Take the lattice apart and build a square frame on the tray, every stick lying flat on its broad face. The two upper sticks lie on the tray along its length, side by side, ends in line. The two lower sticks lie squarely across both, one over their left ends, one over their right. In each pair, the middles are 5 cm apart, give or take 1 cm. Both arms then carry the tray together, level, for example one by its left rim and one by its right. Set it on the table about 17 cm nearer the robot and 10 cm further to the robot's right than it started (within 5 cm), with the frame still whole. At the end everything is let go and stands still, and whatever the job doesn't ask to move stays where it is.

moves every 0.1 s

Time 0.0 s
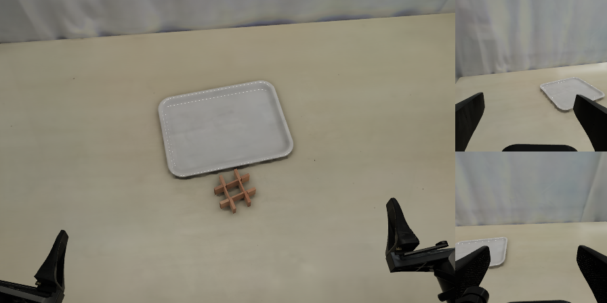C562 R566632304489513599599504510099 L432633295515516598599502485100

L502493506500501503500
L503485512500501506500
L512475525500504511500
L519465535501507514500
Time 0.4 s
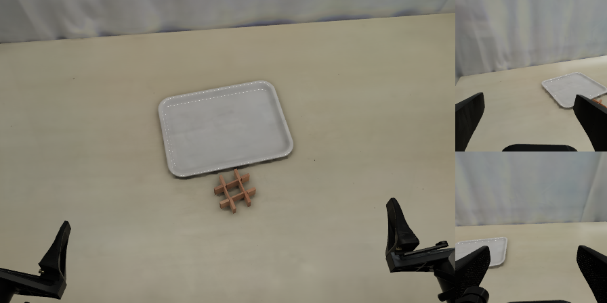C562 R566632304489513599599504510099 L433631300515522596598508483100

L527469539502510514500
L530476538502512512500
L532483535501512510500
L533490533500513509500
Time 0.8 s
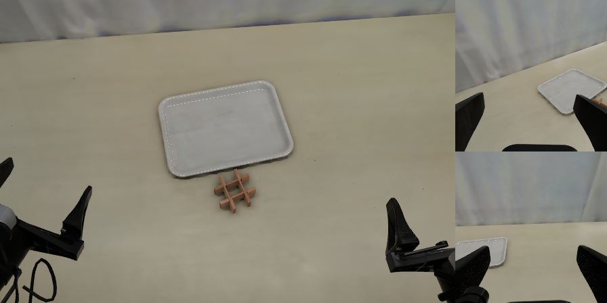C562 R566632304489513599599504510099 L442625312522527594594521471100

L535496532500514508500
L536500531499514507500
L538505528498515504500
L540508526497515503500
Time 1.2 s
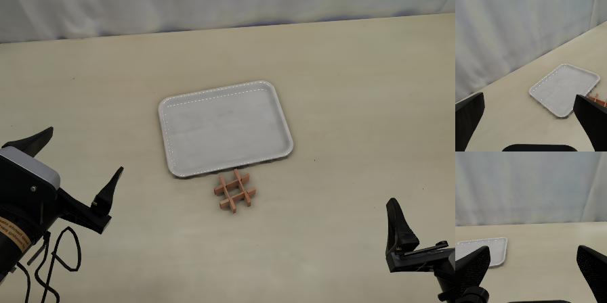C562 R566632304489513599599504510099 L452628322533534588586528457100

L540511524496515502500
L539515521496515502500
L539519518495515502500
L539521515495515502500
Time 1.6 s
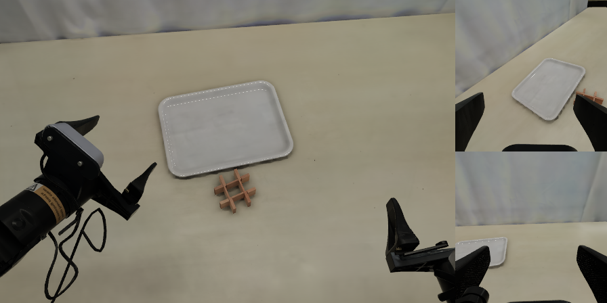C562 R566632304489513599599504510099 L463636328544542579577528443100

L538523513494515500489
L537525510494515500489
L536526508494515499494
L535528505493514499500
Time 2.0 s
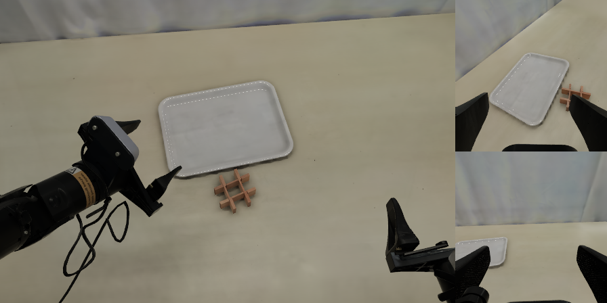C562 R566632304489513599599504510099 L473646332555549568567524429090

L534530502492514499500
L533531500492514499500
L532532497492514499500
L530533495491513499500
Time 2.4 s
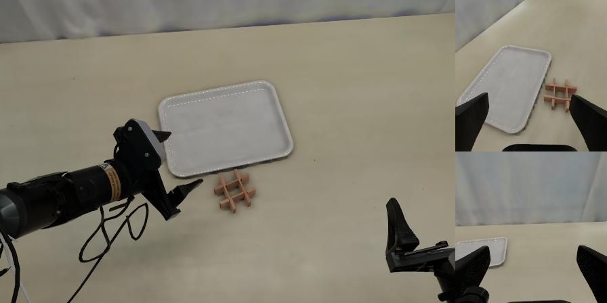C562 R566632304489513599599504510099 L482658332563556554556516418090

L528531493492512499500
L521521495494509498500
L517517494495508498500
L515515494495507498500
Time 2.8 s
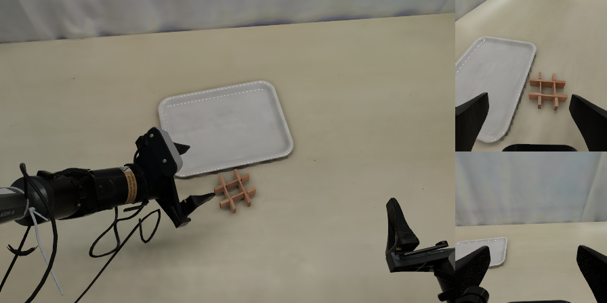C562 R566632304489513599599504510099 L487667330568560543548509413090

L514514494495506498500
L513512495496505498500
L512509496497505498500
L511507497497504498500
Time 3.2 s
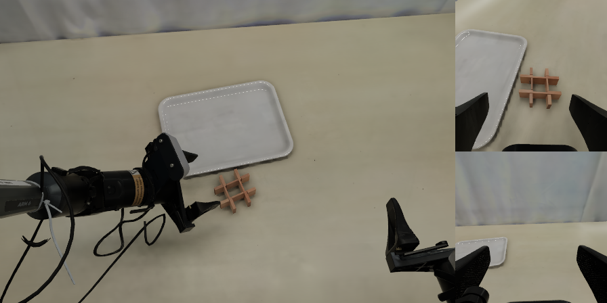C562 R566632304489513599599504510099 L490672328570561537543505410090

L510506497498504498500
L509505497498503498500
L509505497498503498500
L509505497498504498500
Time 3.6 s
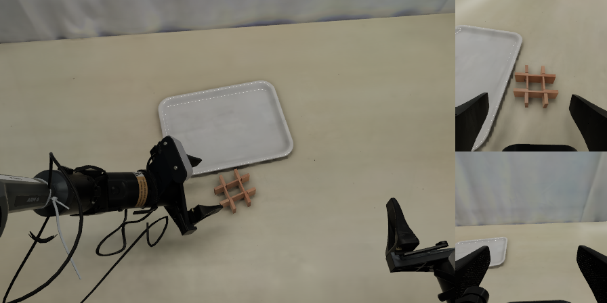C562 R566632304489513599599504510099 L491675327571562534541503409090

L508503498499503498500
L507500499
L506498500
L505497500
L505498500
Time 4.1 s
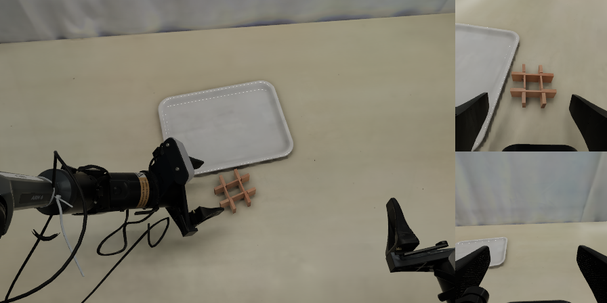C562 R566632304489513599599504510099 L492676326572562532540502408090

L505498500
L504498500
L503498500
hold
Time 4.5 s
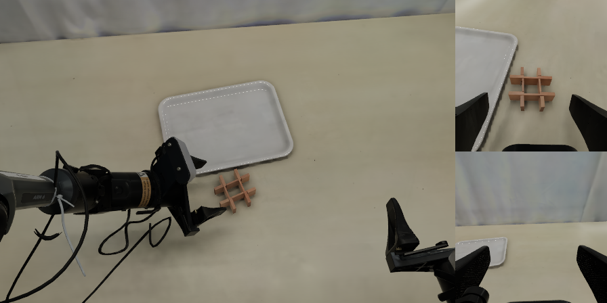C562 R566632304489513599599504510099 L493675326573561532539501408090

hold
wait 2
L502512501
L504522501
L505525501
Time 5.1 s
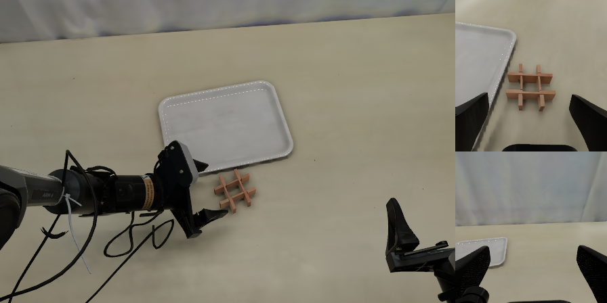C562 R566632304489513599599504510099 L494679326573561531539500408090

L508521503
L510515504
L509510504
L507507503
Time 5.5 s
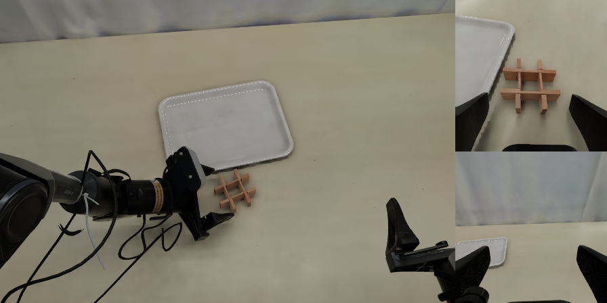C562 R566632304489513599599504510099 L497685327573561531539500408090

L506507503
L506507503
L506506503
L506506503
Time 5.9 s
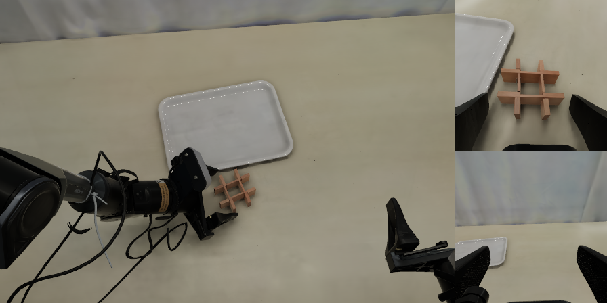C562 R566632304489513599599504510099 L499687328573561531539500408090

L506506503
L504505502
L502502501
hold
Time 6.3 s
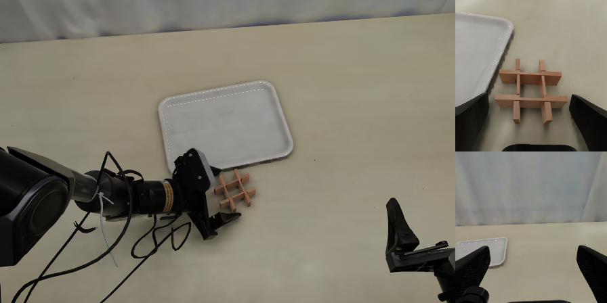C562 R566632304489513599599504510099 L500689328573561531539500408090

hold
hold
L500500500500501500475
L500500500500500500475
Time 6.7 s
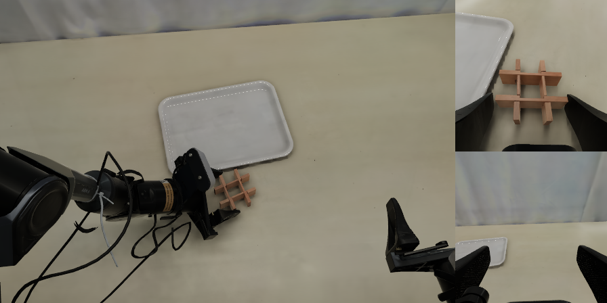C562 R566632304489513599599504510099 L500688329573561531539501408076

L500500500500500500487
L500500500500501500492
L499501500500500500492
L500500500500500500492
L499496499
L499491500
L499486500
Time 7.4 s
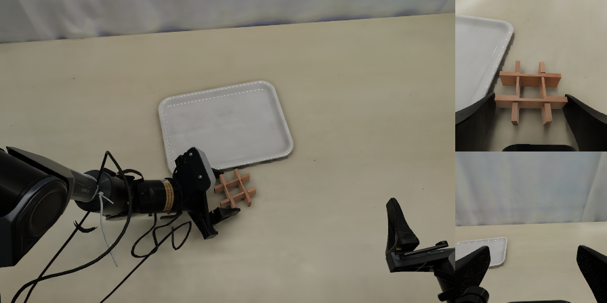C562 R566632304489513599599504510099 L500687329573560531539501408074

L499482500
L498479500
L497477499
L496484499
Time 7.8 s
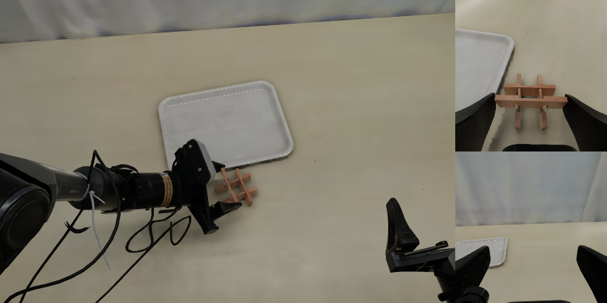C562 R566632304489513599599504510099 L501680329574560531538501408074

L496492499
L496499499
L496501499
L496500500
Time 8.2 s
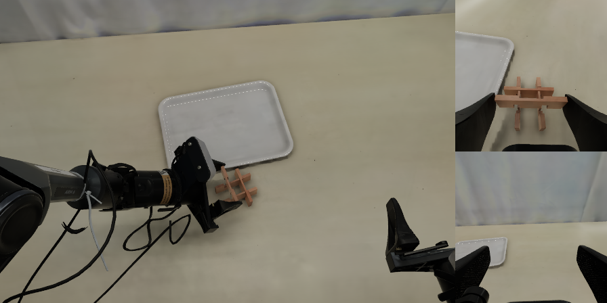C562 R566632304489513599599504510099 L501679329574560531538501408074

L496500500
L497501499
L498501499
L498501499
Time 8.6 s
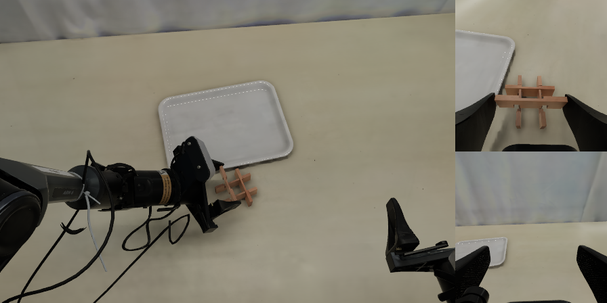C562 R566632304489513599599504510099 L500679329573561532539501408074

hold
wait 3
L500498500504501503490
L500495500507503505490
L500491502513505509490
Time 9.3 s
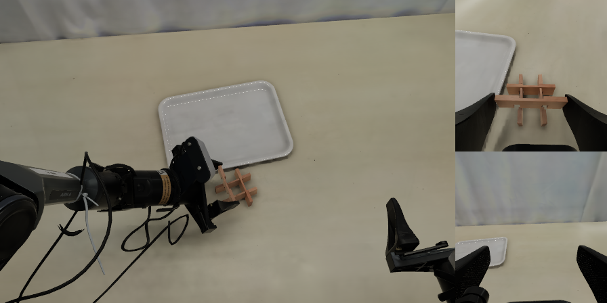C562 R566632304489513599599504510099 L500678329571562533538506408074

L501488503517506511490
L502487504519507513490
L501487506520507514490
L501488508520507515490
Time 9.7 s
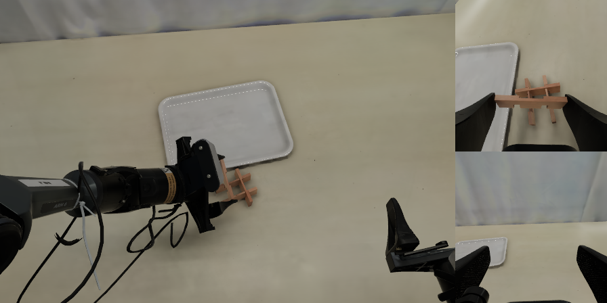C562 R566632304489513599599504510099 L499674330564566540527529408074

L501487511520507515490
L502486514519507515490
L503485517519507515490
L503485519518507516490
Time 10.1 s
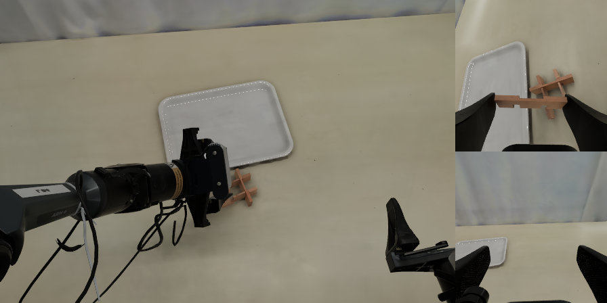C562 R566632304489513599599504510099 L498671333555569547512550414074

L503486520518507516490
L503487521517508517490
L503488522516508518490
L503489524515507518490
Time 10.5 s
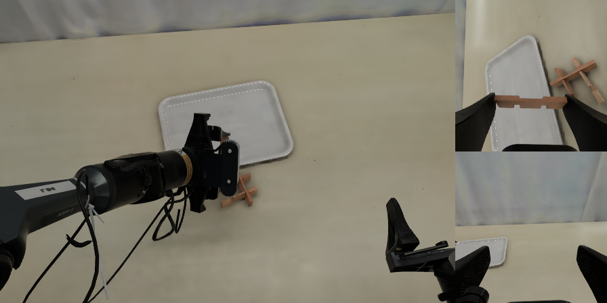C562 R566632304489513599599504510099 L498668340546570555494564423074

L503492525515508520490
L503496525513509521490
L502499526512509522490
L502500527511509523490
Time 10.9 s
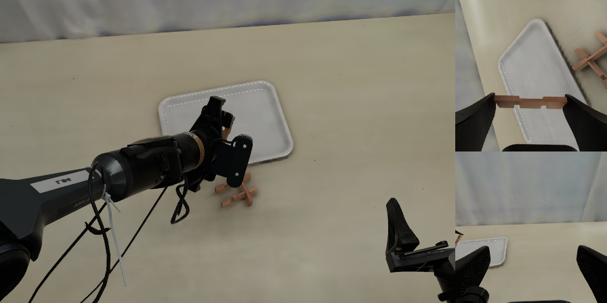C562 R566632304489513599599504510099 L497666348535571561471570435074

L502502527509508522490
L502504527508508522490
L502505527507509523490
L502507527506509523490
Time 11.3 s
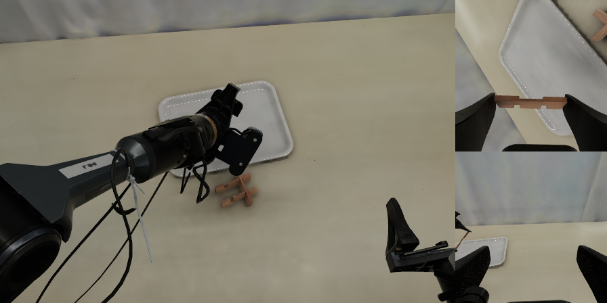C562 R566632304489513599599504510099 L496667358523573564448565445074

L502508526505510523490
L502510524504510523490
L502512523503510523490
L502514522502511523490
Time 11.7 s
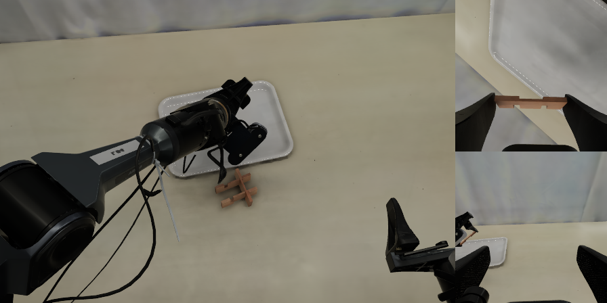C562 R566632304489513599599504510099 L496670366511575565427551454074

L502515520501511523490
L502517517500512523490
L502518515499512523490
L502513509499508516490
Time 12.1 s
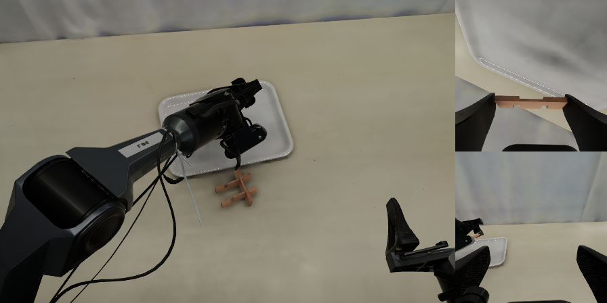C562 R566632304489513599599504510099 L495675373501577564412532464074

L502513505499508515490
L503513504499507513490
L503513504498508514490
L503509503499506510490
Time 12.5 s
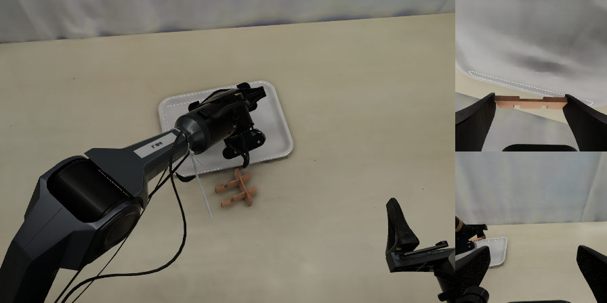C562 R566632304489513599599504510099 L495679374496578563407519470074

L502508501499506509490
L503508500499506508490
L503509501498506510490
L503510501498507511490
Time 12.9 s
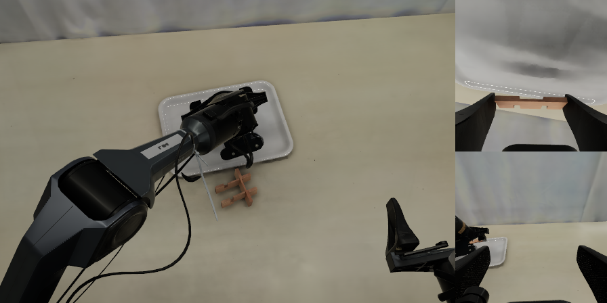C562 R566632304489513599599504510099 L495681375492578562404511475074

L502510501498506510490
L502507499499504507490
L502504499499503504490
L503502499
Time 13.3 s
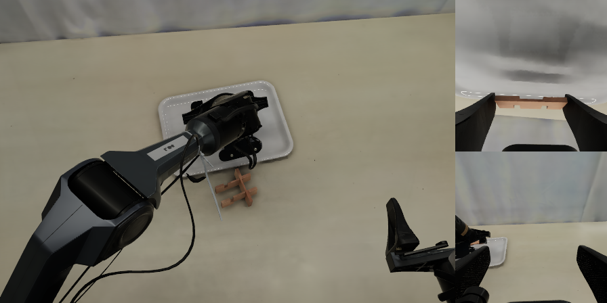C562 R566632304489513599599504510099 L495683375490579561403504478074

L503501500
L503501500
L503501499
L503501499
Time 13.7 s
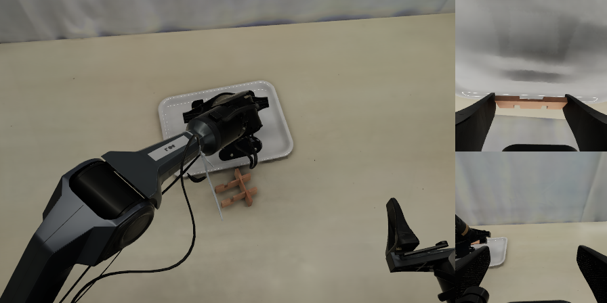C562 R566632304489513599599504510099 L495683375490579561402503479074

L502501499
hold
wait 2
L499505499
L498510498
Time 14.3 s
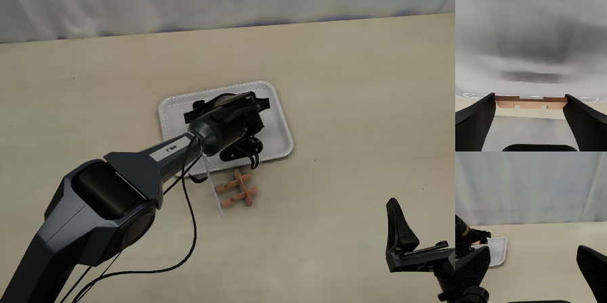C562 R566632304489513599599504510099 L495683375490579561402503480074

L498512498
L497514498
L498513499501501500490
L499511499
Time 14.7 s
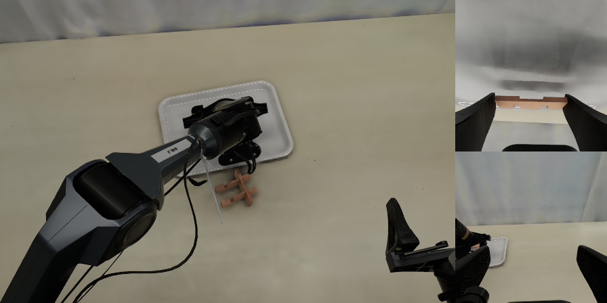C562 R566632304489513599599504510099 L494687374489579560402502479074

L499511500
L500510500
L500509500
L500506500
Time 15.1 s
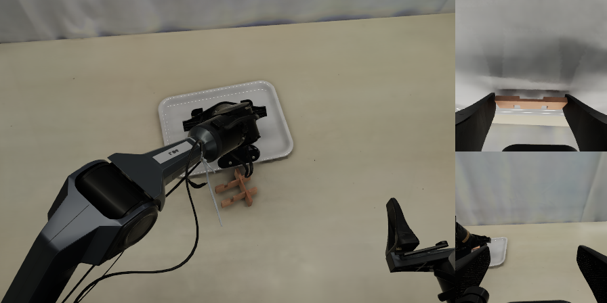C562 R566632304489513599599504510099 L494689374489579561402502479074

L500504500
L500503500
L500503500
L500503500
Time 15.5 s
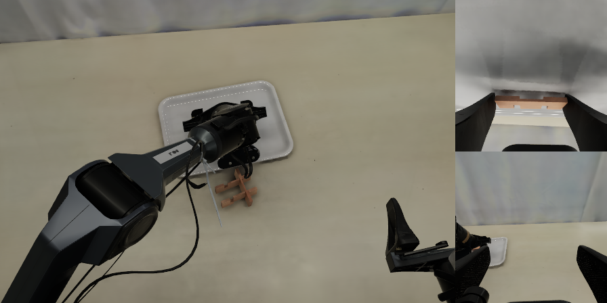C562 R566632304489513599599504510099 L494689374489579561402502479074

L500502500
L500502500500501499514
L500502499499500499507
L500502499
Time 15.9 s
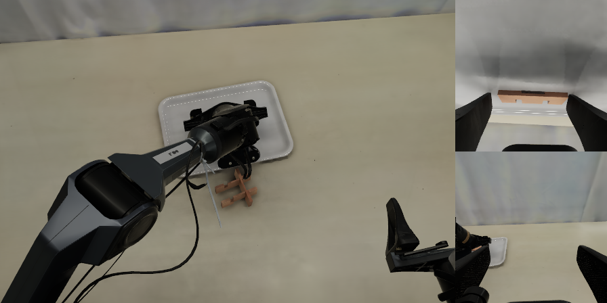C562 R566632304489513599599504510099 L495689374491578562402503481082

L498502499
L498502499
L498501500
L498501500
hold
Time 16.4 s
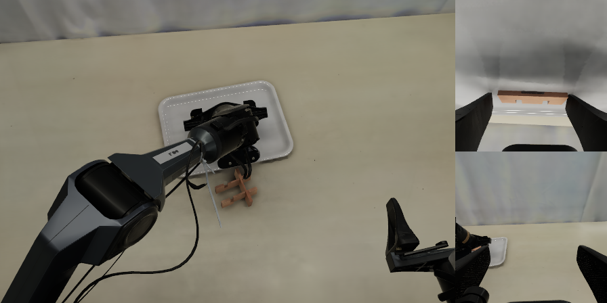C562 R566632304489513599599504510099 L495689374491578562402503481081

hold
hold
hold
L500492499
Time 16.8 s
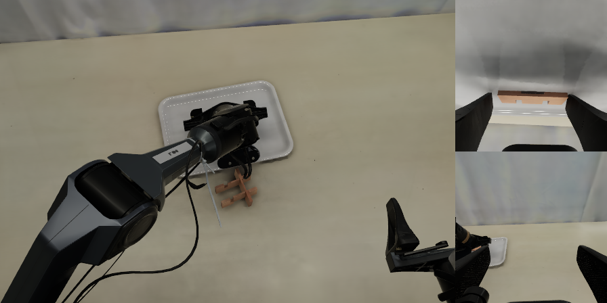C562 R566632304489513599599504510099 L495689374491579561402503481081

L500483499
L500477498502496494500
L499472499503493488500
L500468498505490482500
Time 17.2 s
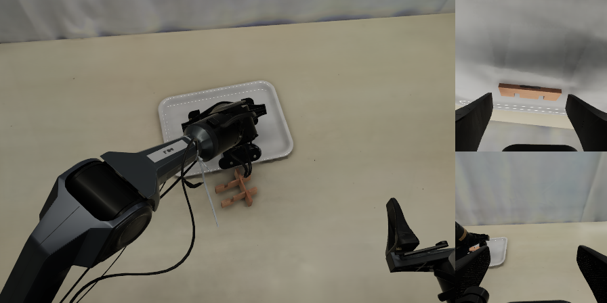C562 R566632304489513599599504510099 L494686372492580560404510475081

L501468497505489479500
L502470495504489478500
L502471492504490478500
L502473489503490477500
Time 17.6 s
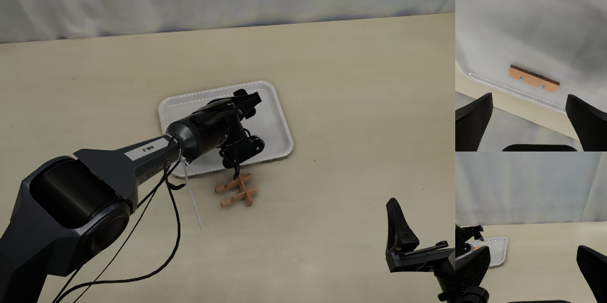C562 R566632304489513599599504510099 L495679368502579562413532462081

L502474487502490477500
L502475486501491477500
L502476484501491477500
L503478482500491477508
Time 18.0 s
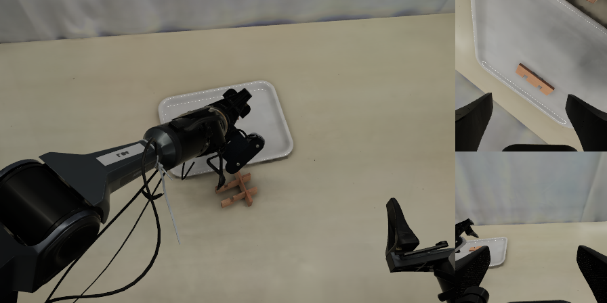C562 R566632304489513599599504510099 L495674362513577562429551451082

L503479481499492477508
L503481480498492477505
L503482479497493477500
L503484479496493478500
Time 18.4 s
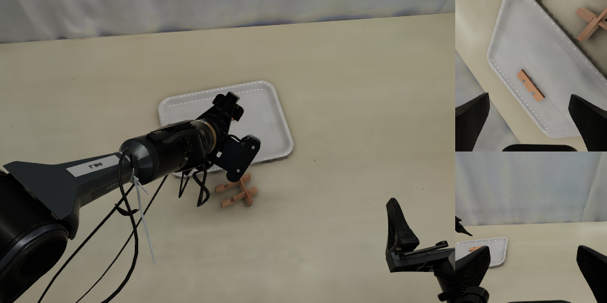C562 R566632304489513599599504510099 L495671354524576561449563441088

L504486478496493478500
L504487478494493478500
L504489478493493477500
L504490479492494478500
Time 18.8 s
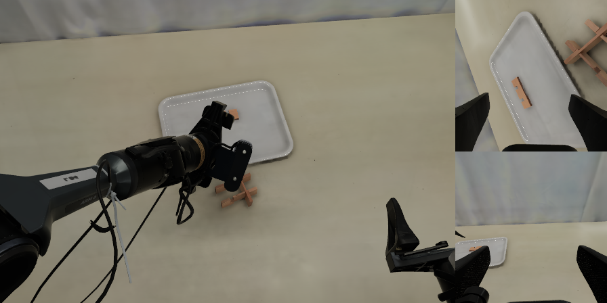C562 R566632304489513599599504510099 L496670346535574558470567432088

L505491480491493478500
L505493481490493478500
L506493481489493478500
L506495482488494479500
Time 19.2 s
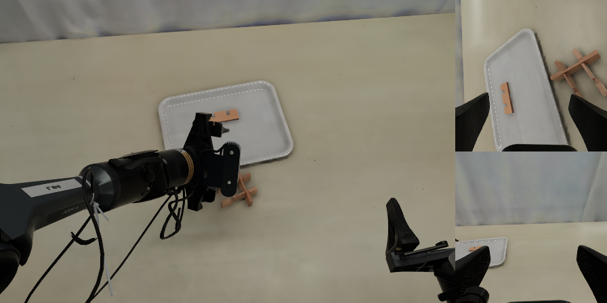C562 R566632304489513599599504510099 L497670340545571554494563422088

L506496483487495480500
L506497484487495481500
L506498485486495481500
L506500486485495482500
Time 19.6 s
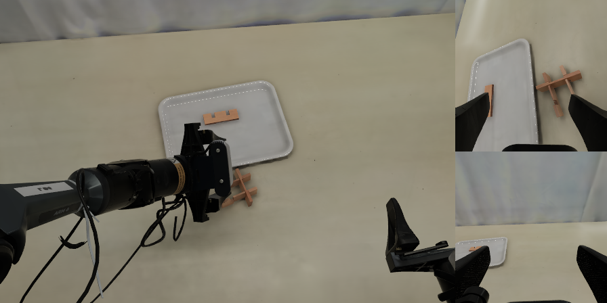C562 R566632304489513599599504510099 L498671335554569548511551415088

L506501487485495483500
L506505488483496484500
L506507489483496485500
L505508491483496485500
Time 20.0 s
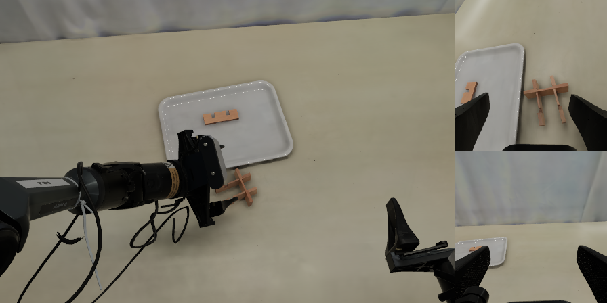C562 R566632304489513599599504510099 L499673332563566541528530409088

L505507491485497487500
L505505493487498489500
L505505494488499491500
L505505495488499491500
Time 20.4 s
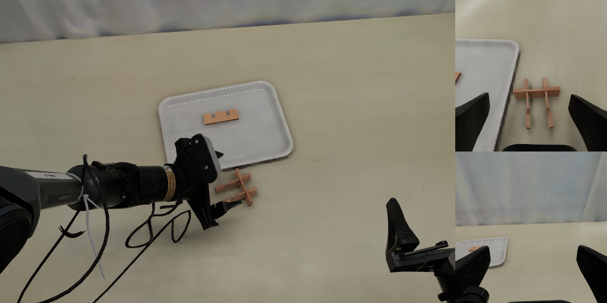C562 R566632304489513599599504510099 L500677330568564535536512407088

L505505496488499490500
L506500498493500492500
L506496499497501495500
L505493500500502497500
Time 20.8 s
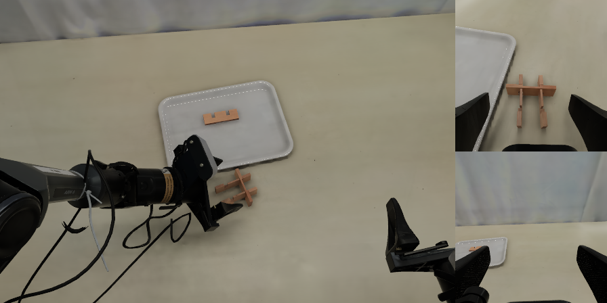C562 R566632304489513599599504510099 L500679329571563531540501408088

L505493500501503498500
L505493500502503498500
L504493500502503498500
L503494500502502498500
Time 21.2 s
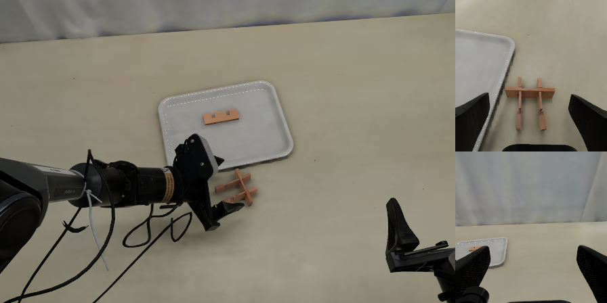C562 R566632304489513599599504510099 L501678329572562530539500408088

L502496500
L501497501
L500498501
hold
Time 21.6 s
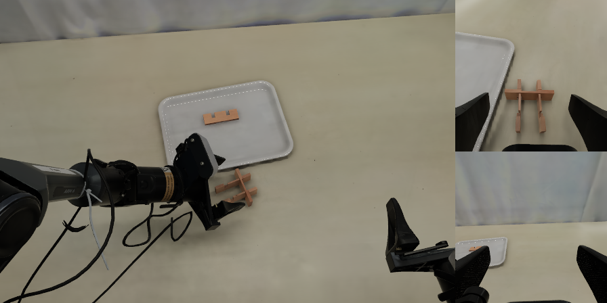C562 R566632304489513599599504510099 L501678329573561530538500408088

hold
hold
L506505502
L510510504
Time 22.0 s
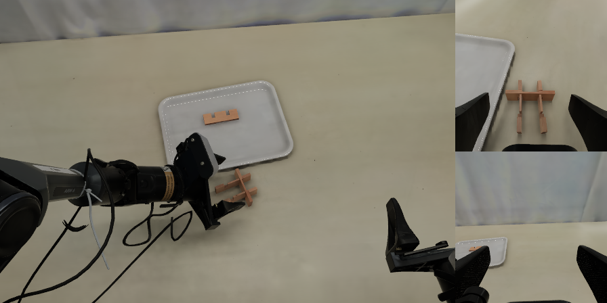C562 R566632304489513599599504510099 L502678330573561531538501407088

L513514505
L511514503
L510512501
L509511501
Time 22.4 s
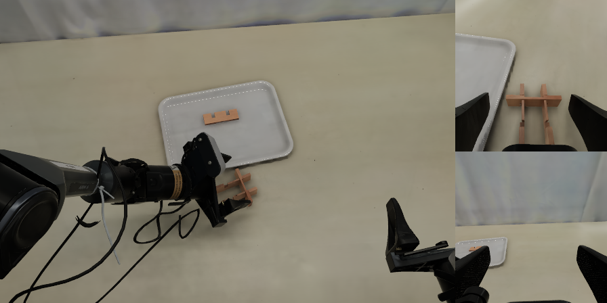C562 R566632304489513599599504510099 L505681332573561531538502407088

L509511500
L508511500
L508510500
L508510500
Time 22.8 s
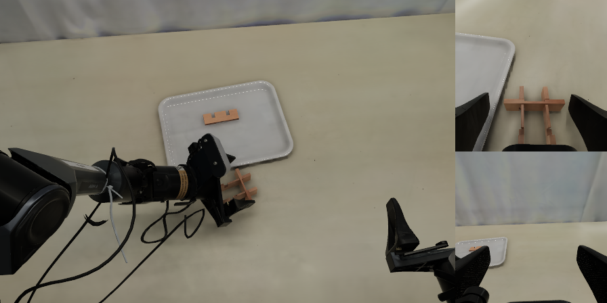C562 R566632304489513599599504510099 L507683333573560531538502407088

L506509500
L504507499
L503505498
L502504498
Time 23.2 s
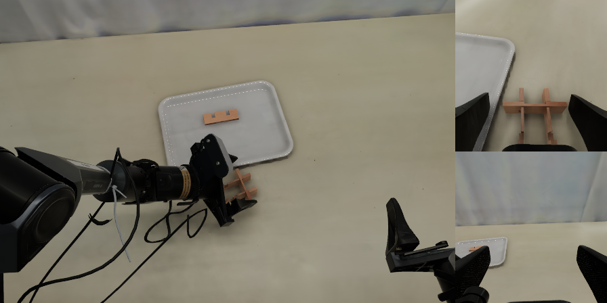C562 R566632304489513599599504510099 L508684333573560531538502407088

L502504498
L502505498
L502504498
L501503499
hold
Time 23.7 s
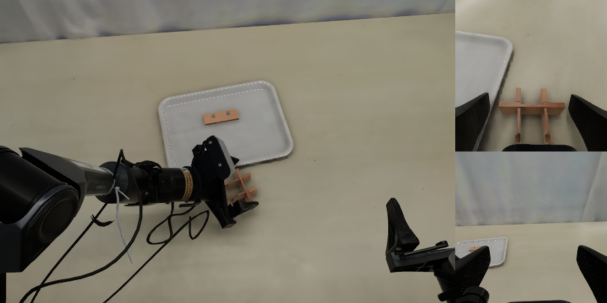C562 R566632304489513599599504510099 L508685333573561531538501407088

hold
hold
L499501500500500501477
L499501500500500501477
L499500500500500500487
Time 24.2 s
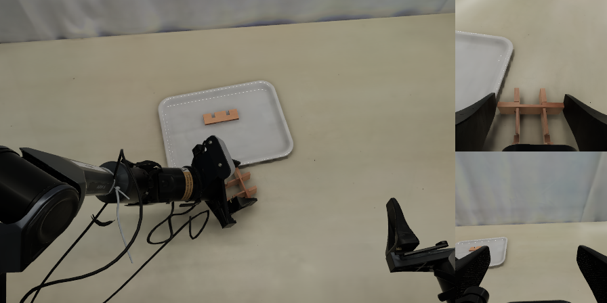C562 R566632304489513599599504510099 L508685333573561531538501407073

L499501500500500500492
L499500500500500500492
L499500500500500500492
L499496500
L499492500
L499486500
L499481500
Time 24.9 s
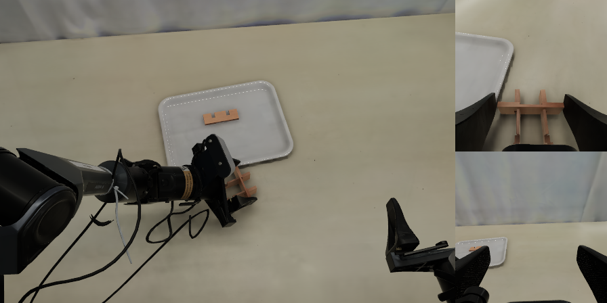C562 R566632304489513599599504510099 L508683333573561531538501407073

L499475499
L499473499
L499480499
L499489499
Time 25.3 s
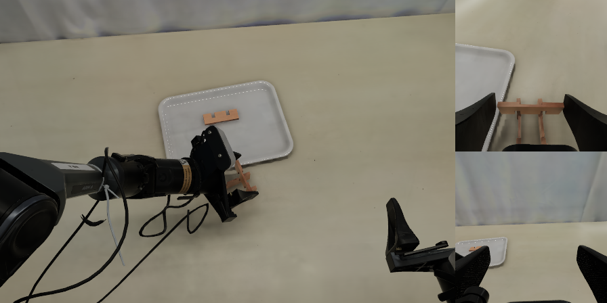C562 R566632304489513599599504510099 L508677333573561531538501407073

L499495500
L499497500
L499496500
L499496500
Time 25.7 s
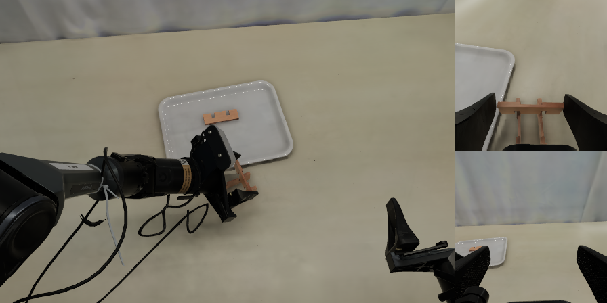C562 R566632304489513599599504510099 L508677333573561531538501407073

L499497500
hold
hold
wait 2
L500497500503501503490
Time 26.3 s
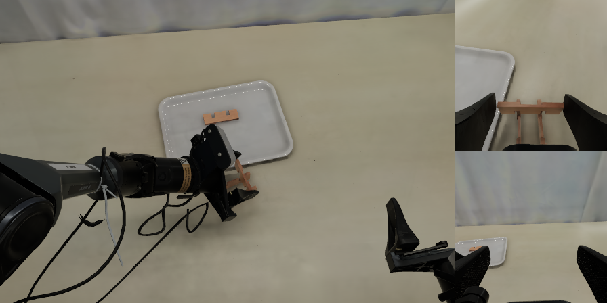C562 R566632304489513599599504510099 L508676333573561531538502407073

L500494500507502505490
L499490501513503508490
L501487500518506510490
L500487501520507512490
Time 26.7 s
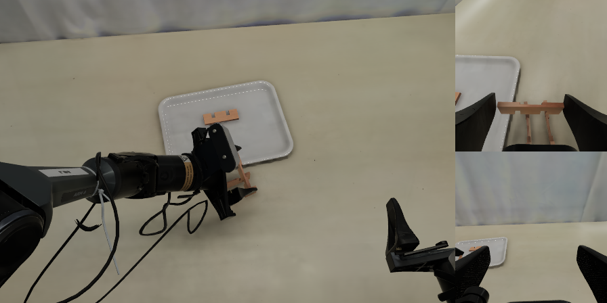C562 R566632304489513599599504510099 L508672334569562537533518407073

L499488503520507513490
L498490505519506514490
L498491506519506515490
L499491508519506516490
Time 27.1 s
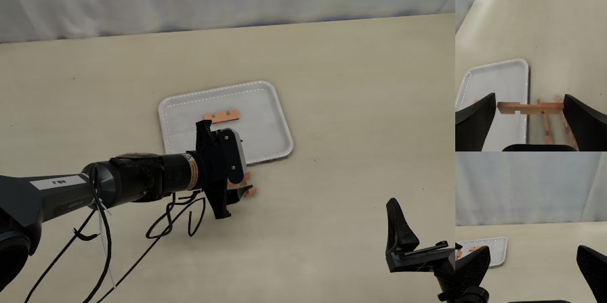C562 R566632304489513599599504510099 L506669335561565545521541411073

L499490510519507516490
L500490512518507516490
L500491513517507517490
L500492513516507517490
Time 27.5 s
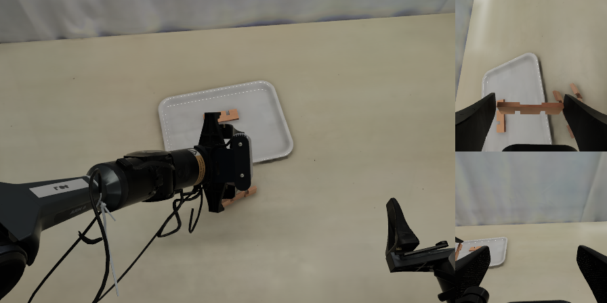C562 R566632304489513599599504510099 L505667339552568552503559420073

L499494514516508518490
L499496515515508519490
L499497515514509520490
L499501515513509521490
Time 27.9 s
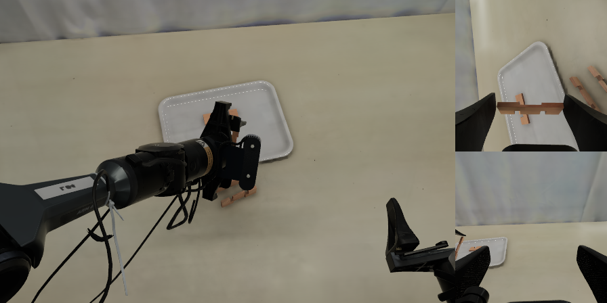C562 R566632304489513599599504510099 L504665344543569559484570430073

L498506514512510523490
L498509514509509523490
L498510514508509523490
L498511513507509523490
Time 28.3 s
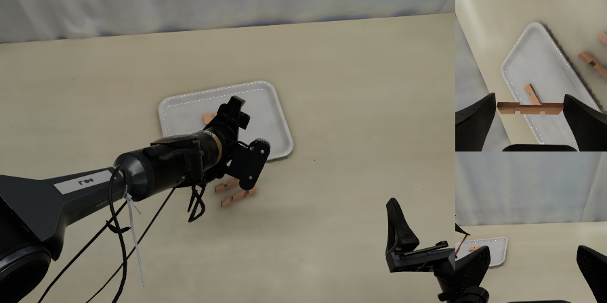C562 R566632304489513599599504510099 L502666349531572562459569441073

L498512513506509523490
L498513512506510523490
L498514512505510523490
L498516511504510523490
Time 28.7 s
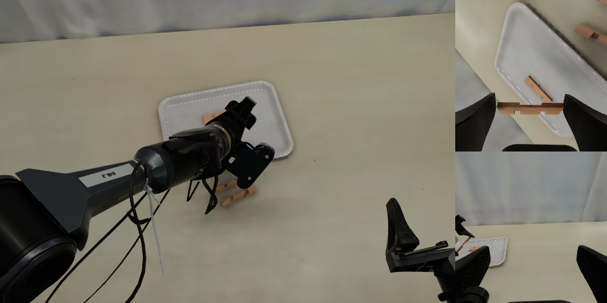C562 R566632304489513599599504510099 L500669354520575564437559450073

L499516510503511524490
L499517509502511524490
L499518508501511524490
L498520506501511524490
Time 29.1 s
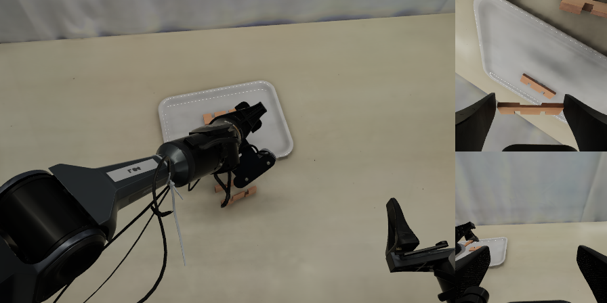C562 R566632304489513599599504510099 L499674357509577564418542460073

L499520505500511524490
L499520503499511522490
L500518502499511520490
L500515501499509517490
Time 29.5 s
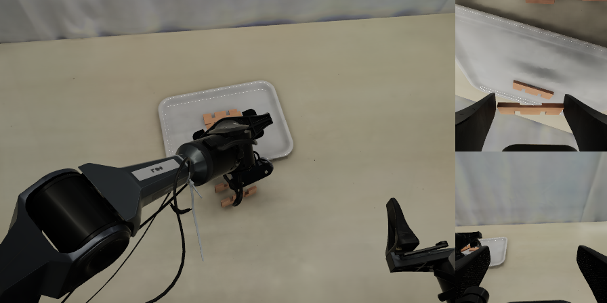C562 R566632304489513599599504510099 L498679359499578562407523470073

L501511500499506511490
L501510499499505510490
L501510499499506510490
L501512499498507512490
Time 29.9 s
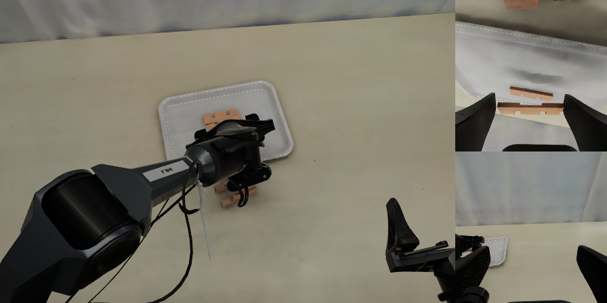C562 R566632304489513599599504510099 L498682359494578562404513474073

L501513498498507512490
L501510498499505510490
L501507498499503506490
L501505498499502503490
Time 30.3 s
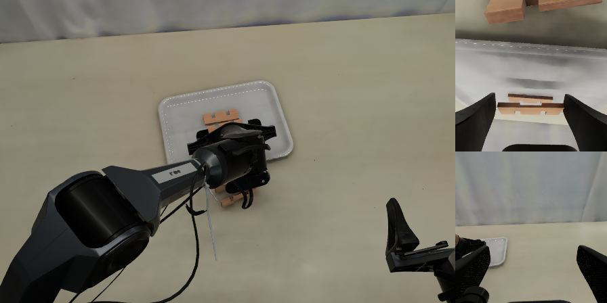C562 R566632304489513599599504510099 L498684359491579561403505478073

L501503499499502502490
L501503499
L501503499
L501503499
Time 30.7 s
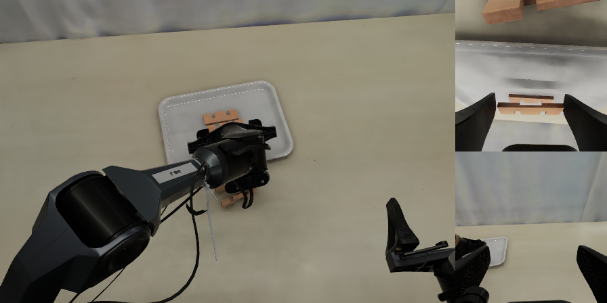C562 R566632304489513599599504510099 L498684359491579561402504480073

L501503499
L500502499
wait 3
L500504499
L499507498
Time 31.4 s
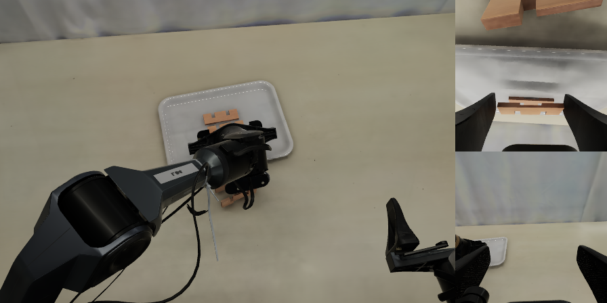C562 R566632304489513599599504510099 L498685359491579560402503480073

L499509498
L499509498
L499510499
L500511499
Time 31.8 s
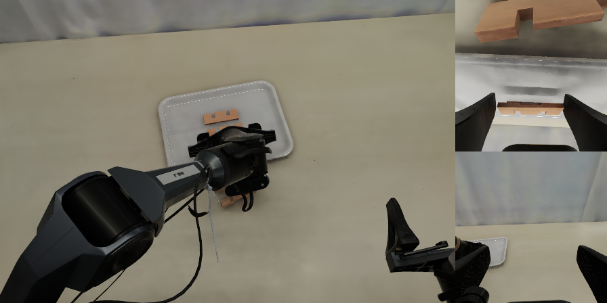C562 R566632304489513599599504510099 L498687359489579560402503479073

L500510500
L500509499
L500506499
L500505500
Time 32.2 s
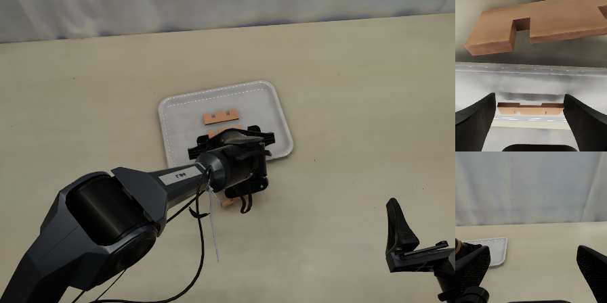C562 R566632304489513599599504510099 L497689358489579560402503479073

L500504500
L501503500
L500503500
L500503500
L500502500501501500514
L500502500500500500507
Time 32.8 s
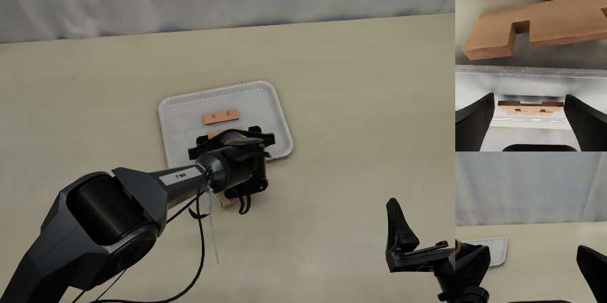C562 R566632304489513599599504510099 L498689359490579561402503480076

hold
hold
hold
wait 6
L500491500
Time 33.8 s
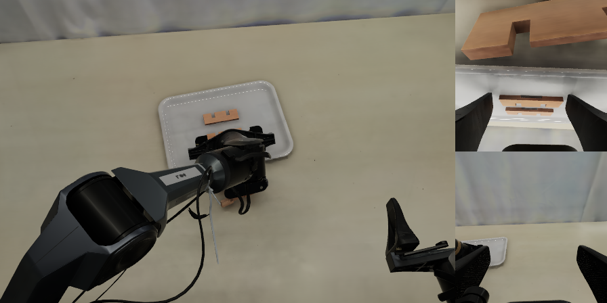C562 R566632304489513599599504510099 L498689359490579561402503480080

L500482499
L503470485501494499500
L505458472501488498500
L508460462501489498500
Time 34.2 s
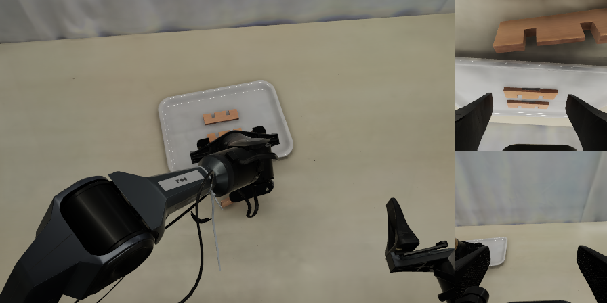C562 R566632304489513599599504510099 L499683353487579559403503475080

L508469457501492499500
L506479457500495500500
L502486470500496501500
L502489470500497501500
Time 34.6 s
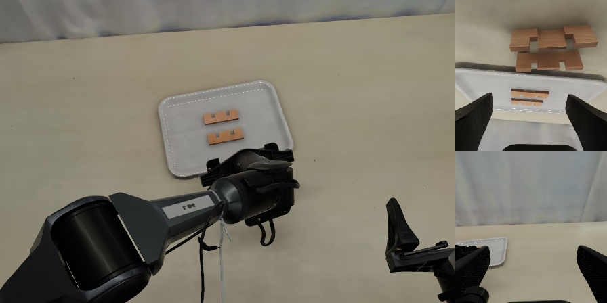C562 R566632304489513599599504510099 L503678341485580558404503471080

L502490468500497501500
L503491465
L503491468
L501495475501496500509
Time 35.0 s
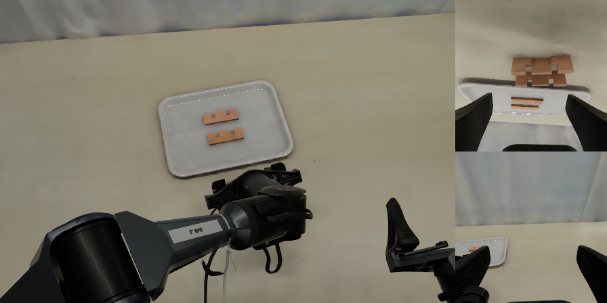C562 R566632304489513599599504510099 L506678330483580557405502470082

L499499482502494500509
L498501486502494500505
L497502489501495500500
L497503491501496501500
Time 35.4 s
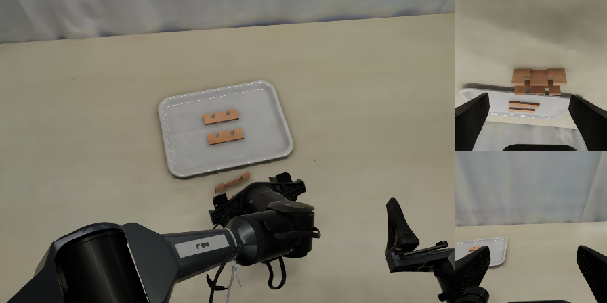C562 R566632304489513599599504510099 L507679326482580557406503466088

L496502492501496501500
L496502492501496501500
L497502492501496501500
L497502492501496501500
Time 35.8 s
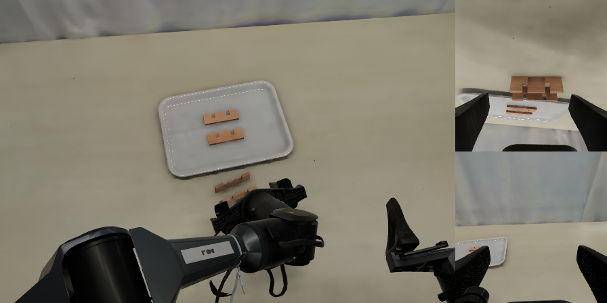C562 R566632304489513599599504510099 L507681323480580557407503463088

L496500495501497501500
L496498498
L496496499
L496496500
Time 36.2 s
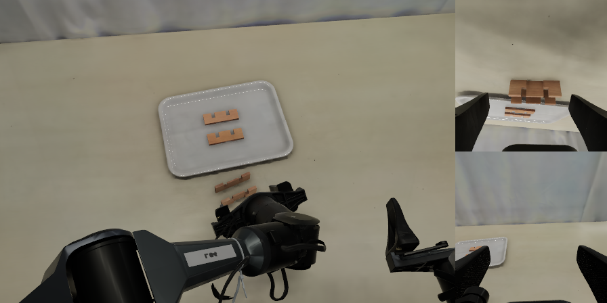C562 R566632304489513599599504510099 L507681322480580557408504462088

L496496500
L496496500
L496497500
L498497500
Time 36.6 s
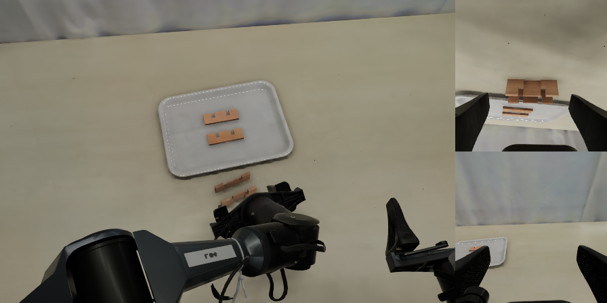C562 R566632304489513599599504510099 L506681322478580556408502461088

L499497500
L501497501
L501497501
L501497501
L501498501
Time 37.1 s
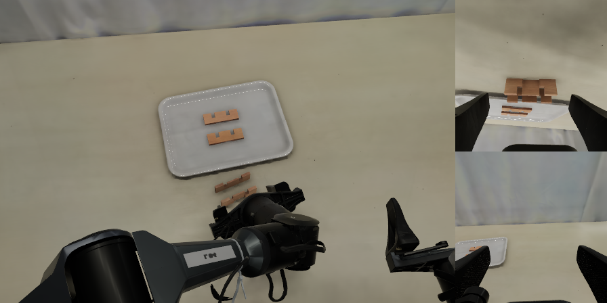C562 R566632304489513599599504510099 L506681322478579557408502461088

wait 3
L499506505
L497511508501499500500
L496514510
L497514508
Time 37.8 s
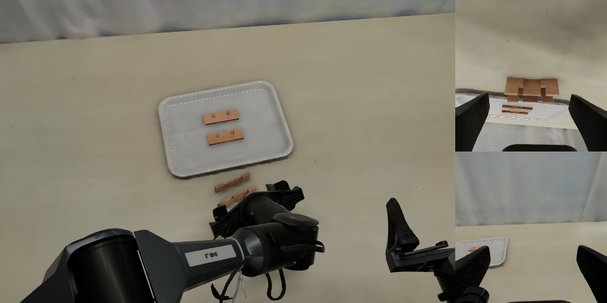C562 R566632304489513599599504510099 L506682323478579558408503460088

L496515509
L497514508
L497514508
L497514507
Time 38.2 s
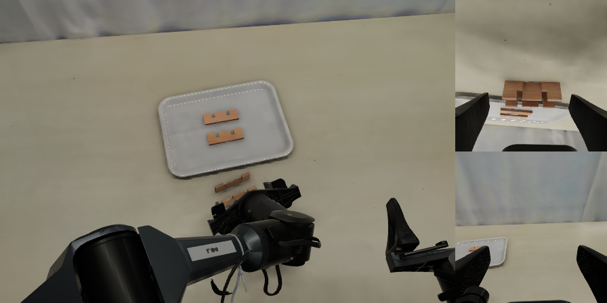C562 R566632304489513599599504510099 L505684325478578558408503460088

L497514507
L496514507
L497513506
L497510505
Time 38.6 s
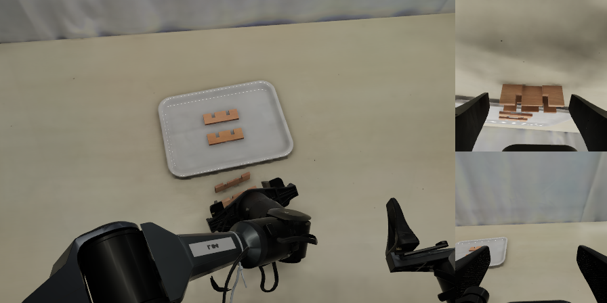C562 R566632304489513599599504510099 L504686327478578558408503460088

L498508503
L499507503
L499507502
L498507502
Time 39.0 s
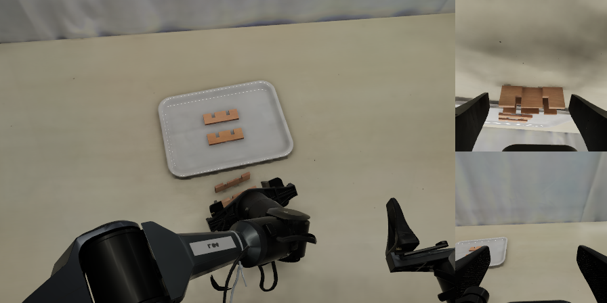C562 R566632304489513599599504510099 L504687327478579558408503460088

L499506502
L499503501
hold
hold
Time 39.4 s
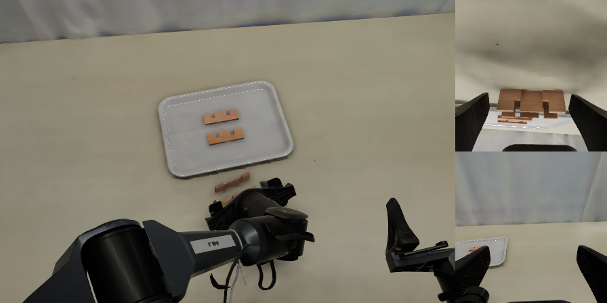C562 R566632304489513599599504510099 L504688327478579557408503460088

hold
L500500500500500500477
L500500500500500500477
L500500500500499500487
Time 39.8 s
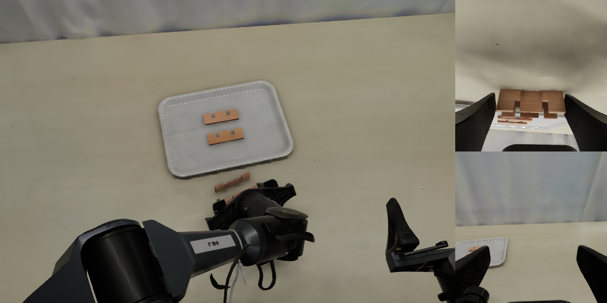C562 R566632304489513599599504510099 L504688327478579557408503460074

L500500500500500500492
L500500500500500500492
L500500500500500500492
L500493500
L500487500
L499477500
L499468500
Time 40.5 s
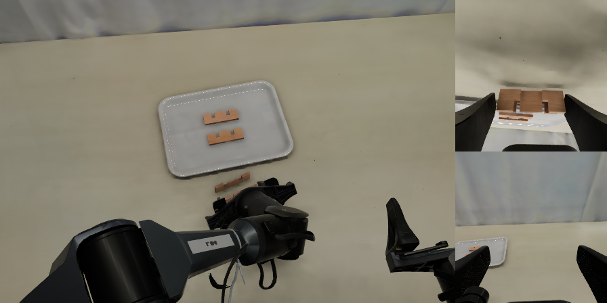C562 R566632304489513599599504510099 L504686327478579558408503461074

L499474499
L499483499
L500491500
L501493500
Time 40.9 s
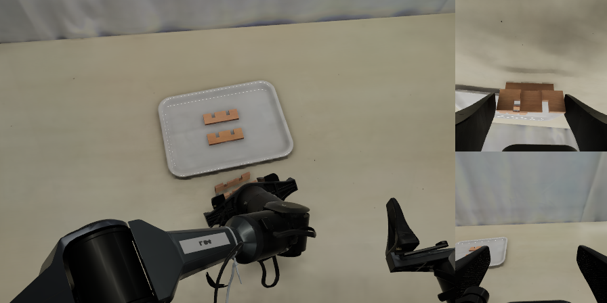C562 R566632304489513599599504510099 L503682327478579558408503461074

L501493500
L501493500
L501494500
L501495500
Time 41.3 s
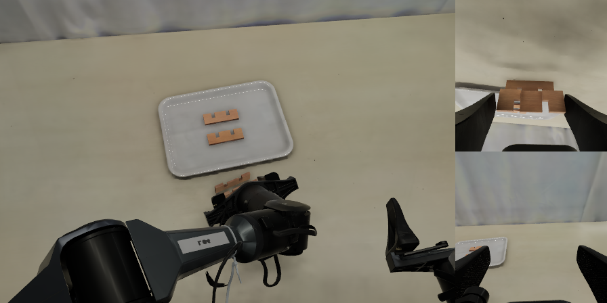C562 R566632304489513599599504510099 L504680327478579557408503460074

L501498500
hold
hold
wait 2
L500498500497498497490
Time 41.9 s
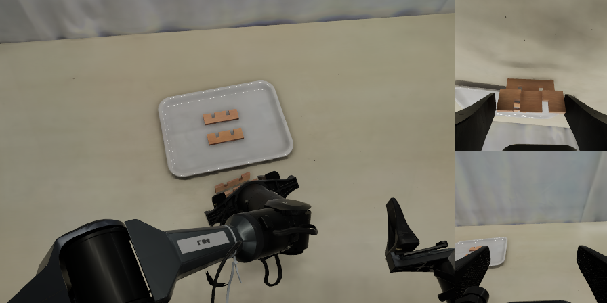C562 R566632304489513599599504510099 L504680327478579557408503460074

L500495500495496494490
L500491502492492489490
L502489504490490485490
L503489507489489482490
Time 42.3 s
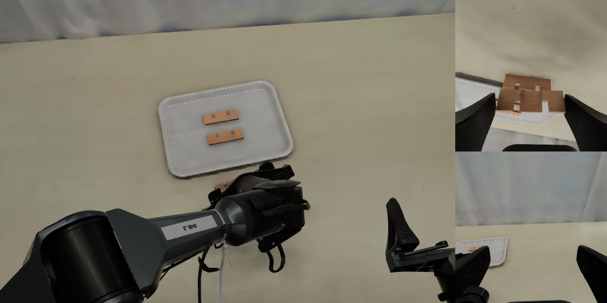C562 R566632304489513599599504510099 L503677328481586548414509450074

L504490508489489481490
L505491510489489481490
L506491512490489481490
L506492515490489481490
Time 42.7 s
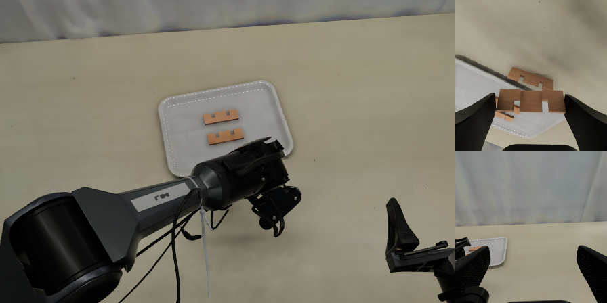C562 R566632304489513599599504510099 L502675331492593535425517437074

L505492517491488481490
L505493519491488481490
L505493520491488480490
L505494522492488480490
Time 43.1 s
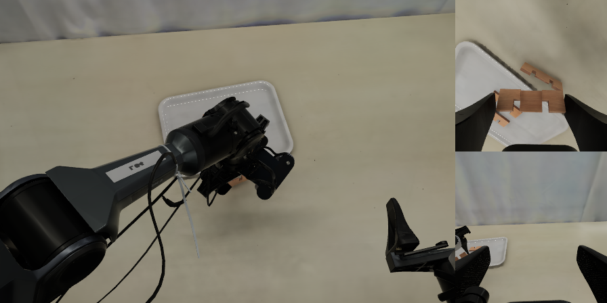C562 R566632304489513599599504510099 L502673336506597525439523424074

L505495524492487480490
L505496526493487480490
L505499527492487480490
L504503527492487481490
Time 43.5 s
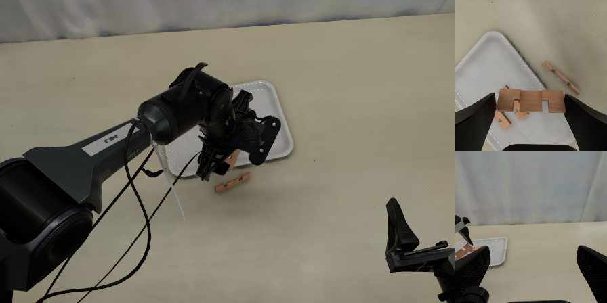C562 R566632304489513599599504510099 L502671344523595519457527414074

L504505528492487481490
L503505528492487481490
L503505529493487480490
L503507529493487480490
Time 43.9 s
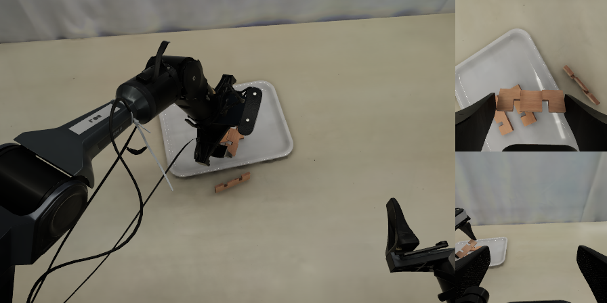C562 R566632304489513599599504510099 L502672352540591515475526407074

L503508529493486480490
L503509528492486481490
L502510527492487481490
L502511525492487481490
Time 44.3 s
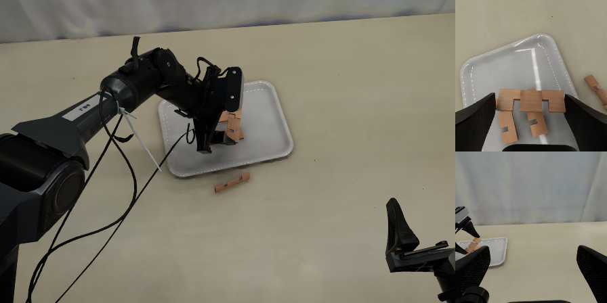C562 R566632304489513599599504510099 L502675360556582514494521402074

L502512522492487481490
L502509516495490486490
L502509514495491488490
L501510512495491489490
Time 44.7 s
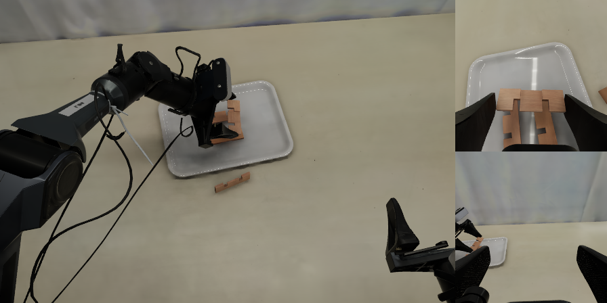C562 R566632304489513599599504510099 L502677365567573516507515401074

L501512510494492489490
L500510508496493492490
L499511506495493493490
L500512503495493493490
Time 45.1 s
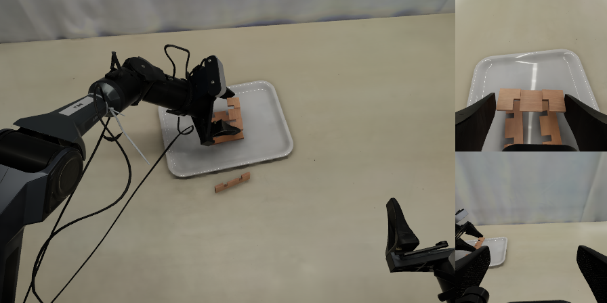C562 R566632304489513599599504510099 L503678368573566518515510402074

L499515502493493493490
L498517502493493493490
L498515502494494495490
L498512500496496497490
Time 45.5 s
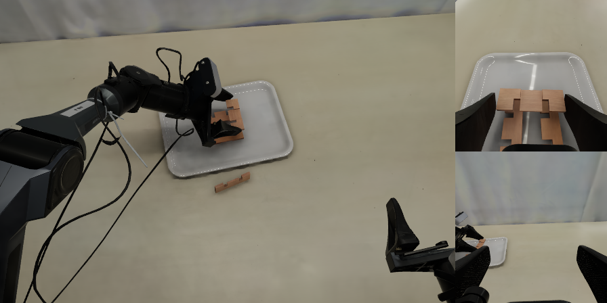C562 R566632304489513599599504510099 L503680369577561520522504402074

L499509499497497499490
L499508498497498500490
L499508498
L499508498
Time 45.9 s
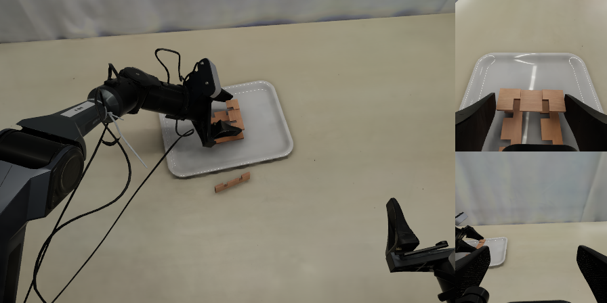C562 R566632304489513599599504510099 L503681369577561520522503403074

L499507498
L499505499
L500502500
hold
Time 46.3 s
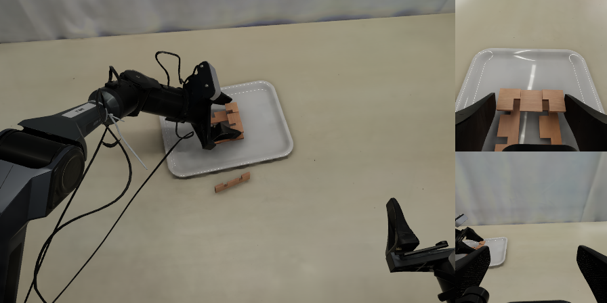C562 R566632304489513599599504510099 L503683368576561519523502403074

hold
hold
hold
L500504501
L501507502
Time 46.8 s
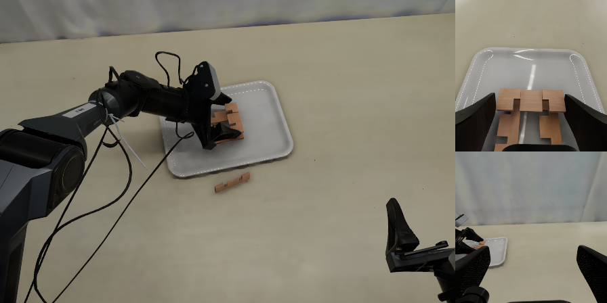C562 R566632304489513599599504510099 L502683368576562519524501403074

L501509502
L501507503502500500490
L502504504
L502503504
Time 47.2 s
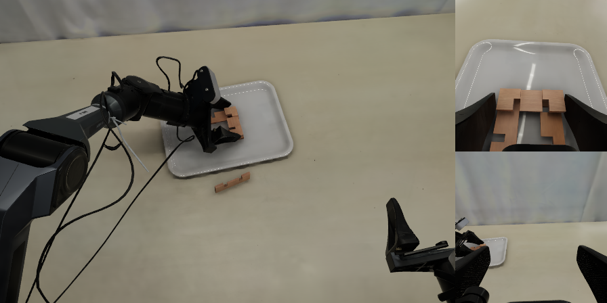C562 R566632304489513599599504510099 L502687368576562520525500403074

L501503503
L501502502
L501500502
L501498502
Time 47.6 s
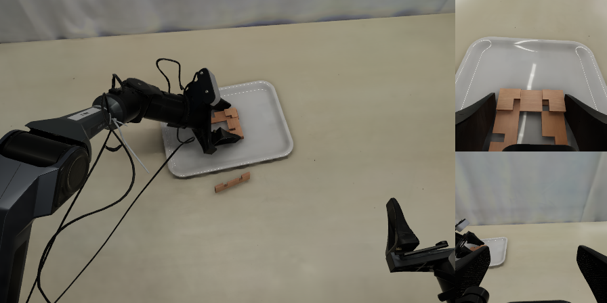C562 R566632304489513599599504510099 L502688368576562520525500403074

L501498502
L501498502
L501498502
L501498502
L501498502501500500514
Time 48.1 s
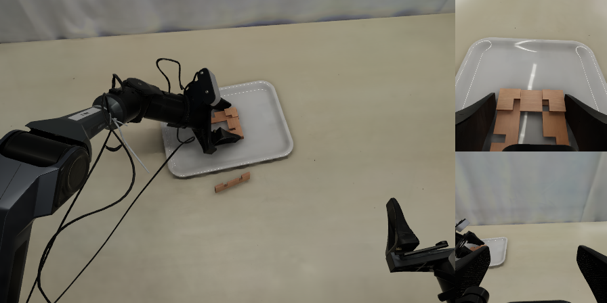C562 R566632304489513599599504510099 L502688369576562520525501403075

L501499501501500500507
hold
hold
hold
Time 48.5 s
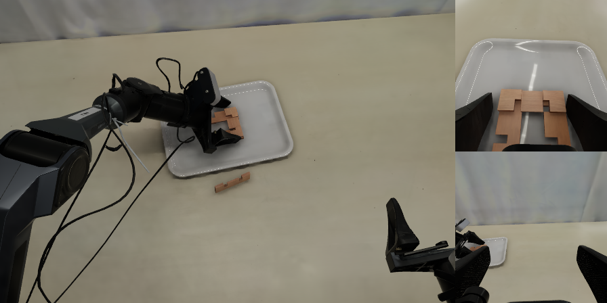C562 R566632304489513599599504510099 L502688369576562521525502403081

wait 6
L500491499
L500482499
L500476497503504505500
L499474495507508512500
L500477490509511517500
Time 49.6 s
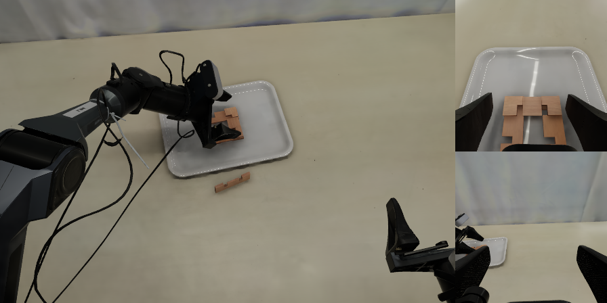C562 R566632304489513599599504510099 L502682369573566520520508402081

L500479488510512519500
L499481486510511519500
L498484484510511520500
L498485482510510520500
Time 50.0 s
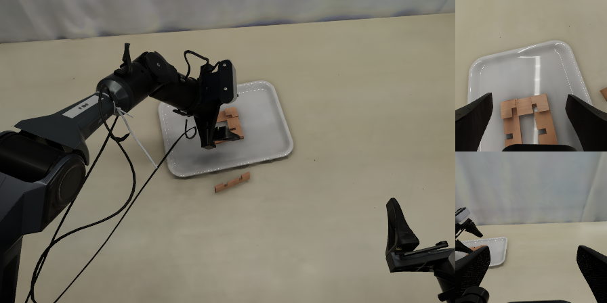C562 R566632304489513599599504510099 L503676364561577518502520402081

L498487480510510520500
L498490478509510520500
L497493475508510521500
L496496473508511521508
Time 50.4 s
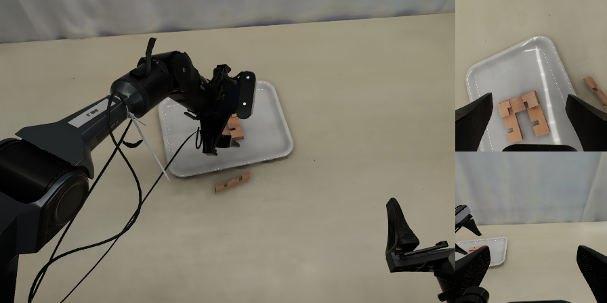C562 R566632304489513599599504510099 L504672357546587520484529406082

L495498472508511521508
L495499472508511521505
L494500472508511521500
L494501473509511520500
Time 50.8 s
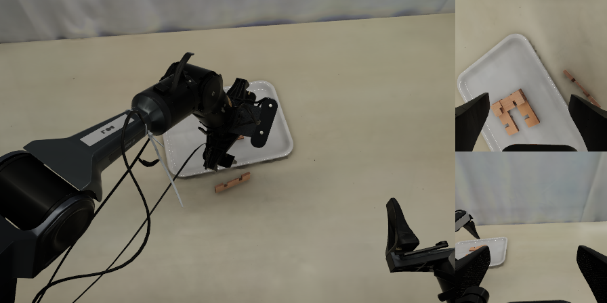C562 R566632304489513599599504510099 L505671348529593522464532412088

L494501474509511520500
L494502475509511520500
L494503477509511520500
L493504478510511520500
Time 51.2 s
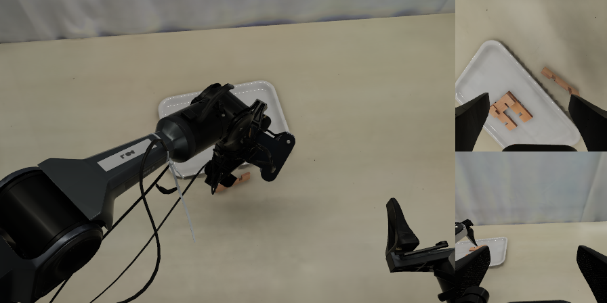C562 R566632304489513599599504510099 L506672340514595528446531422088

L493504480511511520500
L492505482511511520500
L492505484512511520500
L492506487512511520500
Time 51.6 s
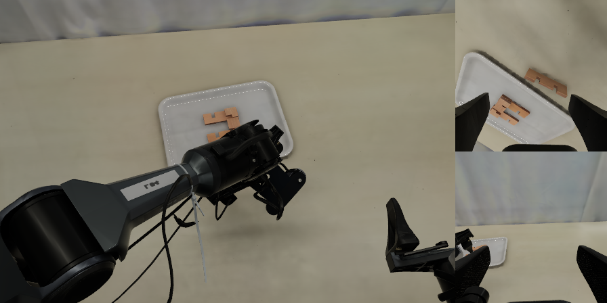C562 R566632304489513599599504510099 L506673333499593537429526434088

L492507489512511520500
L492509491512510520500
L491512493513510520500
L490514496513509519500
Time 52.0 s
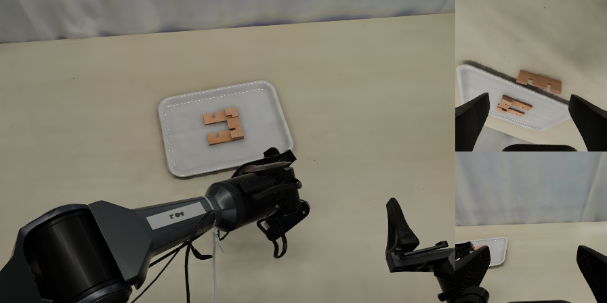C562 R566632304489513599599504510099 L506675330489588547418519446088

L490512499512508517500
L491510501510507515500
L491509502509506514500
L492509503509505513500
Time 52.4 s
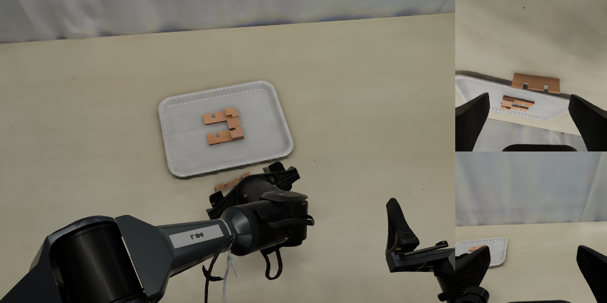C562 R566632304489513599599504510099 L505678329481579558410510457088

L492509504509505513500
L492507504508504511500
L492504503506503508500
L492501503504501505500
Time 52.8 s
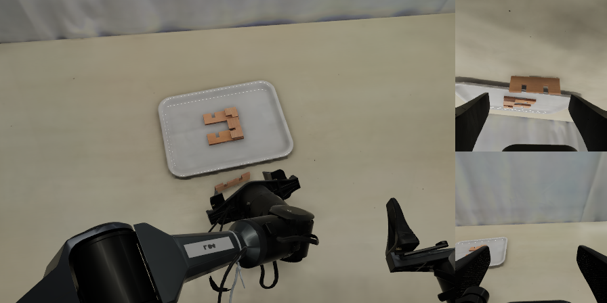C562 R566632304489513599599504510099 L504680329478574563408505462088

L493500503502500504500
L493500502502499503500
L494500502502500503500
L495501502
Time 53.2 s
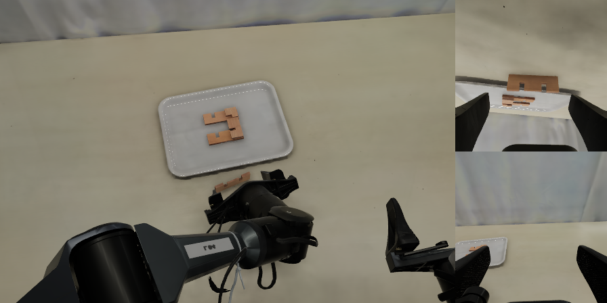C562 R566632304489513599599504510099 L503680330476573564408504462088

L497501501
L498501501
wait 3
L498506505
L497511508
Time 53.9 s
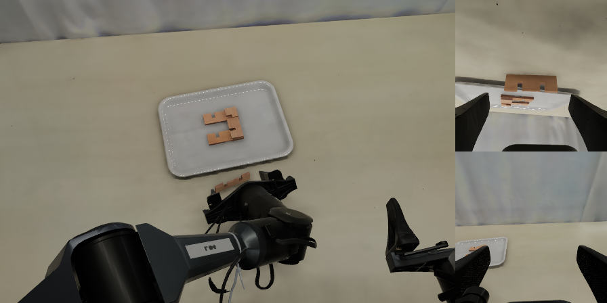C562 R566632304489513599599504510099 L502681330475572565408502462088

L497514510500499500500
L498511509
L499509508
L502507508
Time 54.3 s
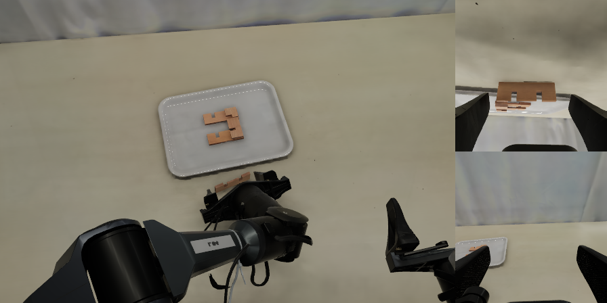C562 R566632304489513599599504510099 L500685332473572564408500461088

L503507509
L502507509
L502506509
L503506509
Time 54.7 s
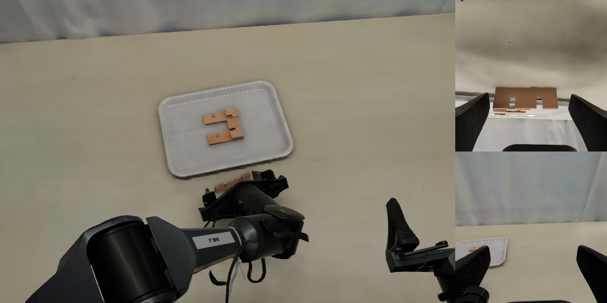C562 R566632304489513599599504510099 L500688333473572564408500461088

L503505508
L504502506
L505500505500500497500
L505499504500500497500
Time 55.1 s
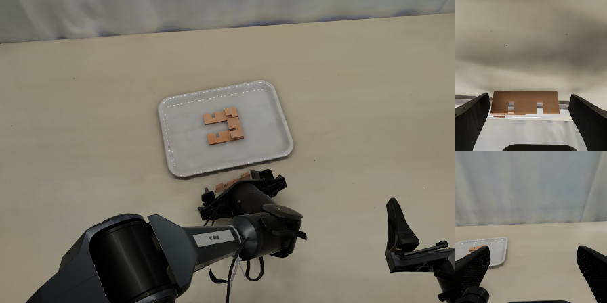C562 R566632304489513599599504510099 L499689334473572564408500461088

L505499504
L505498504500500497500
L504499503
L503499502
L502499501
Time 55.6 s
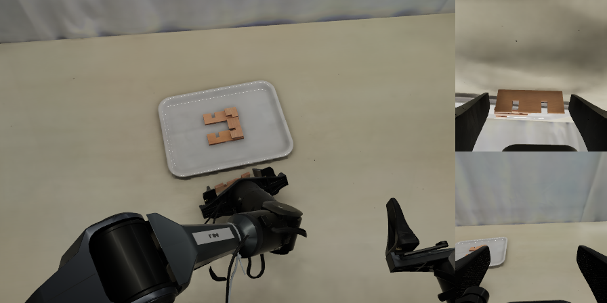C562 R566632304489513599599504510099 L500689335474572564408502461088

hold
hold
hold
hold
L499501499500500500477
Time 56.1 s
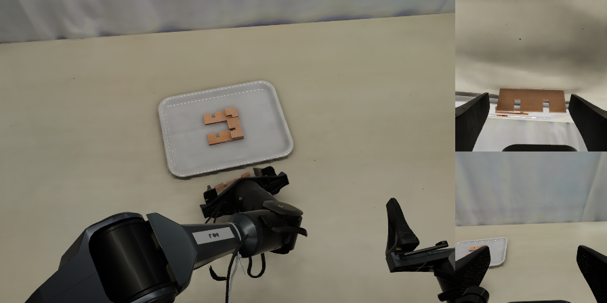C562 R566632304489513599599504510099 L500688335475572565408503461083

L499500500500500500477
L500500500500500500487
L499500500500500500492
L499500499500500500492
L499500500500500500492
L499494499
L499487499
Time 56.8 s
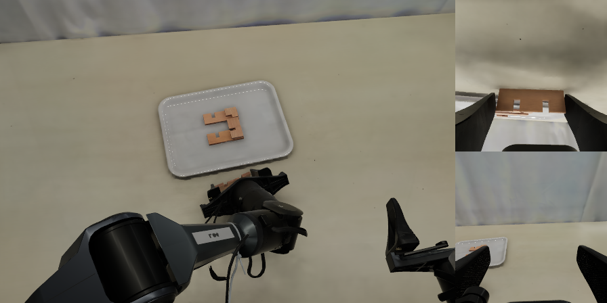C562 R566632304489513599599504510099 L501688335475572565408503461074

L499478499
L498470499
L497477499
L496486499
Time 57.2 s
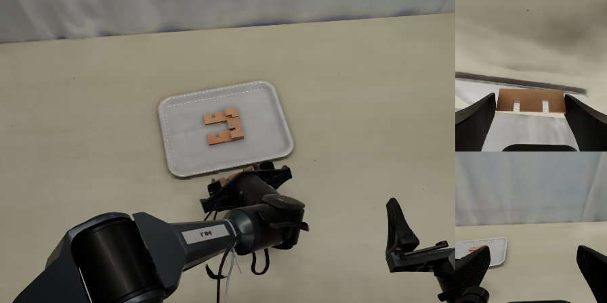C562 R566632304489513599599504510099 L501682335476572565408504462074

L497493499
L497495500
L497495500
L498495500
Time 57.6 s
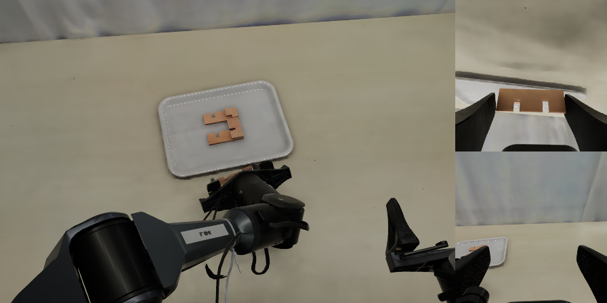C562 R566632304489513599599504510099 L501681335476572565408503461074

L498496500
L499497500
hold
hold
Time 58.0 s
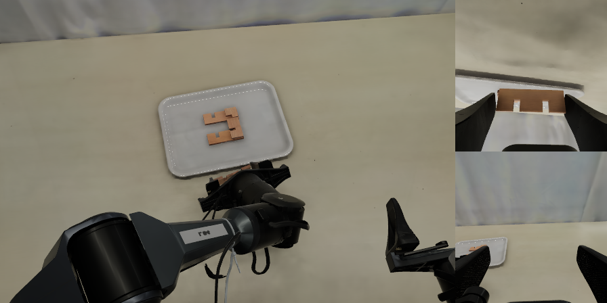C562 R566632304489513599599504510099 L500680335475572564408503461074

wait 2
L501497500498498497490
L500495500496496494490
L500492501492493489490
L500490503490491485490
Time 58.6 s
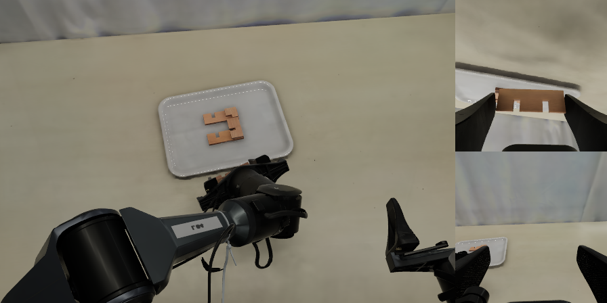C562 R566632304489513599599504510099 L499678335476577559411507455074

L501490505489490482490
L502491506489489481490
L502492508489489481490
L502493509489489481490
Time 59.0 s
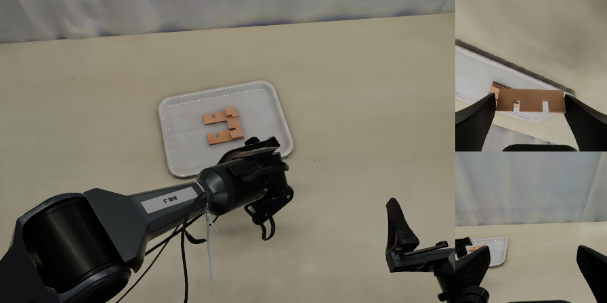C562 R566632304489513599599504510099 L498675337484587547421517441074

L501494511490489481490
L502494513490489481490
L502495515490488481490
L501495516490488481490
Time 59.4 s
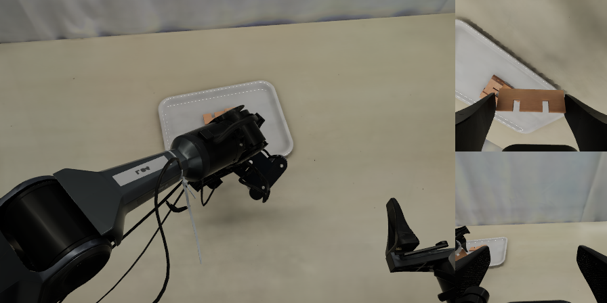C562 R566632304489513599599504510099 L497673341495594535434523428074

L500496517491488480490
L500496518492488480490
L500497520492487480490
L500497521492487480490
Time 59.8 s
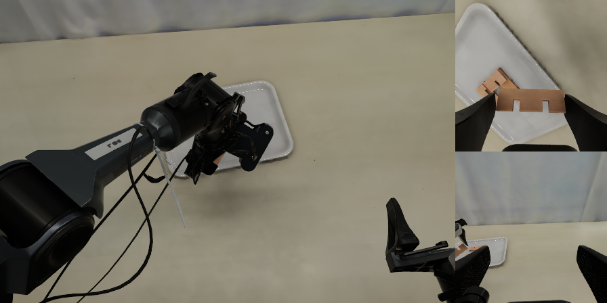C562 R566632304489513599599504510099 L495672346509596525452527417074

L499499522492487480490
L498502522492487480490
L498506522492487481490
L498508523492487481490
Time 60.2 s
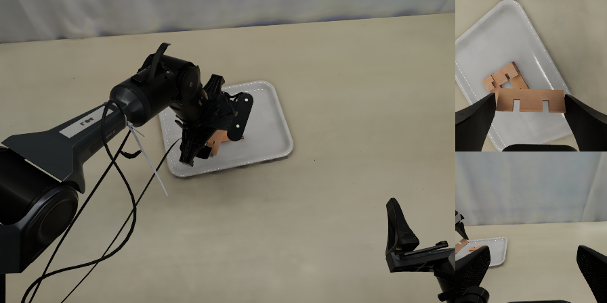C562 R566632304489513599599504510099 L493671351524595520468527409074

L498509523492487481490
L497510523492486481490
L497511522492486481490
L497512522492486481490
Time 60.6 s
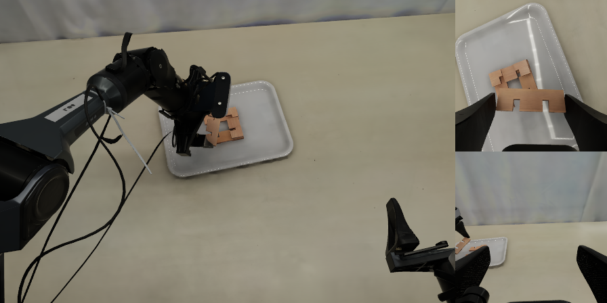C562 R566632304489513599599504510099 L491674358543589515489522403074

L498513520492486481490
L498514519492486481490
L500511514495490487490
L500512511495491488490
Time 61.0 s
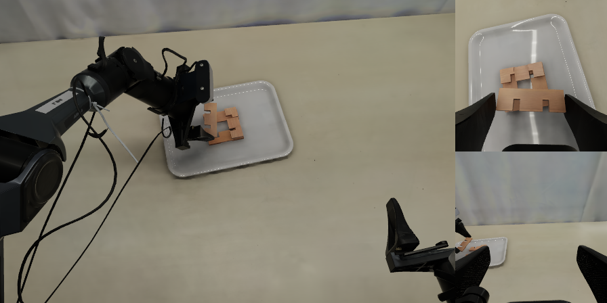C562 R566632304489513599599504510099 L490676363557581516505515401074

L499513508495491489490
L499515506494491489490
L498514504495493493490
L498514503495493494490
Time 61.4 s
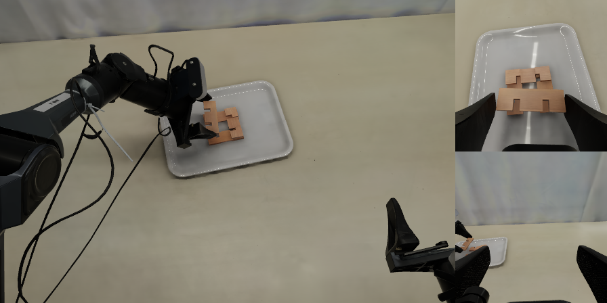C562 R566632304489513599599504510099 L491678365564575517514511402074

L498515502495493494490
L499516501494493492490
L498518502493492492490
L498516501494493494490
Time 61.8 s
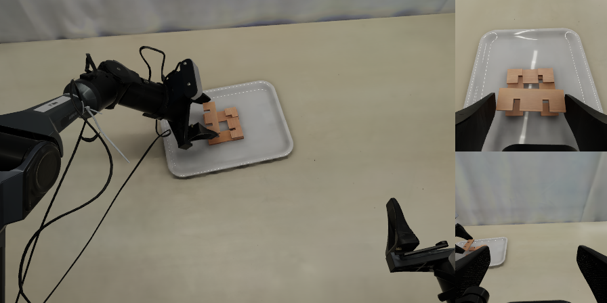C562 R566632304489513599599504510099 L491680366569570518521505402074

L498512499496496497490
L499510498497497499490
L499509498
L498509498498498500490
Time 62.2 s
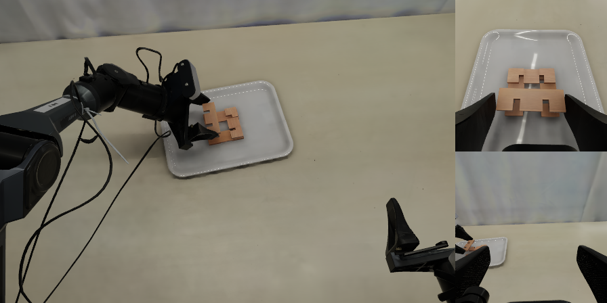C562 R566632304489513599599504510099 L491681366570569519523504403074

L498509498
L498508499
L499505500
L499503501
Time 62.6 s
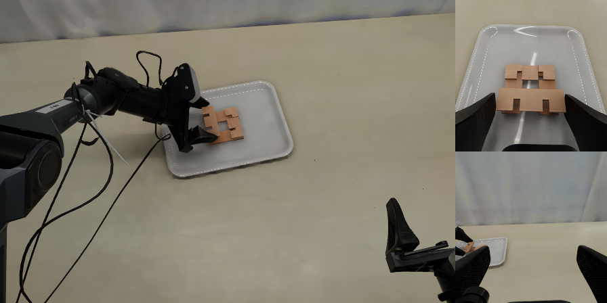C562 R566632304489513599599504510099 L490683366570569519524502403074

hold
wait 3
L500503500
L500506500
L501509501
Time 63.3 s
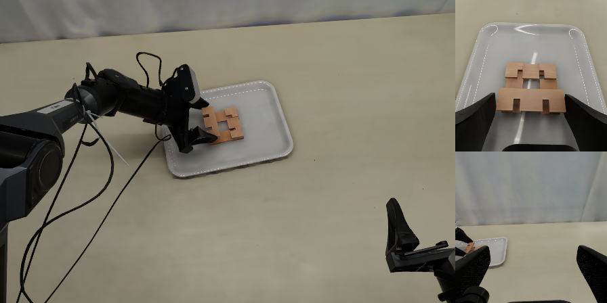C562 R566632304489513599599504510099 L490684366570569519524502403074

L501508501
L501507501
L501505501
L501504501
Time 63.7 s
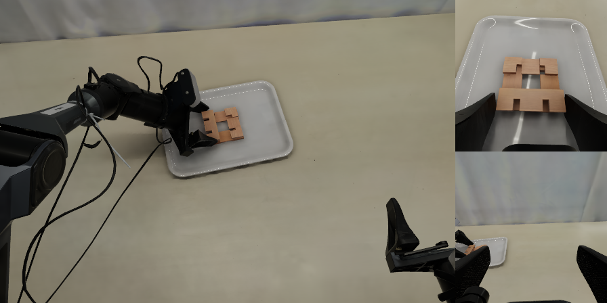C562 R566632304489513599599504510099 L490687366570569519524502403074

L501503501
L501502501
hold
hold
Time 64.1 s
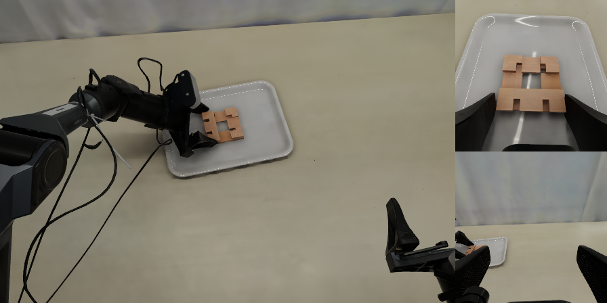C562 R566632304489513599599504510099 L490688366570569519524502403074

hold
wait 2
L501499501500500500514
L501499501500500500507
hold
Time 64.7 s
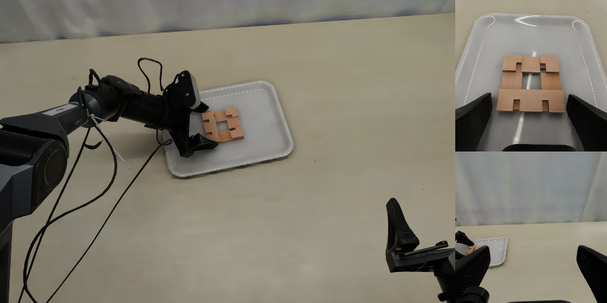C562 R566632304489513599599504510099 L490688366570569519524502403082

L501498501
hold
hold
hold
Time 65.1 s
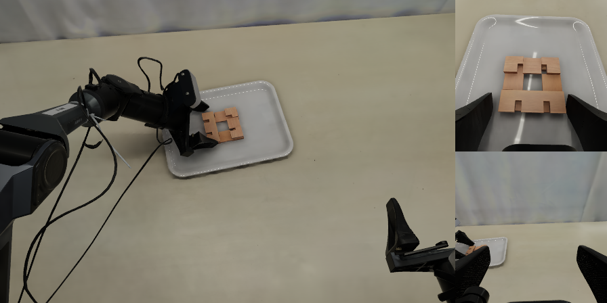C562 R566632304489513599599504510099 L490688366570569519524502403081

hold
hold
hold
hold
R497491505497499500500 L500491499
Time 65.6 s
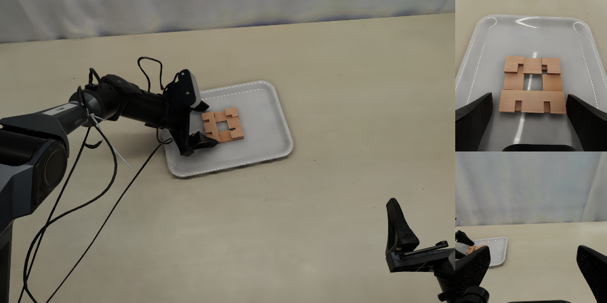C562 R566632304489513599599504510099 L490688366570569519525502403081

R495483510494498501500 L500482499
R491475520491497501500 L499478499497495503500
R488472527489496501500 L498477498494491505500
R489475527489496501500 L498482498493490506500
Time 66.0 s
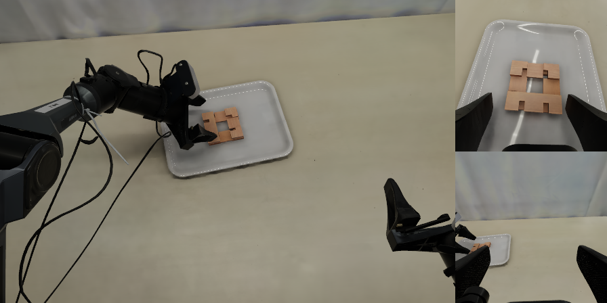C562 R564625310486524596599505513099 L489682367566572520530499405081

R488481531489496500500 L498488496493488507500
R486488535487496500500 L497491495492487507500
R485492537485496500500 L496491496493486506500
R484497539485497500500 L494491495492486506500
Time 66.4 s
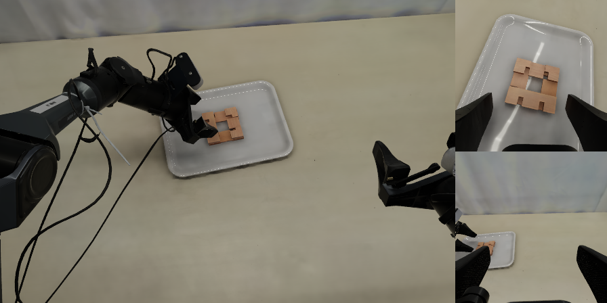C562 R559620321483537591598507516099 L488678366559578522543493410081

R483502539485497500500 L493492495493486505500
R483505540484498499500 L492493494493486505500
R483510539484497498500 L491494494493485505500
R483513539485498498500 L491494494493485505500
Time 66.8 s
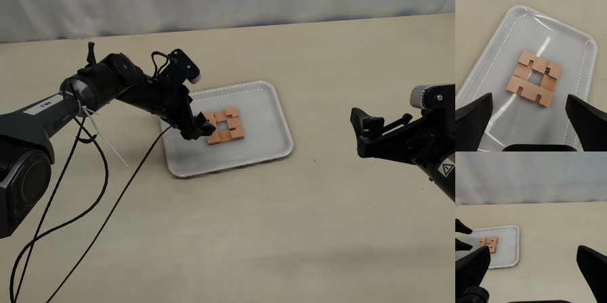C562 R554622334481552583598508517099 L485676365551583524557488419081

R483517537485497497500 L491494494493485504500
R482520535485497498500 L491495493493485504500
R483524534484498497500 L490496493493485504500
R482524532485498497500 L490496493494485504500
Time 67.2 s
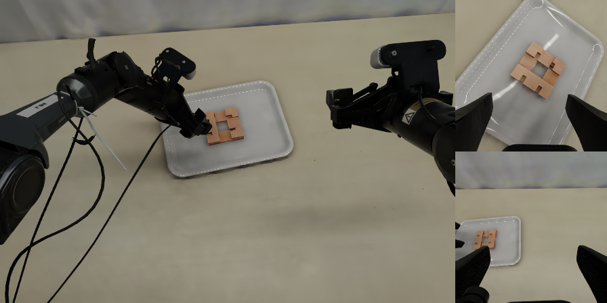C562 R548629346481566572598508518099 L482674363543587524571484431081

R482527530485498497460 L490497493494485504460
R483530528485498497460 L490497493494485503460
R483531527486498497460 L490498494494485503472
R483533524486498496471 L490499493494486503491
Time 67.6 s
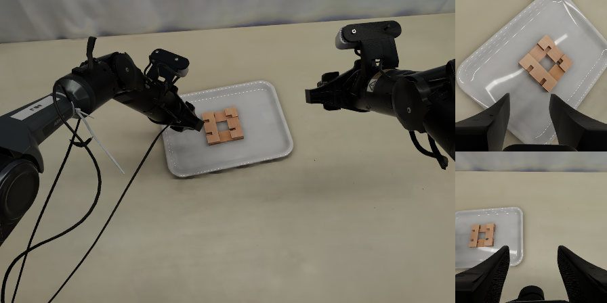C562 R542639356482578561598507519049 L478674361536590524582482445040

R483535522486498496483 L490499493494486504500
R484536520486498496494 L490500492493486504500
R485537518486498496500 L490501491493486504500
R485538516486499496500 L490502490493486504500
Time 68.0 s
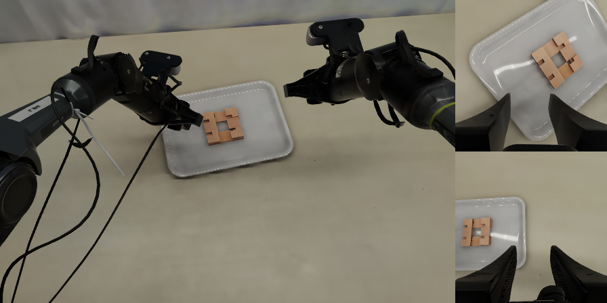C562 R536650363485586548598506520038 L475674360528593523590482461039

R485538515486499496500 L491502490493486504500
R485540512486499495500 L492503490493486504500
R486541510486499495500 L492504491493486505500
R487541508486499495500 L492503492493486505500
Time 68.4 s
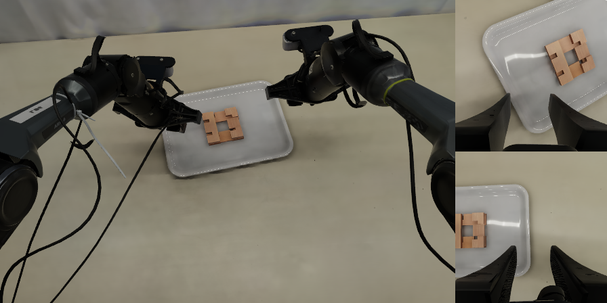C562 R531664367489593535598504520038 L471675358520596520596484478039

R489540506487499495500 L493503493494486505500
R491535504488499495500 L495503495495488504500
R493530501490499495500 L497504496496490504500
R494524500492499496500 L498504497497492503500
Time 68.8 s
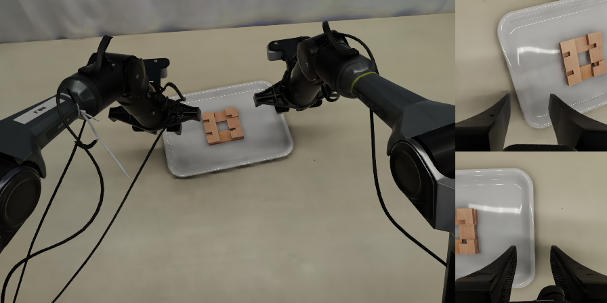C562 R528675369493597523598502520038 L469675356514598517599487493039

R496520500493499497500 L498504497498494503500
R497513499495499498500 L499503497498497502500
R498507498497499498500 L498506497497493504500
R499502498 L498508497496489506500
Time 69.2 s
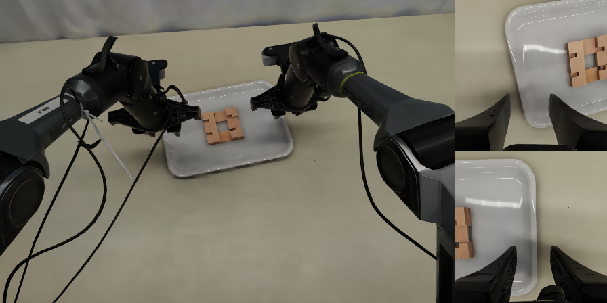C562 R527679369494598519598501521038 L468677356510598515599490502039

R499501498 L498509497496488506500
R500501498 L498509497496488506500
R500501498 L498509497496488506500
R500501498 L498510497496488507500
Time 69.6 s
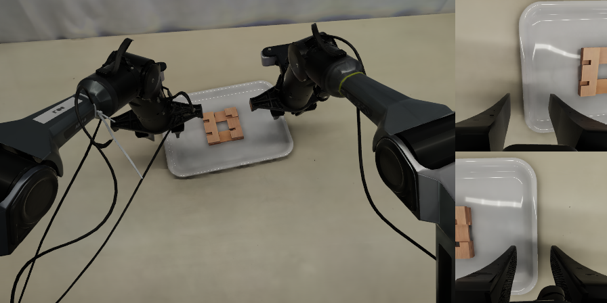C562 R527680369495598519598501521038 L468679356502599512599496517039

L499508497497491506500
L500506497498495504500
L500503498499498502500
hold
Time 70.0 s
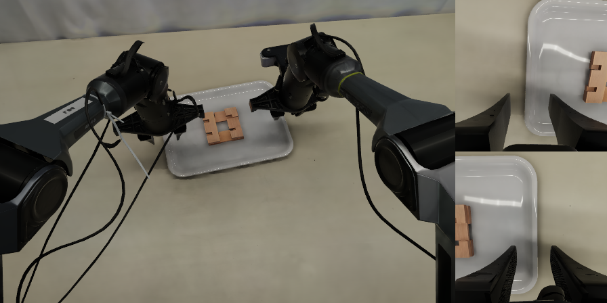C562 R527680369495598518598501522038 L467681355497600509597500524039

hold
hold
R499510505 L500506502
R498518509 L500510505
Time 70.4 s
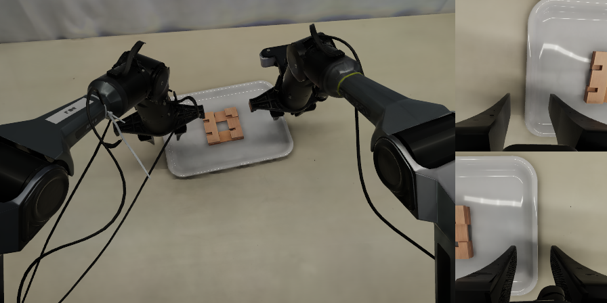C562 R527681369496598518598500522038 L467682355497600509597501523039

R498519509 L499510505
R498517510 L498513507
R498514511 L498513508
R498509510 L498510508
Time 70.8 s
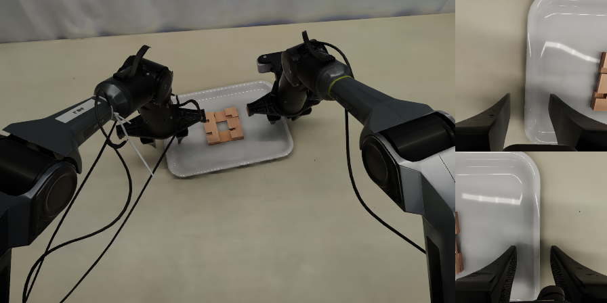C562 R526687371496599516598500522038 L467686355496600507597502523039

R499506508 L498509509
R500504507 L497507510
R500503507 L497507511
R500503507 L497507510
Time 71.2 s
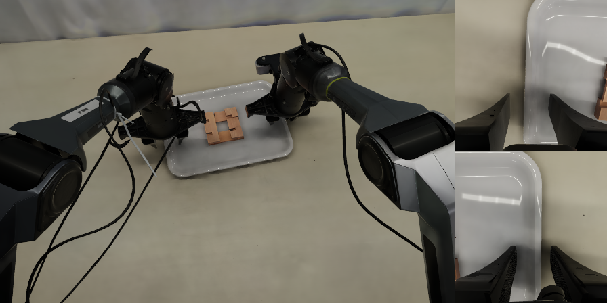C562 R526689372496599517598500522038 L467689357496600507597503524039

R500502506 L497507509
R500500506 L497507509
R501500505 L497506509
R501500504 L498503508
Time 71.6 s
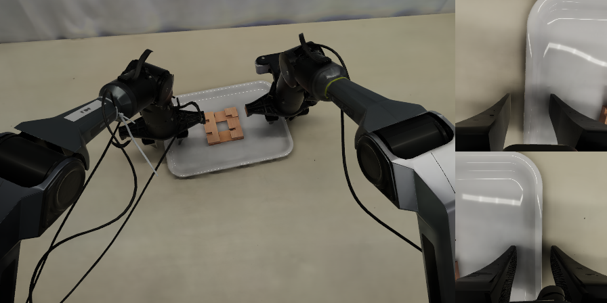C562 R526690372496598517598500522038 L467691358496600507597502524039

R501500503 L498501506
R501500503 L498501505
R500500502 L498501505
L498501505
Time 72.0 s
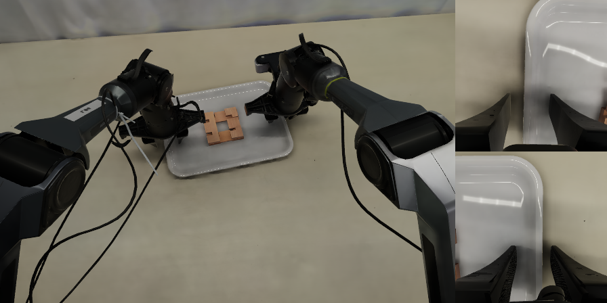C562 R525689373495598518598501522038 L467691359496600508597502523039

L498501504
L498501502
hold
hold
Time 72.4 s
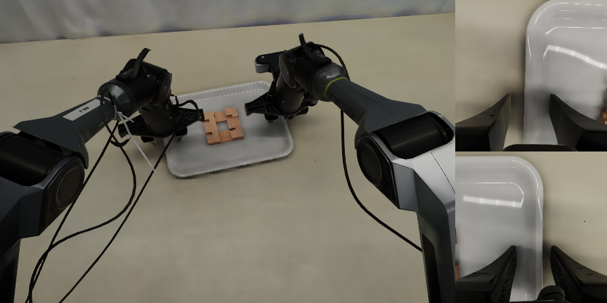C562 R525690373495598518598501522038 L466691360497600509597501523039

hold
hold
hold
R500500500500499500462 L500501499500501500461
R500500500500499500462 L500501499500501500461
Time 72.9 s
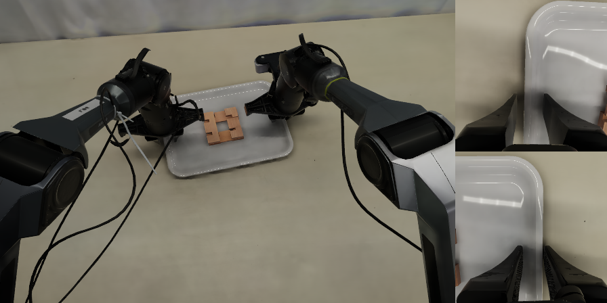C562 R525689373495598519598501522020 L466691360497600509597501523020

R501500500500500500477 L500501498499501501476
R500500500499500500484 L500501498499500501485
R500500499499500500484 L501501498499500500485
R500500499500500500484 L500501498499500500485
R500496499 L500497498
R500492499 L500493498
R500486499 L500487498
R500480499 L500481499
R500481500 L500482499
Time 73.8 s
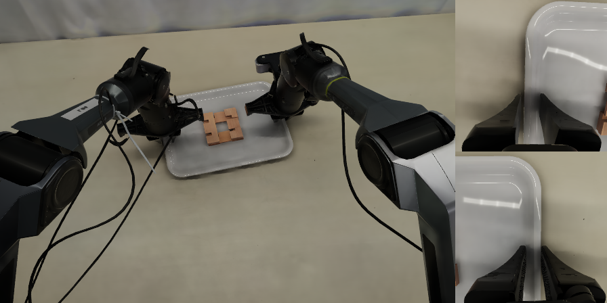C562 R526689372495598517598501522016 L466690359497600508597501523016

R500482502 L500483500
R500485504 L500486502
R499487504 L500488502
R499487504 L500489502
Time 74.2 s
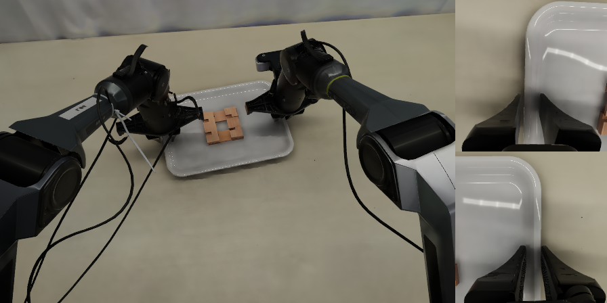C562 R526687372495598517598501522016 L466689359497600508597501523016

R499488504 L500489502
R500491504 L500491502
R500494503 L500495502
R500498502 L500498501
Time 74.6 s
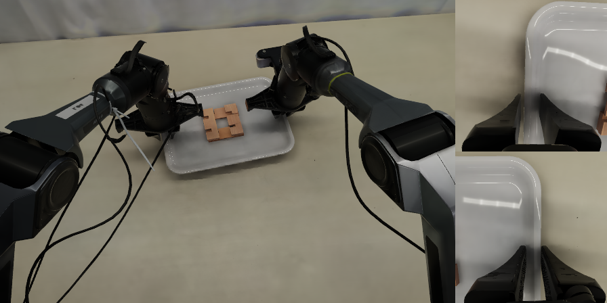C562 R526685373495598518598501522016 L466686359497600508597501523016

hold
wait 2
R502496496 L502495496
R505492491 L505491491
R512491480 L512490479
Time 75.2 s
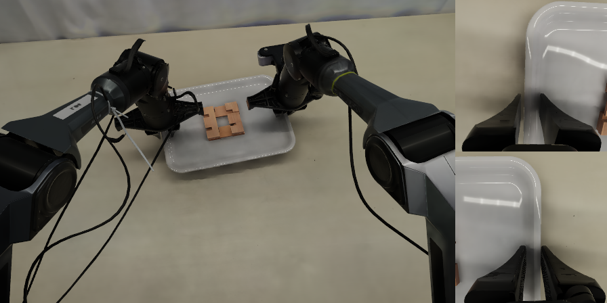C562 R527682371495598519598501521016 L467684359497600510598501522016

R517494470 L518492468
R522499463 L522496461
R523501462 L524499459
R520503467499499499490 L521501464
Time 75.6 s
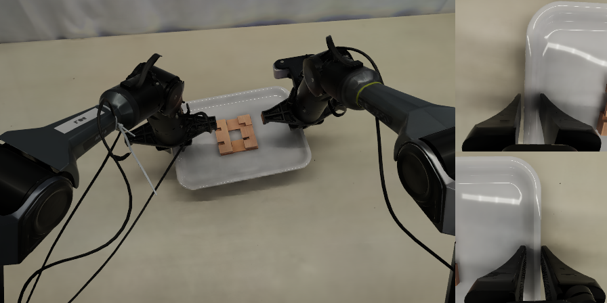C562 R534679361495598519598501521016 L474681348497600509598501522016

R520505466 L521502464
R521506464 L521503462
R521507463 L522504462
R522509463 L523506461
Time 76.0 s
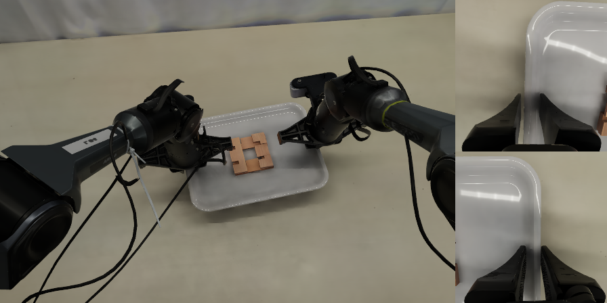C562 R540679350495598519598500521016 L481681337497600509597501522016

R522511462 L523508460
R520511465 L520508464
R518514468 L519510466499500500490
R516514471498499500490 L516511470
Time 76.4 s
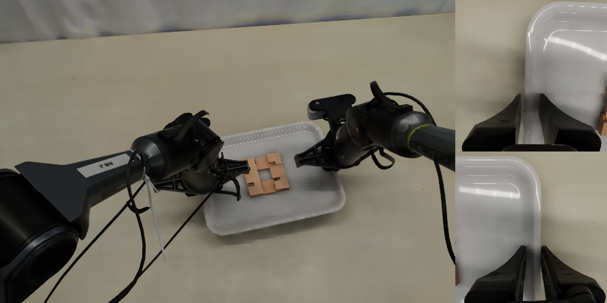C562 R547681339496598519598500521016 L488683327497599509597501522016

R514515474 L514511473
R509512482 L509508480
R507513487 L506510486
R505515489 L505512489
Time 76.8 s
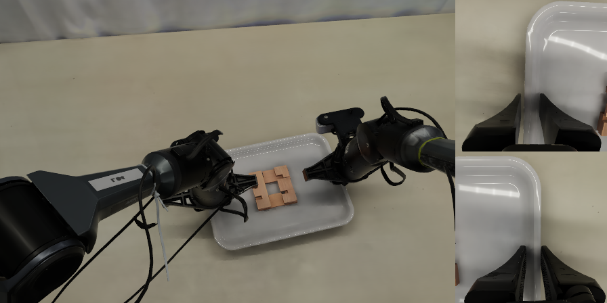C562 R550683335495598519598500522016 L491685322496600509597501523016

R505516489 L505513489
R506516489 L505513490
R505515491 L504512491
R504515493 L502513492
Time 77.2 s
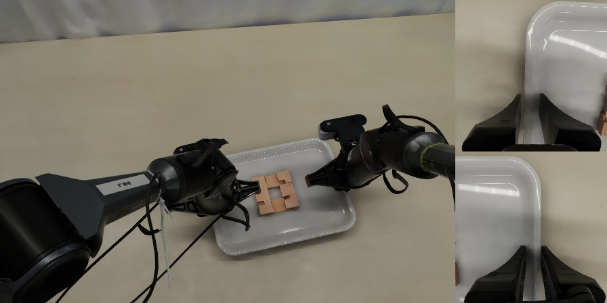C562 R551685333495598519598501522016 L492687320496599510597501523016

R502517494 L501514494
R502516495 L500514494
R502515495 L500513494
R502514495 L500512494
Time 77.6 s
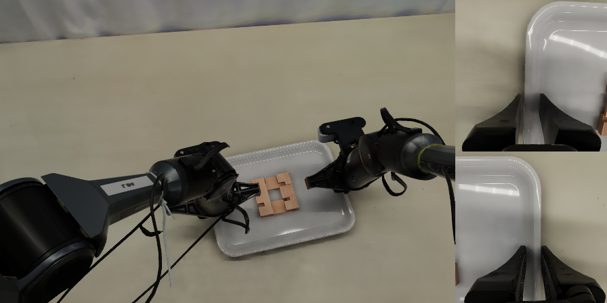C562 R551687333495598520598501522016 L492689320496599510597501523016

R502513495 L500510494
R502512494 L500509494
R502510494 L500508494
R502510494 L500507494
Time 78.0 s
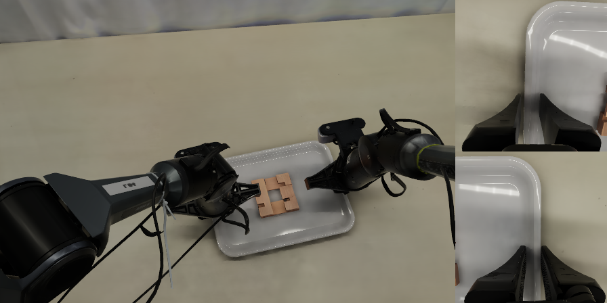C562 R552688333495598520598501522016 L492689320497599510597501523016

R502510494 L500507494
R501510494 L499507494
R501508495 L499505496
R501505496 L500502497
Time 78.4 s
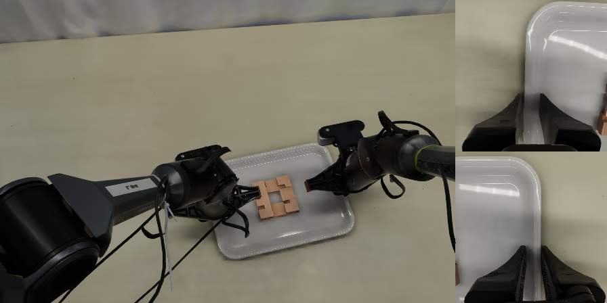C562 R552689333495598519598501522016 L492691319497599510597501523016

R501504497 L500501498
R501503497 L500501498
R501503497
R501502497
R501502497
R501502498
R501502498
R501502498
R500501498
R500501498
R500501498
R500501498
R500501498
R500501498
R500501498
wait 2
R500500499499500500514 L500499499499500500514
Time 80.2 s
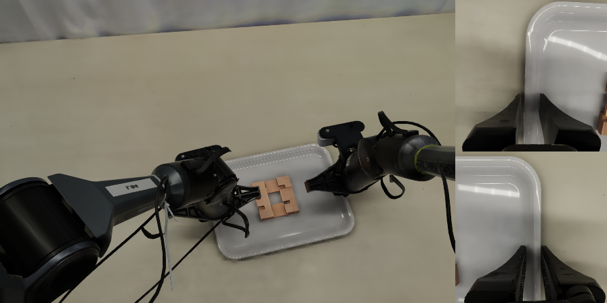C562 R552689332495598519598501522016 L492691319497599510597501523016

R500499499 L500498500
R500497499 L499497500
R499495500500501500495 L499495503500497499495
R499491500 L499491504500496498500
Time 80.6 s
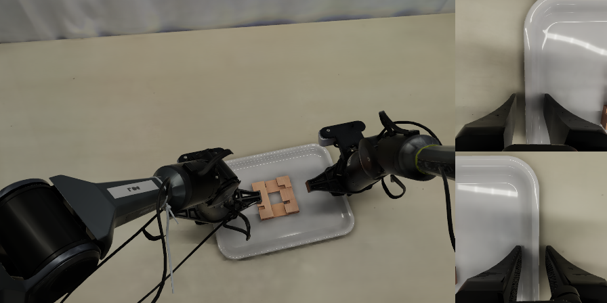C562 R552690332495598519597500522025 L492691318495600508598503519025

R499487500 L499486504501496498500
R502477501500501500507 L497477505501496498507
R503468504502501501507 L497468506501495498507
R507460510504501501510 L492463506502495498510
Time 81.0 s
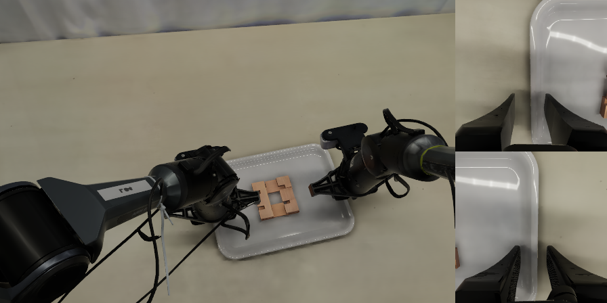C562 R554686329497599513597500523030 L491686316494600507598505518030

R511456515505501502507 L488462506502495497507
R511463516506501502513 L488469508502495496513
R509471514506501502510 L488479507502495497510
R506478513505501502505 L489486507501495497505
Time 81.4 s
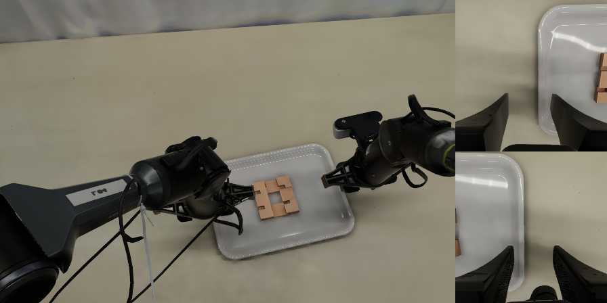C562 R558680330497599513597499524044 L488679315495600508598504517044

R505480513505502502500 L490488507502495497500
R504480514506502502500 L490488508502494497500
R505480514506502502500 L491488509502494497500
R503481514506502502500 L494489510502494497500
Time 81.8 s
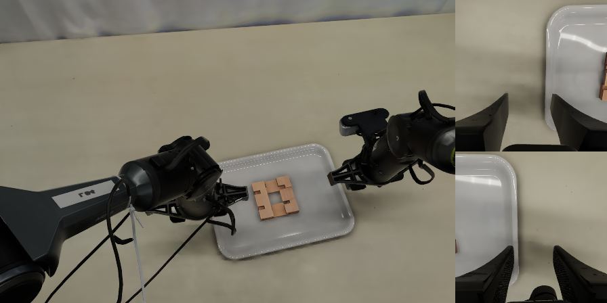C562 R560678330497599513597500524044 L485677315495600507598504517044

R500482514506502502500 L496490510502495497500
R498484513506501502500 L497491509502495497500
R498484513506501502500 L498492509502495497500
R498485512506502502500 L498492509502494497500
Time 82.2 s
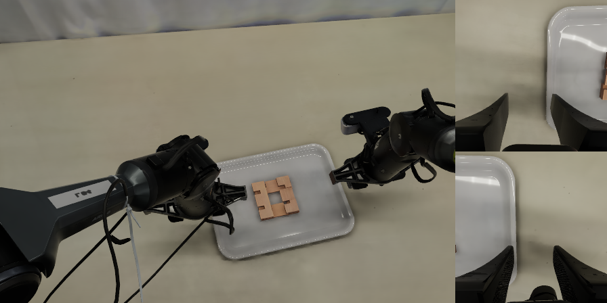C562 R561677331497599513597500524044 L485677315495600508598504517044

R498485512506502502500 L498493509502494497500
R498488510505502502500 L499494508502495498500
R499492507503501501500 L500496506501496498500
R499496504 L502497504
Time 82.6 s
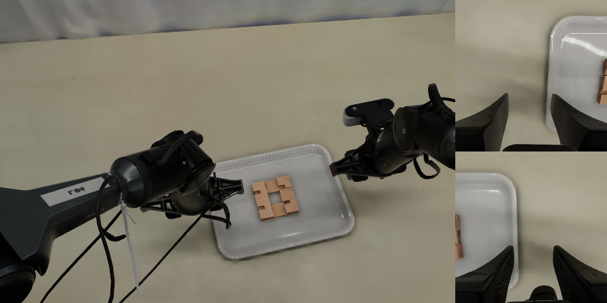C562 R560674334496598517597500523044 L484676316496600508598503521044

L502498503
L503498502
L502498502
L502499501
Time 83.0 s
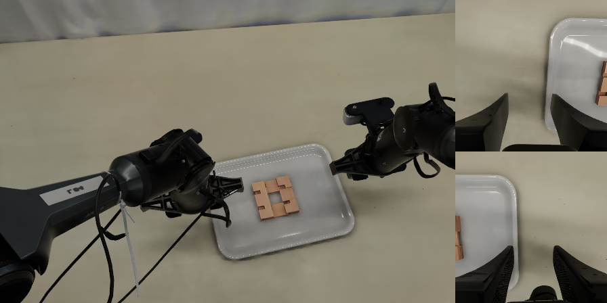C562 R560674334496598518597500523044 L484675317496600508598502522044

hold
hold
hold
hold
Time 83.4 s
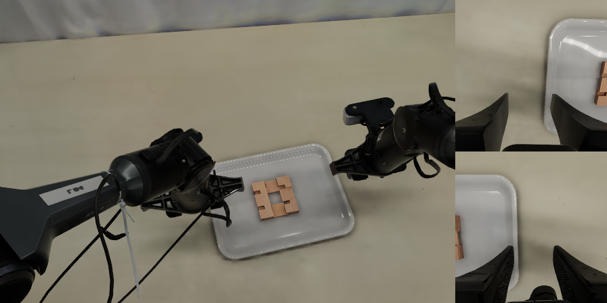C562 R560674334496598517597500523044 L484675317496600508598502522044

hold
hold
hold
hold
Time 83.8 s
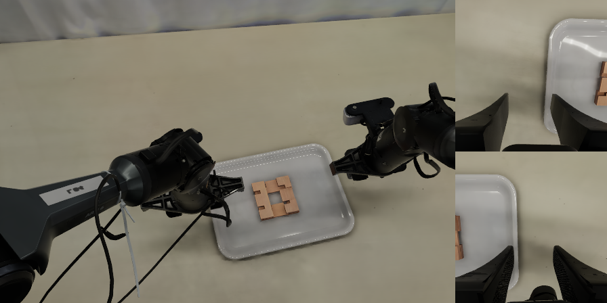C562 R560674334496598517597500523044 L484675317496600508598502522044

hold
hold
hold
hold
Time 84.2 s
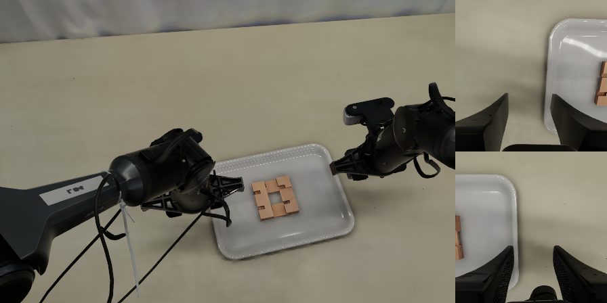C562 R560674334496598517597500523044 L484675317496600508598502522044

done
